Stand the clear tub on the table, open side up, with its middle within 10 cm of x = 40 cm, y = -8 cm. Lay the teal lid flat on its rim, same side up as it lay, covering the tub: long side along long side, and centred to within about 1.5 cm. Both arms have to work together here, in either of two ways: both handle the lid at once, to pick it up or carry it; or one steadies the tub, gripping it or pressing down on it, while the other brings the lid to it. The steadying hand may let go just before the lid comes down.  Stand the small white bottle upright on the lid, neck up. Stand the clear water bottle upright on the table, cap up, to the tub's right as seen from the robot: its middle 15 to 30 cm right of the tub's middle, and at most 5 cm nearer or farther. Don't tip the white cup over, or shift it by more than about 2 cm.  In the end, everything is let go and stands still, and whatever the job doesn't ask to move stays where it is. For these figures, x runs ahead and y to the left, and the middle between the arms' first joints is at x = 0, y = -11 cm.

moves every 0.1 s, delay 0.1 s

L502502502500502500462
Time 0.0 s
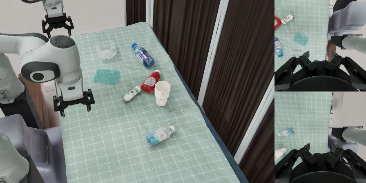C547 R436712423496600499405496470085e326624390 L398711544498600498405497470085e287624508

L504504503500504501462
L510509507501509502465
L516514512502514503476
L525520517503520504486
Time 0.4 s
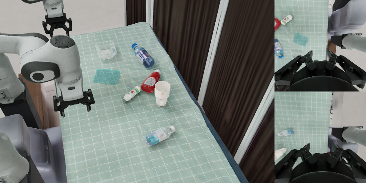C547 R436712423496600499405496470085e326624390 L398712544497600499403497474056e289624509

L531525521503524505500
L534528523502526505500
L536529524502527506500
L536530525502527506500
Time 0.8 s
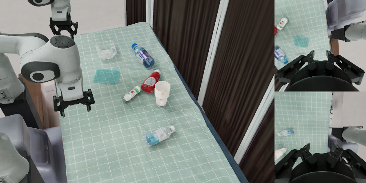C547 R436712423496600499405496470085e326624390 L405717549494600503400494496047e299620513

L536529525503527506500
L537529525503528506500
L537529525503528506500
L537529525503528505500
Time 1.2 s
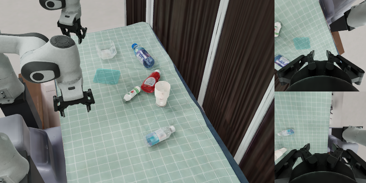C547 R436712423496600499405496470085e326624390 L413725555490599508403488522047e313617518

L536529525503528505500
L536529525503527505500
L536529526503527505500
L536529526503528505500
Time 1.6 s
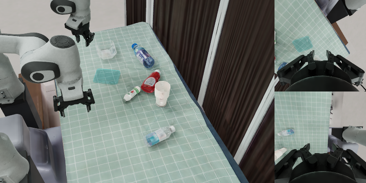C547 R436712423496600499405496470085e326624390 L422732561488598513413483547047e327617522

L536530526503528505500
L536530525503528505500
L536530525504528505500
L536530525504528505500
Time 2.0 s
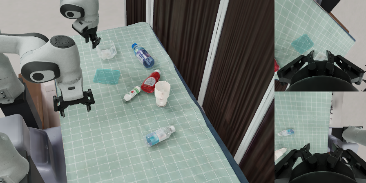C547 R436712423496600499405496470085e326624390 L431739567488597519430478568047e339619526

L536530525504527505500
L527523520503520504500
L525521519502518504500
L523519518502517503500
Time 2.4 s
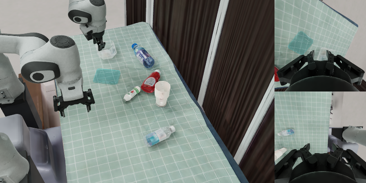C547 R436712423496600499405496470085e326624390 L439746573488596525449473582047e350622529

L523517518502517502500
L518514515502513502500
L516514514502511502500
L514512514502510501500
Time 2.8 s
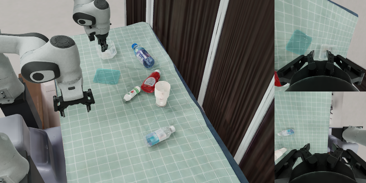C547 R436712423496600499405496470085e326624390 L443750576489595528462470587047e355625530

L513512513501510501500
L512511513501509501500
L511511513501509501500
L510509511501507500500
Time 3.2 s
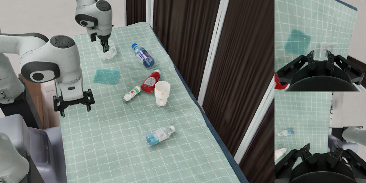C547 R436712423496600499405496470085e326624390 L446752577490595529469469590047e358626531

L510509511501507500500
L510509511501507500500
L508508510501506500500
L506507509501504500500
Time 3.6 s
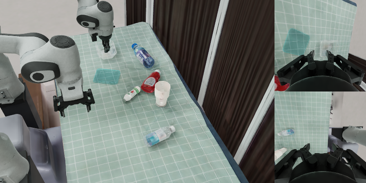C547 R436712423496600499405496470085e326624390 L448753579491595530474468591047e360627532

L505506508501503499500
L504505507
L504505507
L503505507
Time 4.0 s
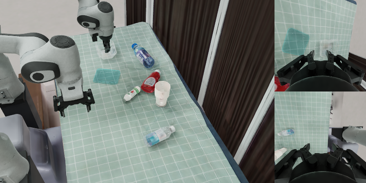C547 R436712423496600499405496470085e326624390 L448754579491595531476468592047e361628532

L502504506
L502503504
L502502502
L502500500
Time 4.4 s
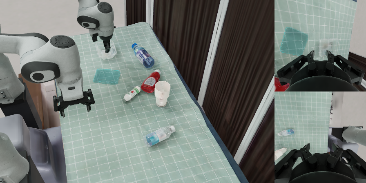C547 R436712423496600499405496470085e326624390 L449755581492595531477468592047e361628533

hold
hold
hold
hold
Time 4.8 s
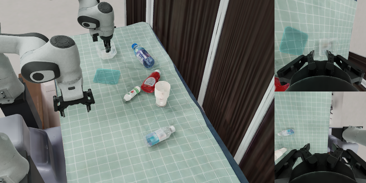C547 R436712423496600499405496470085e326624390 L449755581492595531477468592047e362629533

hold
L499500498
L499500498
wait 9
L498507502
L497513504
L497527508500501500500
L498536512
L499535512
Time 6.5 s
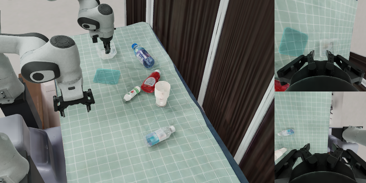C547 R436712423496600499405496470085e326624390 L449757581492595531478468592047e363629533

L499534513
L501529512500500499500
L502524512
L504520511
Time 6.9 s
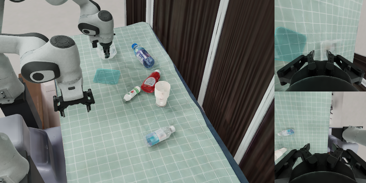C547 R436712423496600499405496470085e326624390 L447768583491595531480468593047e368633536

L505516511
L506511510
L506509510
L506509510
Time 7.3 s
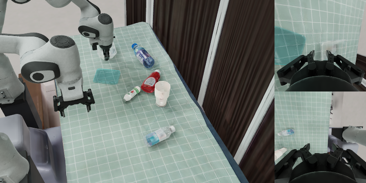C547 R436712423496600499405496470085e326624390 L446773584491595531481468593047e370635537

L506510511
L506511511
L506511511
L506509510
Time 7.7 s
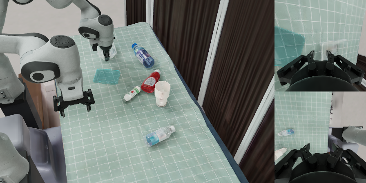C547 R436712423496600499405496470085e326624390 L446774584491595531481468593047e371636537

L506506509
L506503508
L506502508
L505501507
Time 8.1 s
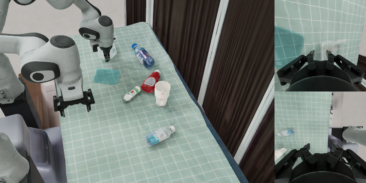C547 R436712423496600499405496470085e326624390 L447776585492595531480468593047e372638538

L503501505
L501501502
hold
hold
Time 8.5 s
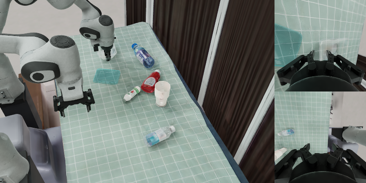C547 R436712423496600499405496470085e326624390 L448777587493595531479468592047e373638539

hold
hold
L500500499500501500460
L500500499500501500460
L500500499500501500460
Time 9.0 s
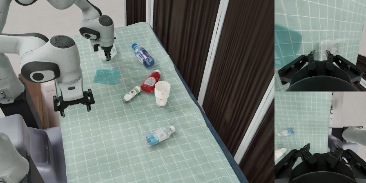C547 R436712423496600499405496470085e326624390 L448777587493595531479468592038e373638539

L499500499500501500467
L499500499500501500477
L499500499500500500487
hold
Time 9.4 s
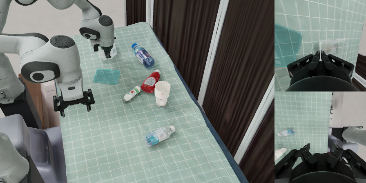C547 R436712423496600499405496470085e326624390 L448777587493595532480468592004e373638539

hold
hold
L499500499
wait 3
L499494497
L498489496
L499479488500497500497
L499470481500495500497
L500464470500490501497
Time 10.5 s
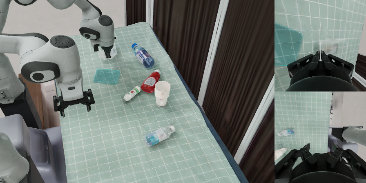C547 R436712423496600499405496470085e326624390 L449775586494595532479468592003e372638538

L499463460499486501497
L498469463499487502497
L498476459499484502497
L497482457499481502497
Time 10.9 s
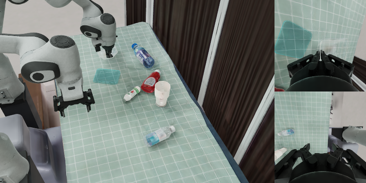C547 R436712423496600499405496470085e326624390 L451767577491595531469467589003e369634533

L497487461499482502497
L500489459499480502497
L502489457499478502497
L503489465499482502497
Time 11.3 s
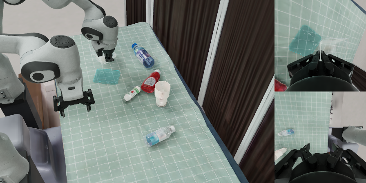C547 R436712423496600499405496470085e326624390 L450765564485595529453468582003e369633529

L505490462499481502497
L505492459499478502497
L504493468499482502497
L505495464499482502497
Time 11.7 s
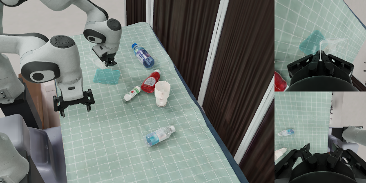C547 R436712423496600499405496470085e326624390 L451764553481595525438468572003e369633526

L505497460499480502497
L504498465499482502497
L505498460499482502497
L504498456499480503497
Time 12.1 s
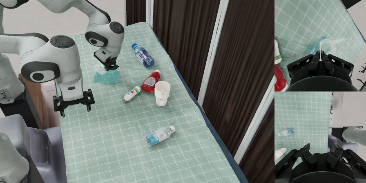C547 R436712423496600499405496470085e326624390 L452763543477595522426469560003e370633523

L504498461498482503497
L504499457498482503497
L503500455498481503497
L503500458498483503497
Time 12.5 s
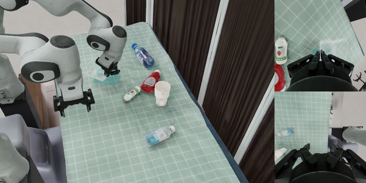C547 R436712423496600499405496470085e326624390 L453764533474595518418469548003e371634521

L502503455499483503497
L502507453499483503497
L501508454498484503497
L501513458498486503497
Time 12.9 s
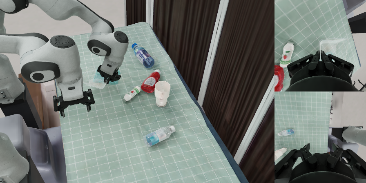C547 R436712423496600499405496470085e326624390 L453766519472595512410469531003e373636518

L501514464498488503497
L502514470498490502497
L503513475498492502497
L504512479498494501497
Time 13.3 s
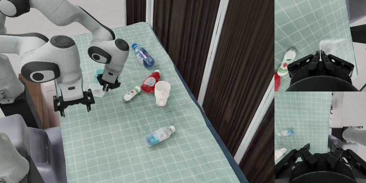C547 R436712423496600499405496470085e326624390 L452770510469595509408468522003e376638515

L506511483498495501497
L506509486498496500497
L506508487497497500497
L506508487497497500497
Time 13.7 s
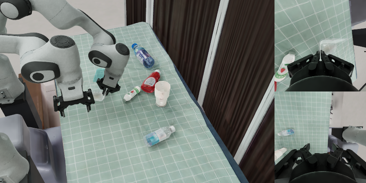C547 R436712423496600499405496470085e326624390 L451774507468594508407467517003e378640514

L505505488497498500497
L506505489498498500497
L506506490
L506504491
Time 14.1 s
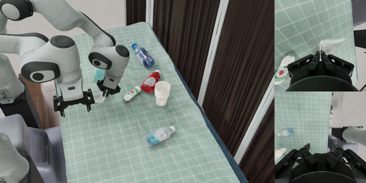C547 R436712423496600499405496470085e326624390 L451776506468595508407468516003e379641514

L505503491
L505502492
L505502492
L505502492
L505502492
L505502492
L504502493
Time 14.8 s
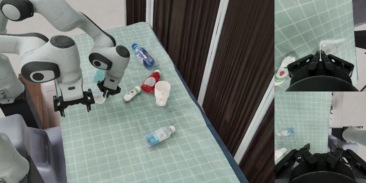C547 R436712423496600499405496470085e326624390 L452776505469595507407468515003e379642514

L502502495
L500502498
L499502499
L499502499
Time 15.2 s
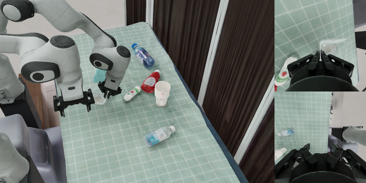C547 R436712423496600499405496470085e326624390 L453777504469595506406468515003e380642514

L499502499
R500500500500500500474 L499501499499500501540
R500500500500500500474 L498500499499500501540
R500503505500501500479 L498499499499500501540
R501506511500501500488 L498497501500501501540
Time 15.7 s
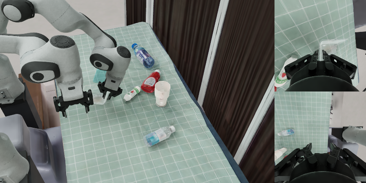C547 R436712423496600499405496470066e326624390 L453777503469595505406468515021e380642514

R502512524500503500500 L500491502500501501534
R503519537501505500500 L502487503500501501524
R503520536501504500500 L501486503500501501515
R503524539501505500500 L501481503500501501506
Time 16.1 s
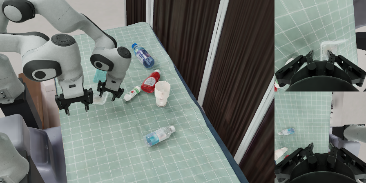C547 R437713428497600499404497472059e328623391 L454777503469595505406469515057e381643513

R504526541501506500500 L501476503
R504527545501506500500 L501471502
R503523536501505501500 L499472503
R503523537501505501500 L499465503
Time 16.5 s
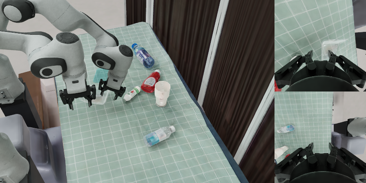C547 R438718438498600499403498475059e333621393 L456775502469595505406469515060e381643513

R505522540502506501500 L499460504
R506523546502507500500 L500454504
R505519539501505501500 L498460504
R505520540501505501500 L496462510
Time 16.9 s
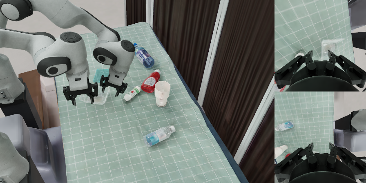C547 R438725449498600500402498480059e341619397 L459767502469595505406469515060e379641514

R506522542502506501500 L494464515499501500500
R506524547502507501500 L493464520
R505520539502505501500 L492469520
R504521541501505501500 L489473528498501499500
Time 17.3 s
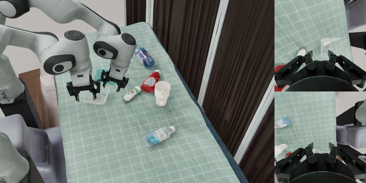C547 R439730459499600501401499485059e348617401 L460759504471595505406470515060e376638515

R505522543502506501500 L487477535498501498500
R506524548502507501500 L485479542498501497500
R504521540502505501500 L484483536498501497500
R505522541501505501500 L484485539497502496500
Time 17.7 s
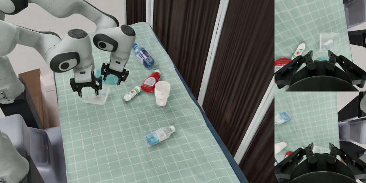C547 R440735468499600502401499489059e355617405 L461755511472596504405472514060e374636517

R506522543501506501500 L484488541497502494500
R507524547501506500500 L483489546497502493500
R506520539501505500500 L483490538498502494500
R506522540500505500500 L482490539497502495500
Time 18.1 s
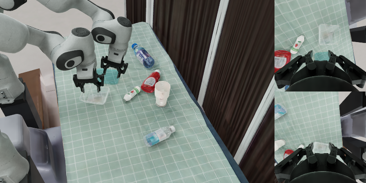C547 R441740481499600504400499494059e365617411 L460754523477597502404477515060e370633521

R507522542500505500500 L483491540497502494500
R508524547500506500500 L483491544497502493500
R507520539501504500500 L484492537498501494500
R506523541501505500500 L483494538498501494500
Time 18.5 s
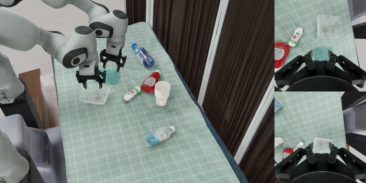C547 R441745492499600504400499499059e374619416 L459754535482598500403482515060e368631524

R507524542501505499500 L483496538497502494500
R507526546500506499500 L483499541497502493500
R506522539500504500500 L484498533498502495500
R506524540501504500500 L484502534498502495500
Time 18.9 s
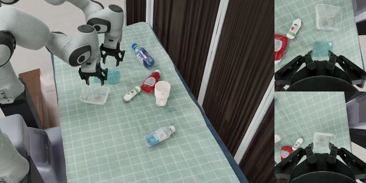C547 R442750502499600505400499504059e382623422 L458755546487599498402487515060e366631527

R508526541501505500500 L485506533498502494500
R509529545501506499500 L486510536498502494500
R508525537500505499500 L486508530498502495500
R508528538500505499500 L487514530498502496500
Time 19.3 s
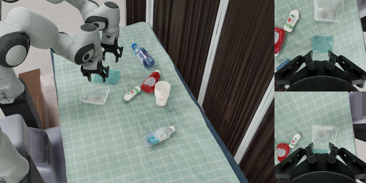C547 R443756513499600506400499508059e389627428 L456758556492600496401492515060e366631531

R509530539500505499500 L489520529498502495500
R510531541501505499500 L490525530498503495500
R509536538501505499500 L490529527499503496500
R509537532501504499500 L491529522499502497500
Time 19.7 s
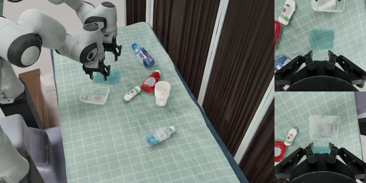C547 R443762523499600507401498512059e395633435 L454764564496600494401497515060e367633534

R509536525500503498500 L493526516499502497500
R508528519 L495518511500502498500
R507524513 L496513507500503498500
R506520510 L497509504500503498500
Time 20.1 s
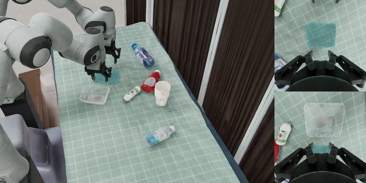C547 R444771529499600507401498514059e399640441 L453773569497600493401498514060e371636537

R506518507 L497507503500502498500
R506517506 L497506503
R505517505 L497506503
R505514505 L497504502
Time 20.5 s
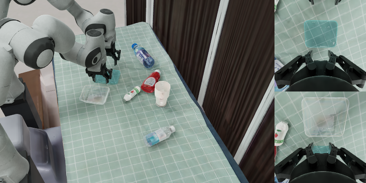C547 R445775530499600507401498515059e401642443 L453777570498600494401499514060e373638538

R504514505 L497504502
R504514505 L498504502499503499500
R504513504 L498503502499503499500
R504511504 L498500503499503499500
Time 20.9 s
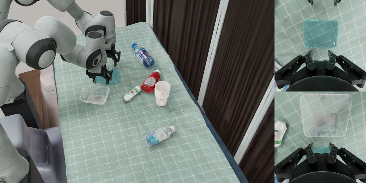C547 R445777530499600507401498515059e402644444 L452779569497600494401498515060e374639538

R504509504 L499498503
R504507504 L499496504
R504506504 L500496503
R503505504 L499496503
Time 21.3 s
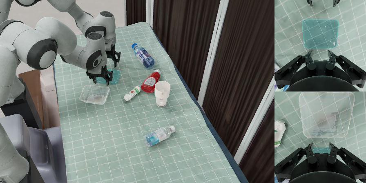C547 R445779530500600507401499515059e402645445 L452780569497600493401498515060e375640539

R501504503 L499496503
R501502501 L498497502
L498497500
L499497499
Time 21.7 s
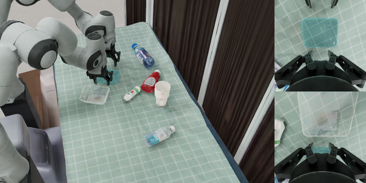C547 R446780531501600507401500515059e402646446 L452780571498600493401499517060e374640540

L499497498
L499497498
L498497499
L497498499
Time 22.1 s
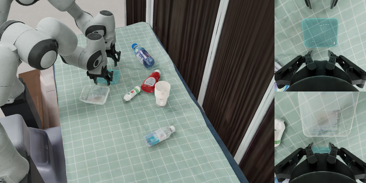C547 R446780531501600507401500515059e402646446 L453780570498600493402500517060e374640540

L497499499
L496500499
L497500499
L498500499
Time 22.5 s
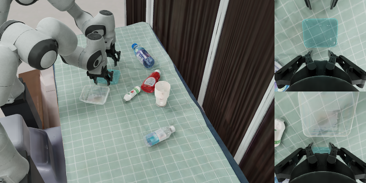C547 R446780531501600507401500515059e402646446 L453779570498600493401500517060e374639539

hold
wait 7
R500504500 L500506501
R500509500 L501511502
R501512501 L501514502500499500500
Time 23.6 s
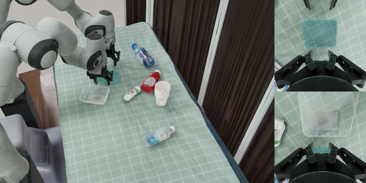C547 R446780531501600507401500515059e402646446 L452779570498600493401499517060e374639539

R501515502 L502516503
R502517503 L503518504
R503518503 L504518504
R504518504 L505518505
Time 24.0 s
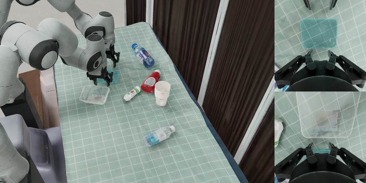C547 R445782531501600506401500515059e403647446 L451782570498600492401499517060e374640540

R505517505 L506517505
R505513506 L506514505
R505510506 L507511505
R505508507 L507509505
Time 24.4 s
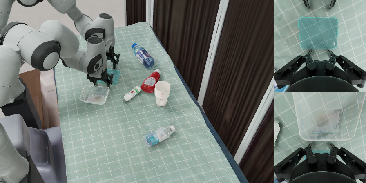C547 R445785530500600506401499515059e404648447 L451784570497600493401499516060e376641540

R504507506 L508508505
R504507506 L508507505
R504507506 L508507505
R504506506 L507507504
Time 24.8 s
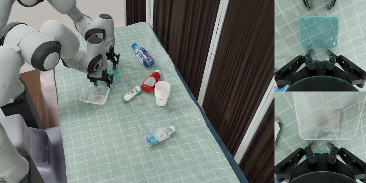C547 R446785531501600507401500515059e404649447 L451785570498600493401499516060e376642540

R503505504 L505506503
R501503503 L504505503
R501503503 L504505503
R501503503 L504505503
R501503503 L503501501
R501503503501500500500 L503498500
R501503503 L503498498
R501503503 L502498496499499500500
R501503503502499500500 L502498495
R501503502 L501498493
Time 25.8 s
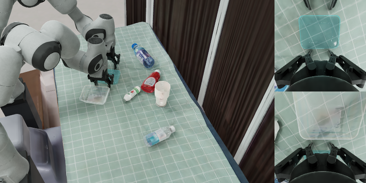C547 R446786531501600507401500515059e404649448 L452785570498600493401499516060e376642540

R501502502 L501498491
R501502502 L500498490
R501502502503499500500 L500498488
R501502502503499500500 L500498487
R501502502504499500500 L499498485498499500500
R501502502504499500500 L498498486
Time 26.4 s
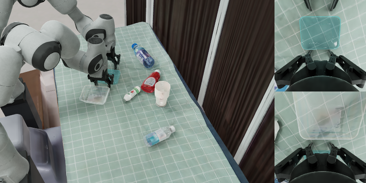C547 R446786531501600507401500515059e404649448 L452785570498600492401500516060e376642540

R500502502504499500500 L496498489
R500502502504499500500 L495498490
R500501501505499500500 L494498489
R500501501505498500500 L494498488
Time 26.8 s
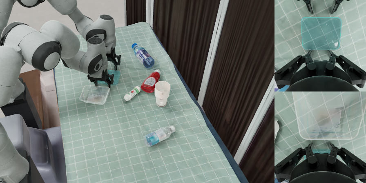C547 R446786531501600507401500515059e404649448 L453785567499600491401500516060e376642540

R500501501505498500500 L494498486498499501500
R500501501504498500500 L493498485
R500501501504498500500 L493498483
R500501501504498500500 L493498482
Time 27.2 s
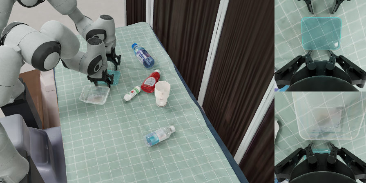C547 R446786531502600508401500515059e404649448 L453785567499600491401500515060e376642540

R500501503504498500500 L492498481
R501501504504499500500 L491498481
R501501506504499500500 L491498480
R500501506503499501500 L490498480498499501500
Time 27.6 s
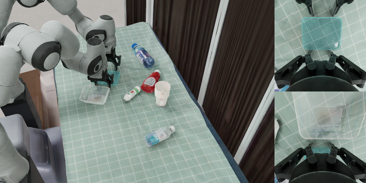C547 R446786532502600510401501514059e404649448 L453785566499600491401501515060e376642540

R500501507 L490498479
R500501508 L490498477497499502500
R501501510 L489499476497499502500
R501501512 L489499474497499502500
R501501512 L489499474497499502500
R501501512 L489499474497499502500
R501498512 L489496474497499502500
R501494512 L489494474497499502500
R501486512 L489487474497499502500
R501477512 L489480474497499502500
R500464509 L488470472497499502500
R498451507503499501500 L487462469497500502500
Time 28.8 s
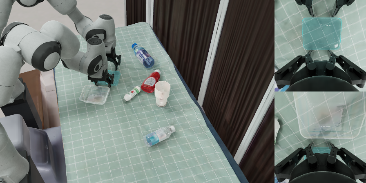C547 R447786532502599510401501515059e404649448 L454784566500600491401501515060e376641540

R494443501503499501500 L483457464497500503500
R490440497503499502500 L480454459497500504500
R485445487504499502500 L474458450497500505500
R481450480504500502500 L471463443497501505500
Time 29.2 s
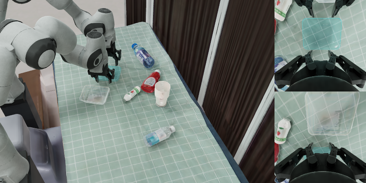C547 R448775531503600509401502514059e401643443 L455773565503600491401504514060e370636537

R477461471504500502500 L467474433497501506500
R474470465504500502500 L464483427497501506500
R477477475504500502500 L467490438498501506500
R481481486505500501500 L471494449498501505500
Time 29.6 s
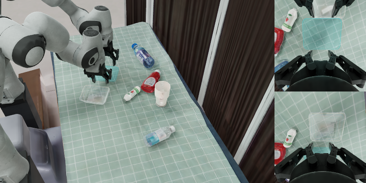C547 R445767520502600507401501515059e396635436 L452765554502599489401504515060e364630533

R482484486506500500500 L471496449499500505500
R480486480507499500500 L469498443499500504500
R481487478507499500500 L470498440499500504500
R481487474506500500500 L470499437499501503500
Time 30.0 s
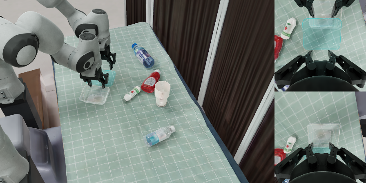C547 R441767511501600507401500515059e392631432 L448765545500599489401502515060e361628530

R482487476506500499500 L471499439
R483487481506500499500 L472500443
R485487489506500498500 L475499451
R487488493506500498500 L476500456
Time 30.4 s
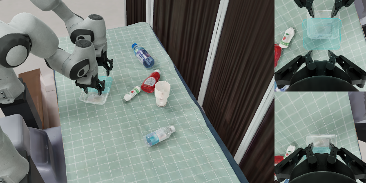C547 R438768502500600506401499516059e389627428 L445766536500599488401502516060e359626527

R489488497507499498500 L478500460
R491488499507499498500 L479501462
R492488501506499498500 L481501464
R493488502505499498500 L482500465
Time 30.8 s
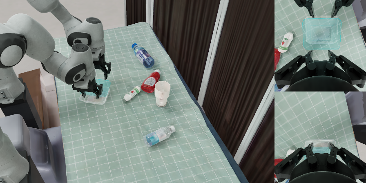C547 R435769496500600507401499516059e387625425 L442767530500599489401502517060e358626525

R494488504505499498500 L483500467
R494488505506499498500 L483500467
R494489504506499498500 L483500467
R495489505506499498500 L483500468
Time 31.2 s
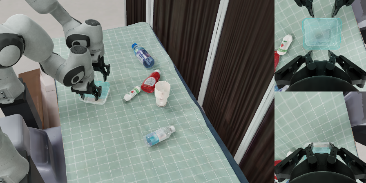C547 R434769493500600507401499516059e386625424 L441768527500599489401501517060e358626525

R496488507505499498500 L484499470
R496488510505499498500 L485498472
R497487512505499498500 L486497474
R497487512505499498500 L486497475
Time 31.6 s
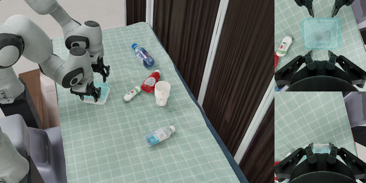C547 R433770492500600508401499516059e386624424 L441768526499599489401501517060e358626524

R497487512505499498500 L486497475
R497487512505499499500 L486497475
R497487512505499499500 L486497475
R497487512505499498500 L486497475
R497487512505499498500 L486497475
R497487512505499498500 L486497475
R497490514505499498500 L486500476
R496493515505500498500 L485502478
R496495517505500498500 L485505479
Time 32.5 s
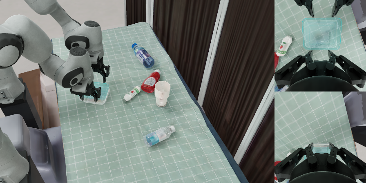C547 R433769492500600508401499516059e386624424 L441768526500599489401501516060e358626524

R495497518505500498500 L484507480
R496499518504500499500 L485508480
R496500518504500499500 L486509480
R498501518504500498500 L487510480
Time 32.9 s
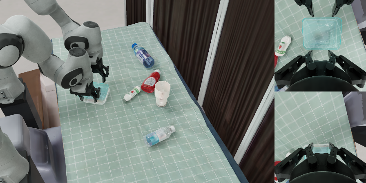C547 R433770492500600508401499516059e386625424 L440769526500599489401502516060e358626524

R499501518505500498500 L488510480
R499501513505500498500 L492508487
R499501508504500498500 L495506494
R499501502504500498500 L499504500
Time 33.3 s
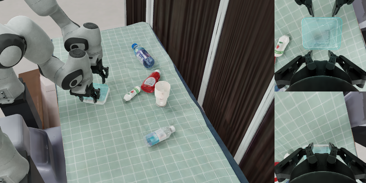C547 R432772492500600509401499516059e387625425 L439771526500599489401501515060e360626525

R499501496503500498500 L502503506
R498502490 L504503512499502502500
R497504483 L505503516499502502500
R495501480 L504498515500498503500
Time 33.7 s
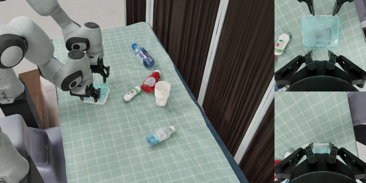C547 R433772493502599512401500516059e388626425 L441772528500599489401502515060e361627526

R495497479 L501493512500495503500
R494486477 L496487508501488503500
R493476475 L492483505502482504500
R491467472 L481483500503478504500
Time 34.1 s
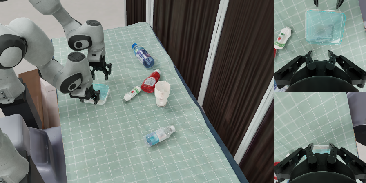C547 R433772491502599512401500517059e387625424 L443771533501599489400502508060e361627526

R488463468 L472485495504476504500
R487467469 L462488491505476504500
R487473471 L456490490505475503500
R487483476 L455491490506475502500
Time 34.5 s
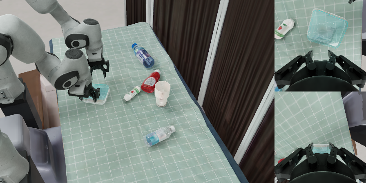C547 R433764487503599514401501517059e379621419 L439769532500600491401499483060e358625525

R488491479 L458491492506477501500
R489496482 L466491494505483501500
R490499484498499502500 L470492495504485500500
R490499485499499503500 L474493497504487500500
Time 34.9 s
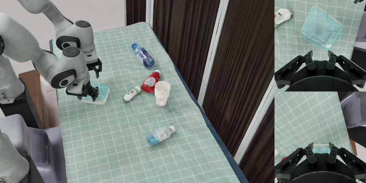C547 R433761485504599513401502516059e374620417 L430768529499600495408498462060e352622523

R490499485 L476494497504488500500
R492498487 L478494497503490500500
R495497491 L480494497503492500500
R497497496 L481495497503492500500
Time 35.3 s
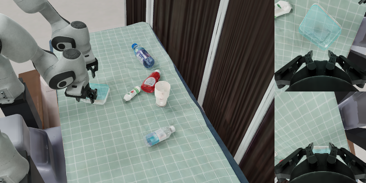C547 R431761482501599513401499516059e373619416 L426768529499600497413498450060e348621522

R499498499 L481495497503492500500
L481495497503492500500
L484495498503495499500
R501502501 L487495499502497499500
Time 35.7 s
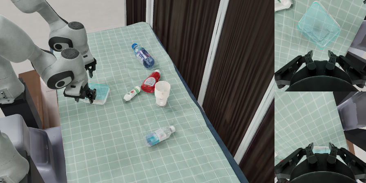C547 R430760481502599512401500515059e371619415 L423767528499600498418498444060e346620522

R501502501 L489496499
R501502501 L491496499
R501502501 L491496499
R501502502 L492497499
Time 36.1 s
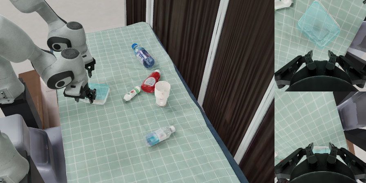C547 R430760481502599512401500516059e371619415 L422767528499600499419499442060e345620522

R501502502 L493497499
R501502502 L495497500
R501502502 L497498500
R501501502
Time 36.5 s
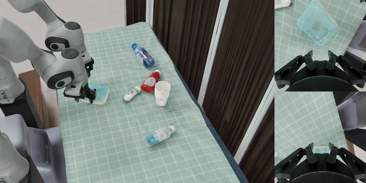C547 R430760481501599512401499516059e371619415 L420766528500600500419500442060e343619521

R501501502
R502500502
R502500502
R502500501
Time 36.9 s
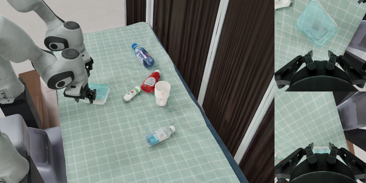C547 R430761481501599512401499516059e372619416 L420766528500600500419500442060e342619521

hold
hold
hold
hold
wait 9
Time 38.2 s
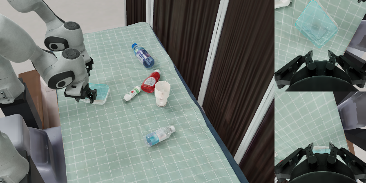C547 R430761482501599513401499516059e372619416 L420766528500600500419500442060e342619521

hold
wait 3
L500504501
L501509501
L501517502
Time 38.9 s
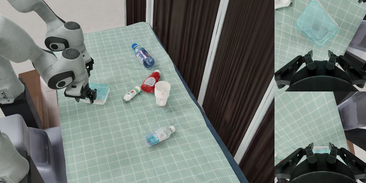C547 R431761482501599513401499516059e372619416 L420767528500600500419500442060e343620521

L502525503
L502526503
L502524503
L502516498
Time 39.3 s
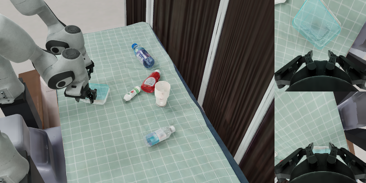C547 R431761482501599513401499516059e372619416 L420772528500600500419500442060e348621522

L503508494
L503502489
L503499486
L503498483
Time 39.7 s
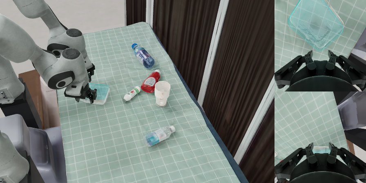C547 R431761482501599513401499516059e372619416 L420776527499600500418500442060e353623522

L502499482
L502499483
L502499483
L505499487
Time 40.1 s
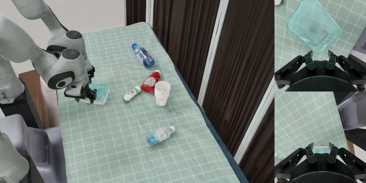C547 R430761482501599513401499516059e372619416 L421775523500600500418500442060e353623520

L507499491
L509500494
L510500496
L510501496
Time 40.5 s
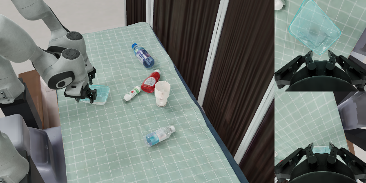C547 R430761482501599513401499516059e372619416 L423775520501600500418501442060e353623520

L509501496
L506501496
L503500496
L500500496
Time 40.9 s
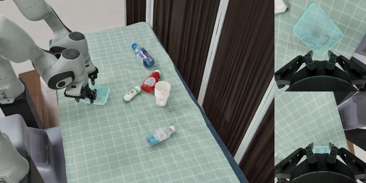C547 R430761482501599513401499515059e372619416 L426775520501600500418501442060e355624520

L499499496
L498499496
L498499497
L498499497
L499499498
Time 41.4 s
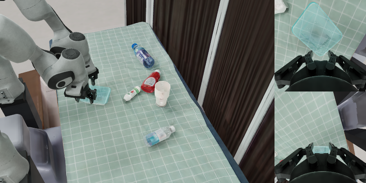C547 R430761482501599513401499515059e372619416 L426776520501600500419501442060e356624520

hold
hold
hold
hold
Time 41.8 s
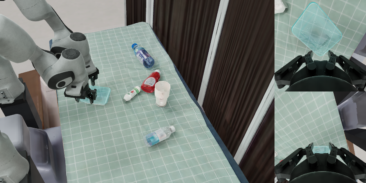C547 R430761482501599513401499515059e372619416 L426775519500600500419500442060e355624519

R503495502500502499494 L498496503
R507492504501503499494 L496492505
R517481509503506498500 L492483511
R526471514505509497500 L488473518
R540462521508514496500 L483462531498502498500
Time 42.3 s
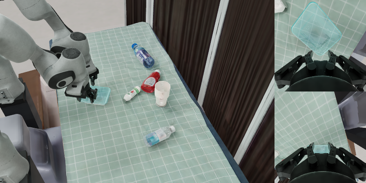C547 R433759483503599514402500518053e372619415 L426774520499600500419499442060e354623520

R548457526511517496500 L477454542496504497500
R548464526511517496500 L474455547494505496500
R546474525511517497500 L472459546493506495500
R543484523510516498500 L473464542493506495500
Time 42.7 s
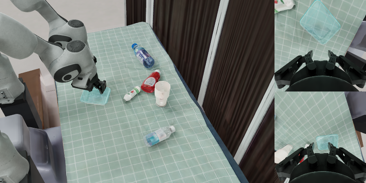C547 R446748489512597522405504531053e372619415 L423764531500600497417498444060e343620522

R531494518508512500500 L478476527494505496500
R532503518508512500500 L479480526494505496500
R534509520508513499500 L480482528493506495500
R539511523509514499500 L479481535491507495500
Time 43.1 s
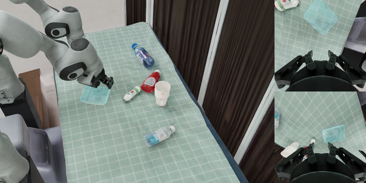C547 R456745494518594528410505542053e376620416 L418756541502600492415498447060e332617524

R532511519507511500500 L482484529493505495500
R533516520507510500500 L482483531492505495500
R534520521507511499500 L483482531492506494500
R537524522508511498500 L482481535491507494500
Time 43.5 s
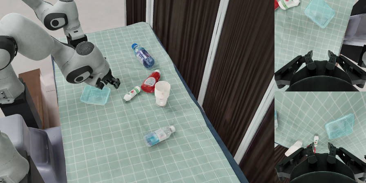C547 R464748498524592532415504552053e385623419 L413752552504599486413497452060e326617525

R529521520506509499500 L487484529493505494500
R526522519506508499500 L488482530493505494500
R525522518505508499500 L488481531492506494500
R526522518506508499500 L487479535491507494500
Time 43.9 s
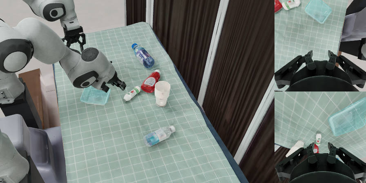C547 R472755502529589535420503559053e394628424 L408748562506598480410497456060e322617527

R521517515504506500500 L490483529493505494500
R518514513504505500500 L489482531493505494500
R516510511503505500500 L489481531492506494500
R514507510503505500500 L489480533491506494500
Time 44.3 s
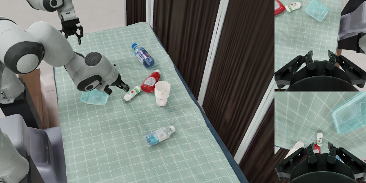C547 R476760504531588536422502563053e399632428 L404743572508596473408497460060e320617528

R512505509503504500500 L491483529493505494500
R509503508503503500500 L493487527494505495500
R507501506502503500500 L495490523494505495500
R506500505502503501500 L496493520495504496500
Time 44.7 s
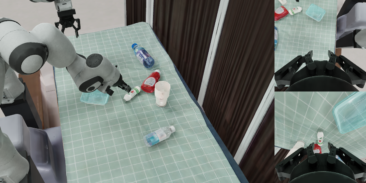C547 R478762505533587537424502564053e401634430 L400737580510594467407498464060e320617530

R506499505502502501500 L497494519495504496500
R506499505 L498496516496503496500
R505499504 L499497513496503496500
R503500503 L499497512496503496500
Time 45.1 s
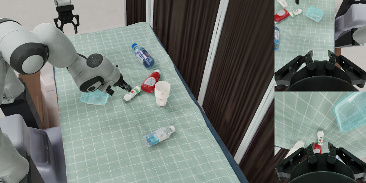C547 R479762506533587537424501565053e401635430 L399735585510593464406498467060e321617531

L499497511496502496500
L499497511497502496500
L499497511497502496500
L500498508497502496500
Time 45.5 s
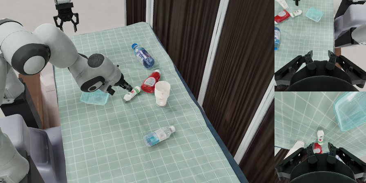C547 R480762507533586538425500566053e402635430 L398733588510592462405498468060e323617532

L501500505498502497500
L502501504498501497500
L502501502498501497500
L502501502498501497500
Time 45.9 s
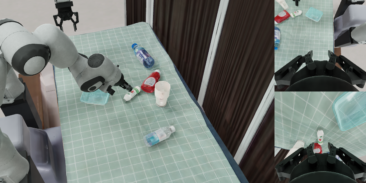C547 R480762507533586538425499566053e403635430 L397733589510592461405498469060e324617533

L502501502498501496500
L501501502499501497500
L500501502
hold
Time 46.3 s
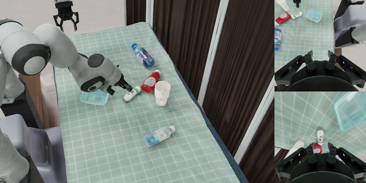C547 R480762507533586538425499566053e403635430 L398733589512591460405499470060e324617533

hold
hold
hold
R502506501
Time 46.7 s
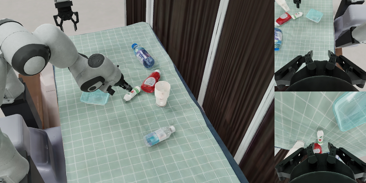C547 R480762507533586538425500566053e403636430 L398733590513591460405500470060e324618533

R503513504
R507526508
R511537512
R512536513
R514535514
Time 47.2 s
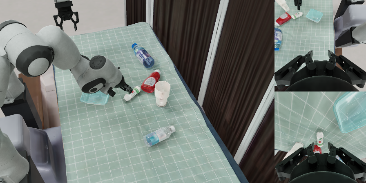C547 R480767508531587538424499566053e405638431 L398733590513591460405500470060e324618533

R514531514
R514527514500500497500
R513523512500500496500
R512519511501500496500
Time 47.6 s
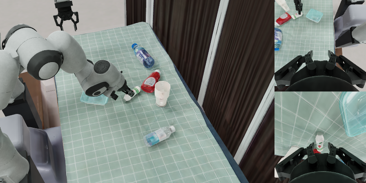C547 R482776510530588537424498565053e410645435 L398733590513591460405500470060e324618533

R510514509501500496500
R509512507501500497500
R508511507500500497500
R508511507500500497500
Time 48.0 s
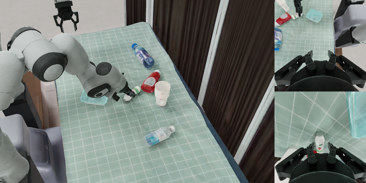C547 R484779512530588538424498565053e413648437 L398733590513591460405500470060e324618533

R507512507500500497500
R507513507500500497500
R506511505500500497500
R506509504500500496500
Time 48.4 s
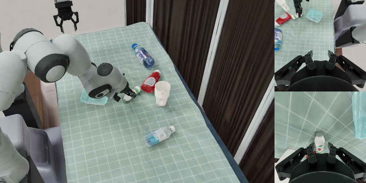C547 R484782513530588538424498565053e414650438 L398733590513591460405500470060e324618533

R506506504500500496500
R505504503500500496500
R505503503500500496500
R505503503501500496500
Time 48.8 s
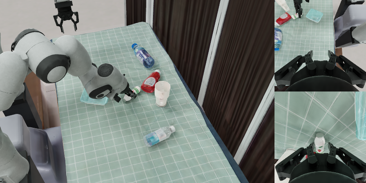C547 R485782513530588538424498565053e414651438 L398733590513591460405500470060e324618533

R503504503
R502504502
R501502501
hold
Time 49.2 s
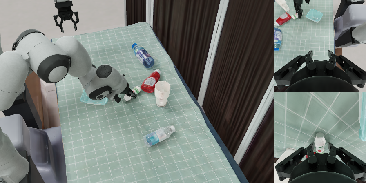C547 R485784514533587538424500565053e414652439 L398733590513591460405500470060e324618533

R501498500
R500498500
hold
hold
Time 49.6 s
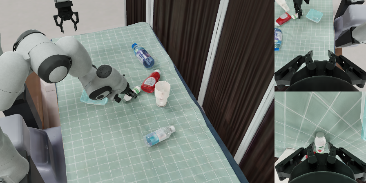C547 R486784514533586538424500565053e415653440 L398733590513591460405500470060e324618533

hold
hold
hold
R499499499500501501460
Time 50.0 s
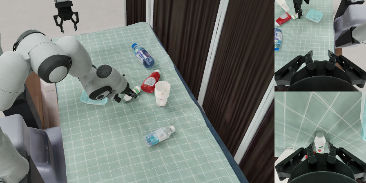C547 R486784514533586538424500565053e415653440 L398733590513591460405500470060e324618533

R499499499500501501460
R499499499500501501460
R499499499500500501460
R499499499499500501468
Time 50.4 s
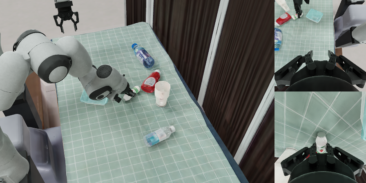C547 R486784514533586538424500565032e415653440 L398733590512591460405500470060e324618533

R499499499499500501468
R499499499499500501468
hold
hold
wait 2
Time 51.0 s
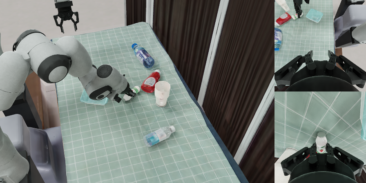C547 R486783514532587538424500565032e414653439 L398733590512591460405500470060e324618533

R499495500
R499491501
R499480501
R499470501500499500490
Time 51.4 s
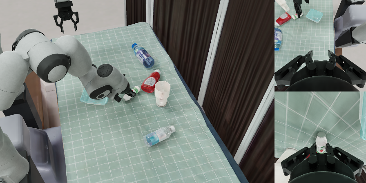C547 R486783514532587537424500565032e414651439 L398733590512591460405500470060e324618533

R496462500497496502490
R494457498494493503490
R491458496490488505490
R490460496487484506490
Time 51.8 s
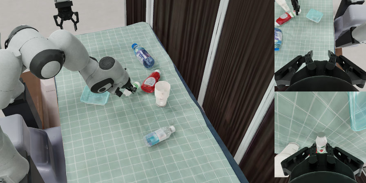C547 R486774514528589535422500562032e410646437 L398733590513591460405500470060e324618533

R489464496485481507490
R491467498485480507490
R492470500485479507490
R492473502485479507490
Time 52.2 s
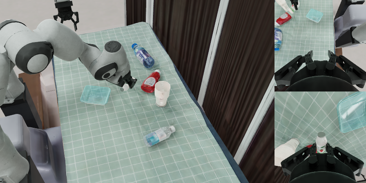C547 R482763512514596524413501549032e403638434 L398733590513591460405500470060e324617533

R490476503484479506490
R488478503484478505490
R485480504484478504490
R482481504483478504490
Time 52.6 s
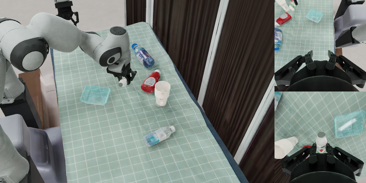C547 R478755510504600507405501531032e400636434 L398733590513591460405500470060e324617533

R480481504483477503490
R479481504483477503490
R478483504484477502490
R478484503484477502490
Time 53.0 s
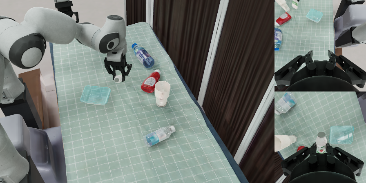C547 R471749508501599488401502512032e397635436 L398733590513591460405500470060e324617533

R478488503483477501490
R477490503483477501490
R476495503483477500490
R476498504483477499490
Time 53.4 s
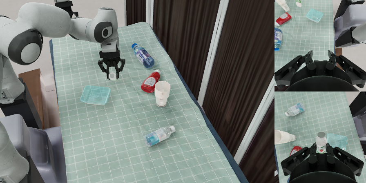C547 R464744507505595469400503492032e394635439 L398733590513591460405500470060e324617533

R475501504483477498490
R475503504483477498490
R474505503483477498490
R474507503483477498490
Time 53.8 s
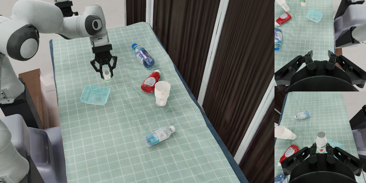C547 R457742506517587453404505473032e389635443 L398733590513591460405500470060e324617533

R475509502483478498490
R476510502483478497490
R477511503483478496490
R478512503484477495490
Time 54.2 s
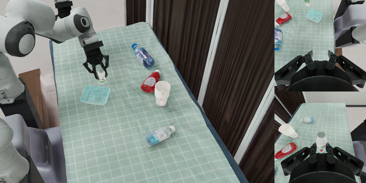C547 R450742504533575443411505454032e385635446 L398733590513591460405500470060e324617533

R478512503484477494490
R477512503484478493490
R478514503485480493490
R479517503486482494490
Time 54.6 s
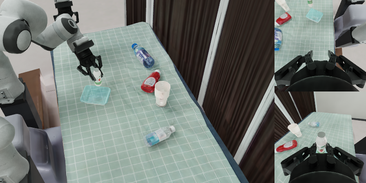C547 R446742504553561441423504436032e380635449 L398733590513591460405500470060e324617533

R482523503489486496490
R486529503492489498490
R490532503494493500490
R493534503496495502490
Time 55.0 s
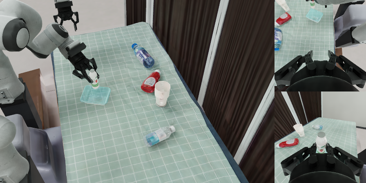C547 R442745504564550442432503427032e377637451 L398733590513591460405500470060e324617533

R494528505498497503490
R494524506499497504490
R494521508500497504490
R494520509500497504490
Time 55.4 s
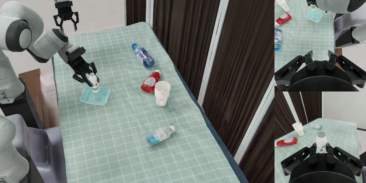C547 R441750502566548442433502426032e378639454 L398733590513591460405500470060e324617533

R494521509500497504490
R494523509500498504490
R494524509500498505490
R494524510501497505490
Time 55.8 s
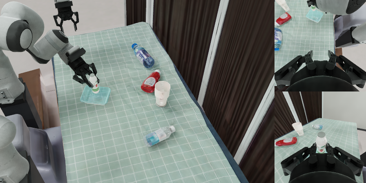C547 R441751502566547441433502426032e378640454 L398733590513591460405500470060e324617533

R494523511501497505490
R495522511501497504490
R495522510501498504490
R495524510500498505490
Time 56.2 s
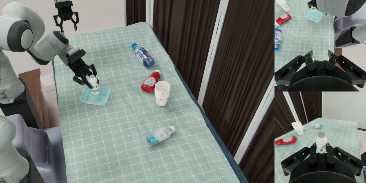C547 R441753502566547442433502426032e378640455 L398733590513591460405500470060e324617533

R495525511500498505490
R495525511500497505490
R495523511501497505490
R495520511501497505490
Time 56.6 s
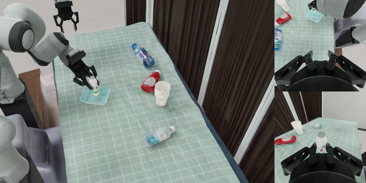C547 R441755502566547441433501426032e379641456 L398733590513591460405500470060e324617533

R495517510501498505490
R496516510501498504490
R496516510501498504490
R496515508500498504490
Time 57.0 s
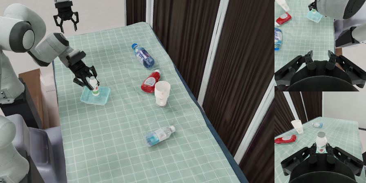C547 R441757503566548442434502425032e379642456 L398733590513591460405500470060e324617533

R496511506500499503490
R497506503
R498503503
R498504502
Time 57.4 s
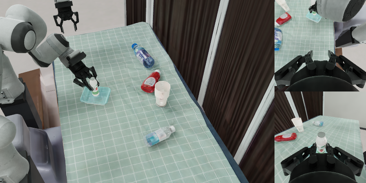C547 R440759504566549443434501425032e379643458 L398733590513591460405500470060e324617533

R498504500
R499503499
R499503499
R499503500500500501540
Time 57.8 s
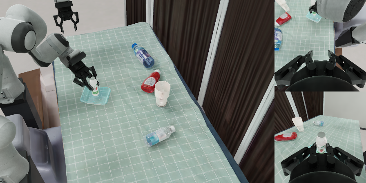C547 R440759505566549443435500424032e379643458 L398733590513591460405500470060e324617533

R500503500500500501540
R500502500500500501540
R501498499499501500540
R502494498499501500535
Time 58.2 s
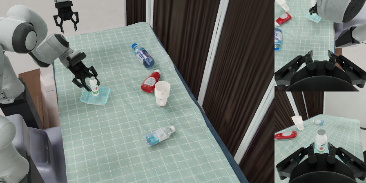C547 R440761505566550444435499424054e380644458 L398733590513591460405500470060e324617533

R502492498500501500526
R500488499500501499518
R498485499500501499509
R493477503
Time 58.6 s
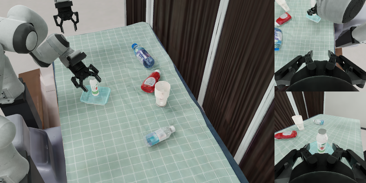C547 R440761506565551444435499424085e380644458 L398733590513591460405500470060e324617533

R489468505
R483454509
R477443511
R475430512
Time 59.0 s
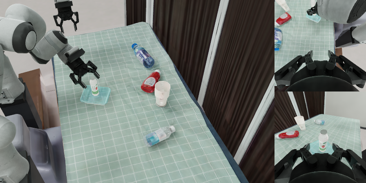C547 R437756510566552445436500423085e379643458 L398733590513591460405500470060e324617533

R474423510
R484424501499505499500
R495429491501508499500
R511443478503514499500
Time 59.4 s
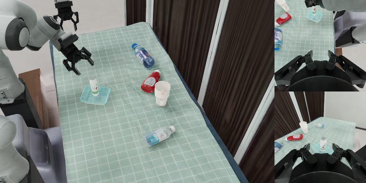C547 R432738516565552445435501424085e375638454 L398733590513591460405500470060e324617533

R523456468505518499500
R522471470504515500500
R526479467505517499500
R526482466506520499500
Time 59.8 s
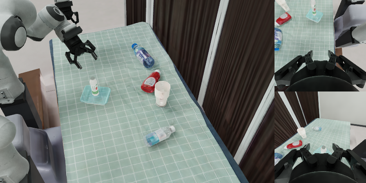C547 R438728512558554439426505433085e376635449 L398733590513591460405500470060e324617533

R520484470506518499500
R523483468507520498500
R525482467508521498500
R519483471507519498500
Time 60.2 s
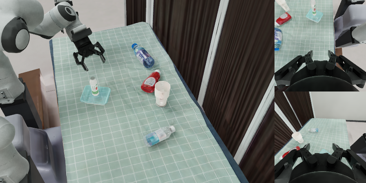C547 R447726505548558434416508446085e380634447 L398733590513591460405500470060e324617533

R522482469508520498500
R524483468508522498500
R518484473507519498500
R521485471508520498500
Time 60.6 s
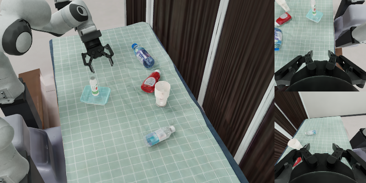C547 R456724497536563431408512463085e383634445 L398733590513591460405500470060e324617533

R523485470509521498500
R518487475507519498500
R521487473508520498500
R524488473509521498500
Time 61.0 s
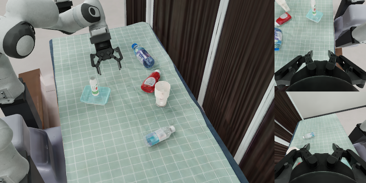C547 R465722490524568431403515481085e387634443 L398733590513591460405500470060e324617533

R518490477507519498500
R523492476508520498500
R525495476508522498500
R521497481507518498500
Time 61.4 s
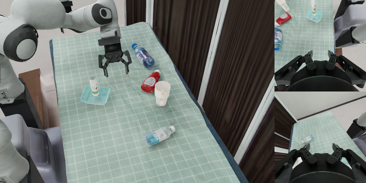C547 R473720483513573433401517499085e391634440 L398733590513591460405500470060e324617533

R524500479508519498500
R527503479508521498500
R522502483507519499500
R526503481508520499500
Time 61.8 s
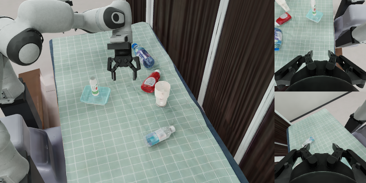C547 R481721476502578437403517517085e396636439 L398733590513591460405500470060e324617533

R528505480509521498500
R523504483507518498500
R526506482507519498500
R527508481508521498500
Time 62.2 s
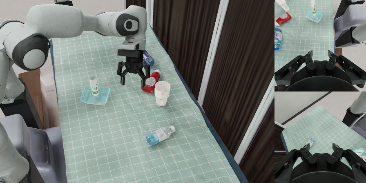C547 R489724470493582443407515533085e402639438 L398733590513591460405500470060e324617533

R523508486507519498500
R525513484507518498500
R525518485507518498500
R524520486507518499500
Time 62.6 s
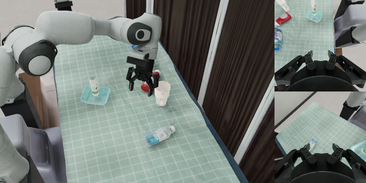C547 R498729463484587452415513551085e409644435 L398733590513591460405500470060e324617533

R524524486506518499500
R525527486506518499500
R525530487506517498500
R519522491505514498500
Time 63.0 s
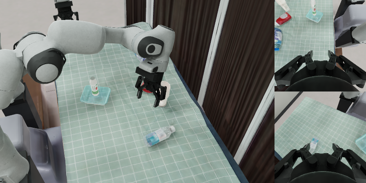C547 R506738457477590462424508565085e415649433 L398733590513591460405500470060e324617533

R519521491504514498500
R520522492505514498500
R522523491505515498500
R519519492504513498500
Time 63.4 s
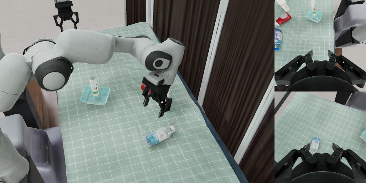C547 R512748453474592470433505574085e421655431 L398733590513591460405500470060e324617533

R518517492504512499500
R516514495503511499500
R514510497503510498500
R513508498502509498500
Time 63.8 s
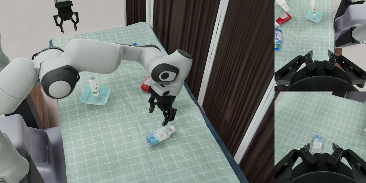C547 R517755449471593477441502581085e426661429 L398733590513591460405500470060e324617533

R511505500502508498500
R509502501501507499500
R508500501501506499500
R507500501501505499500
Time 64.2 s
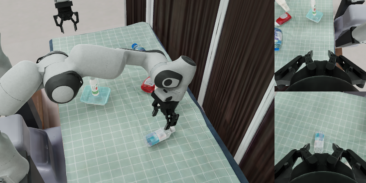C547 R520759447470593480446500584085e429665428 L398733590513591460405500470060e324617533

R506499501501505499500
R505499501501506499500
R504498502501505499500
R503496503500504499500
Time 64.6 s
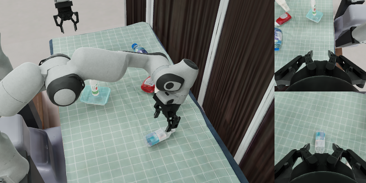C547 R521762446470594482448499585085e430668427 L398733590513591460405500470060e324617533

R502494504500503499500
R501493505500503499500
R501492505
R500492504
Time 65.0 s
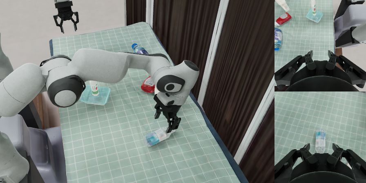C547 R522762446470594483449499586085e430669427 L398733590513591460405500470060e324617533

R500492503
R499494501
R497496500
R496497500
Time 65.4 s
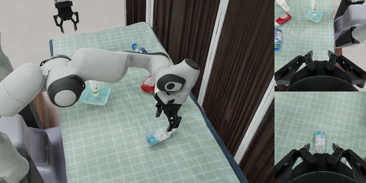C547 R523761447471594484451499587085e430669427 L398733590513591460405500470060e324617533

R496498500
R496498500
R497498499
R498498499
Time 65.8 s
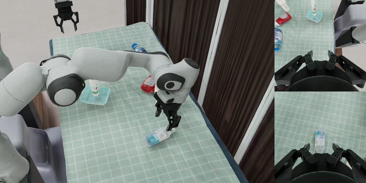C547 R522761447470594483451500587085e430668427 L398733590513591460405500470060e324617533

R499498499
R499498499
hold
hold
hold
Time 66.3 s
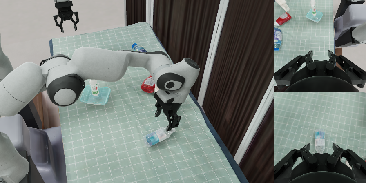C547 R522760447470594483451500587085e430668427 L398733590513591460405500470060e324617533

hold
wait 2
R499508499
R499515499
R500529500
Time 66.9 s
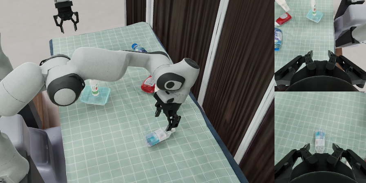C547 R522761447470594483451500587085e430668427 L398733590513591460405500470060e324617533

R503538500
R506537502501501498500
R508538502
R509534502
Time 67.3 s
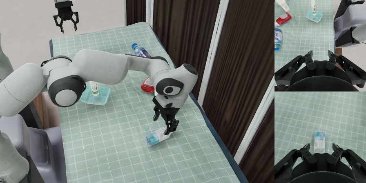C547 R520768446468593483451499587085e431670428 L398733590513591460405500470060e324617533

R509531502
R509527502
R510524502
R510518503
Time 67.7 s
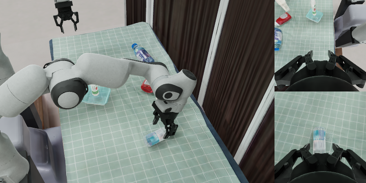C547 R520775446468593483452499587085e432673428 L398733590513591460405500470060e324617533

R510517503
R511516503
R511517503
R511518503
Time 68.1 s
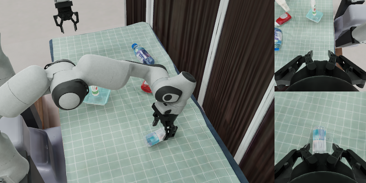C547 R520777446468593483452499587085e432675428 L398733590513591460405500470060e324617533

R511518503
R511516503
R511513503
R512510503
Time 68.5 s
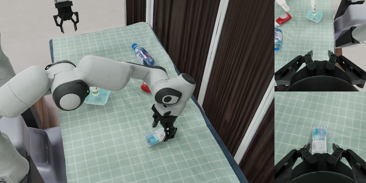C547 R519780446468593483452499587085e432676428 L398733590513591460405500470060e324617533

R512509504
R512509504
R512509504
R510508503
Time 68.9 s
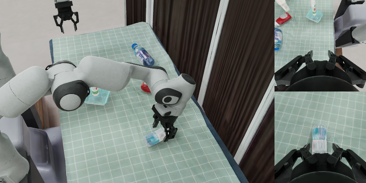C547 R520780446469593483452500588085e433676428 L398733590513591460405500470060e324617533

R507507503
R504504502
R502501502
hold
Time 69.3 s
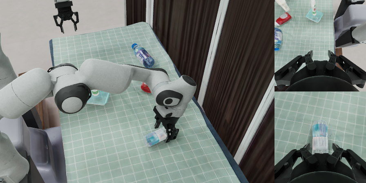C547 R522783446470594484452500588085e433679428 L398733590513591460405500470060e324617533

R499497500
R498498500
R497498499
R497499499
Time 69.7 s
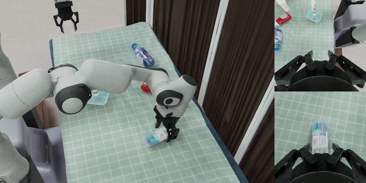C547 R523783447470594484452499588085e434680428 L398733590513591460405500470060e324617533

R497499499
R497499499
R497499499
R497499499
R497499499
R497498499
R498498499
R498497499
R499497500
R499498500
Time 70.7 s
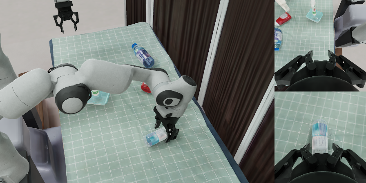C547 R523783447470594484452499588085e433679428 L398733590513591460405500470060e324617533

hold
hold
hold
hold
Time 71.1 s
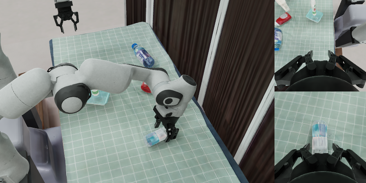C547 R522782447470594485452499588085e433679428 L398733590513591460405500470060e324617533

hold
hold
R501500500499500500460
R501500500499500500460
R501500500499500500460
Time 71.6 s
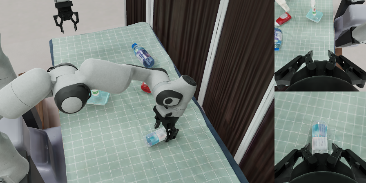C547 R522782447470594485452499588076e433679428 L398733590513591460405500470060e324617533

R501500499499500500460
R501500499499500500460
R501500499499500500460
R501501499500500500460
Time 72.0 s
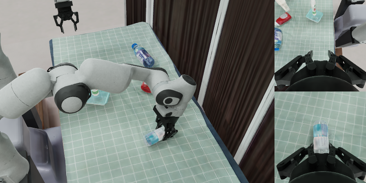C547 R522782447470594484452499588047e433679428 L398733590513591460405500470060e324617533

R501501499500500500460
R501501499500500500460
R501501499500500500460
hold
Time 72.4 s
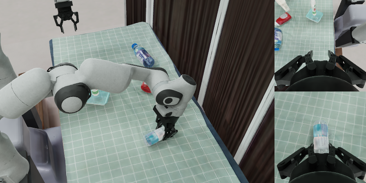C547 R522782447470594484452500588046e433678428 L398733590513591460405500470060e324617533

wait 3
R501497499
R501493499
R500482499
R500472499501499499490
R498460500503497496490
R495451500505494494490
R490449500508490490490
R484452500510487486490
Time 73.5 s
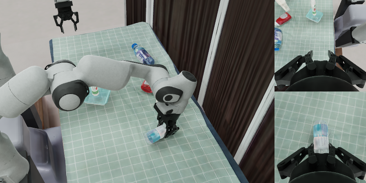C547 R524776447474596486451500587046e431673427 L398733590513591460405500470060e324617533

R476457499512485484490
R469461499513484484490
R462464500514483484490
R458465501515483484490
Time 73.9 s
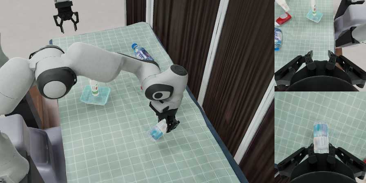C547 R525766447492599493440500580046e424655425 L398733590513591460405500470060e324617533

R452466503517484484490
R448467503519484484490
R445467501520484484490
R443467499520484484490
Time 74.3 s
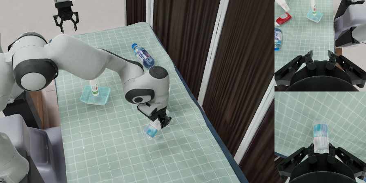C547 R517760449507599509428499569046e413640419 L398733590513591460405500470060e324617533

R442468498519485484490
R443469497518485484490
R444473496517485484490
R446476496517485484490
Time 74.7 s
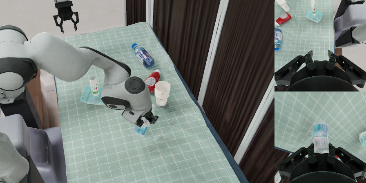C547 R503755451516593532418495557046e402629411 L398733590513591460405500470060e324617533

R447480494517486485490
R449484494517486485490
R449486495517486486490
R450486497518485487490
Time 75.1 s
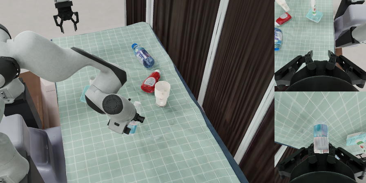C547 R489752452521582553410495543046e393624406 L398733590513591460405500470060e324617533

R452487498519486488490
R454488498520486488490
R458491499521487490490
R461494498521487491490
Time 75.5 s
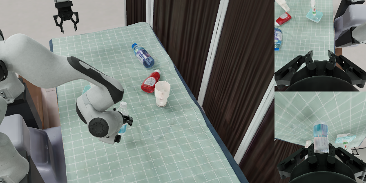C547 R476752452517568571404495528046e389622404 L398733590513591460405500470060e324617533

R464496498522487491490
R467498499522488492490
R472504500521489493490
R475508501520490494490
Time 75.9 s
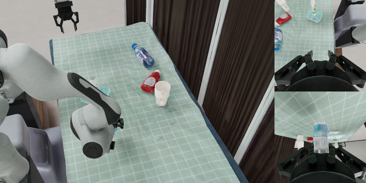C547 R465752452509550586401497513046e391623400 L398733590513591460405500470060e324617533

R481515501515492495490
R486519500512493496490
R494520500508496497490
R499518500505497497490
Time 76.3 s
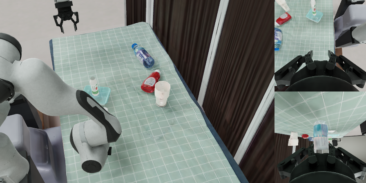C547 R458757452504538592400498505046e399627395 L398733590513591460405500470060e324617533

R502513500504498498490
R502508500503499498490
R502503500503499498490
R501500499502499497490
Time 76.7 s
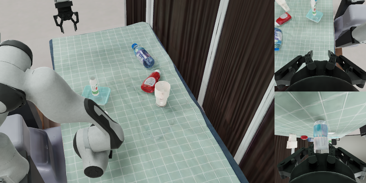C547 R458763453502536593400498503046e406631394 L398733590513591460405500470060e324617533

R501499499502499497490
R500499499502500497490
R500500499
R500501499
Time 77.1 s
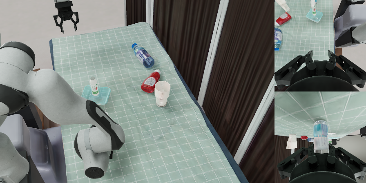C547 R458764453502535593400498503046e407633393 L398733590513591460405500470060e324617533

R500501499
R501502499
R501502499
R501503499
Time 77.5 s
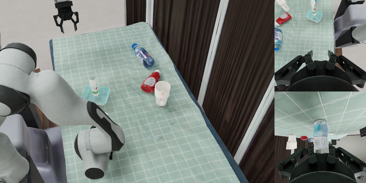C547 R458765453502535594400498503046e408633393 L398733590513591460405500470060e324617533

R501506499
R501509498
R501510499
R501510499
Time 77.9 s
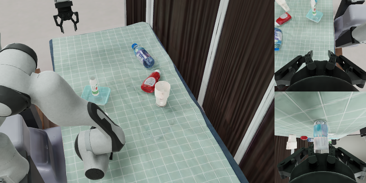C547 R458765453502534594400498503046e408634393 L398733590513591460405500470060e324617533

R501509499
R500509499
R500509499
R500509498
R500509498
R500509498
R500510498
R500506499500500498539
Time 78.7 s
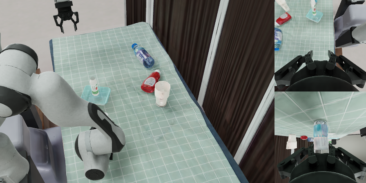C547 R458765453502534594400499503046e409634393 L398733590513591460405500470060e324617533

R500503500500500498539
R500502500500500498539
R499501500500500498530
R499501500500500498521
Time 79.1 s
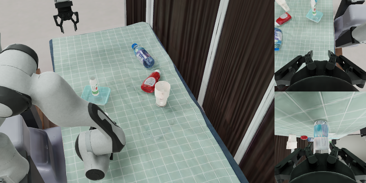C547 R459765453502534594400499503068e409634392 L398733590513591460405500470060e324617533

R498500500500500498512
R498497498
R498495495
R498487489
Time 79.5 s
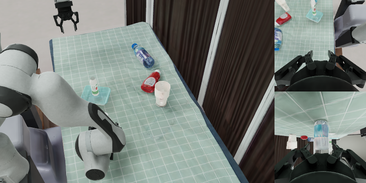C547 R459765453502534594400499503085e409634392 L398733590513591460405500470060e324617533

R497480482
R496468471
R495458463
R493447461
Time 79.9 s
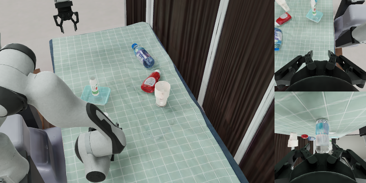C547 R460761449502533594400500502085e406632392 L398733590513591460405500470060e324617533

R491440463
R489438472
R487440480
R486452490
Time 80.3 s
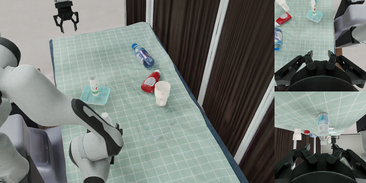C547 R461746438502532595400501502085e395625391 L398733590513591460405500470060e324617533

R486464496
R486479499
R487490499
R488496499
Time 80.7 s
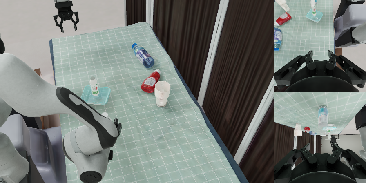C547 R460735436503533594400501502085e385621394 L398733590513591460405500470060e324617533

R489499499
R491499499
R491498498
R493497498
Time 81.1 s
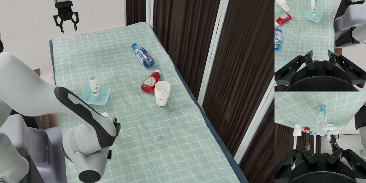C547 R459735437502533594400501502085e384620394 L398733590513591460405500470060e324617533

R495497498
R497497499
R499498499
hold
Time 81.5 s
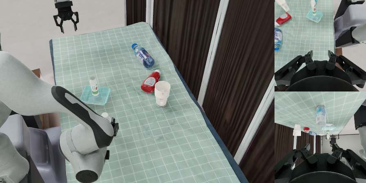C547 R458734436503534594400501503084e382620395 L398733590513591460405500470060e324617533

hold
hold
hold
hold
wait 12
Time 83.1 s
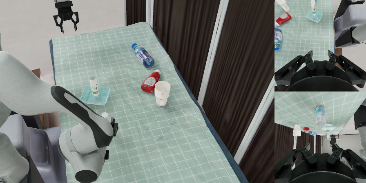C547 R457734436503534594400500503084e382620395 L398733590513591460405500470060e324617533

hold
hold
hold
hold
hold
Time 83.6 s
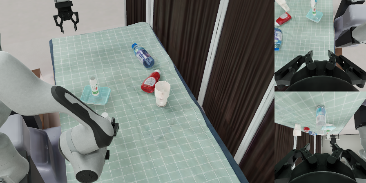C547 R458734436503534594400500503084e382620395 L398733590513591460405500470060e324617533

hold
hold
hold
hold
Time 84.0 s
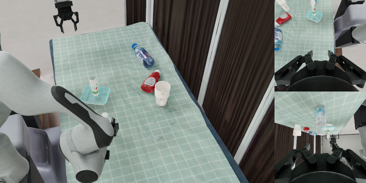C547 R458734436503534594400500503084e382620395 L398733590513591460405500470060e324617533

hold
hold
hold
hold
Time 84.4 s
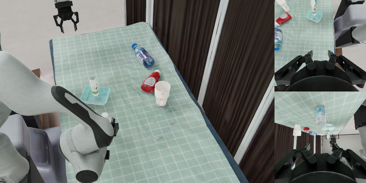C547 R458734436503534594400500503084e382620395 L398733590513591460405500470060e324617533

hold
hold
hold
hold
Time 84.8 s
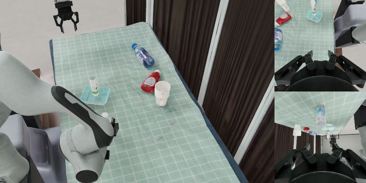C547 R458734436503534594400500503084e382620395 L398733590513591460405500470060e324617533

done
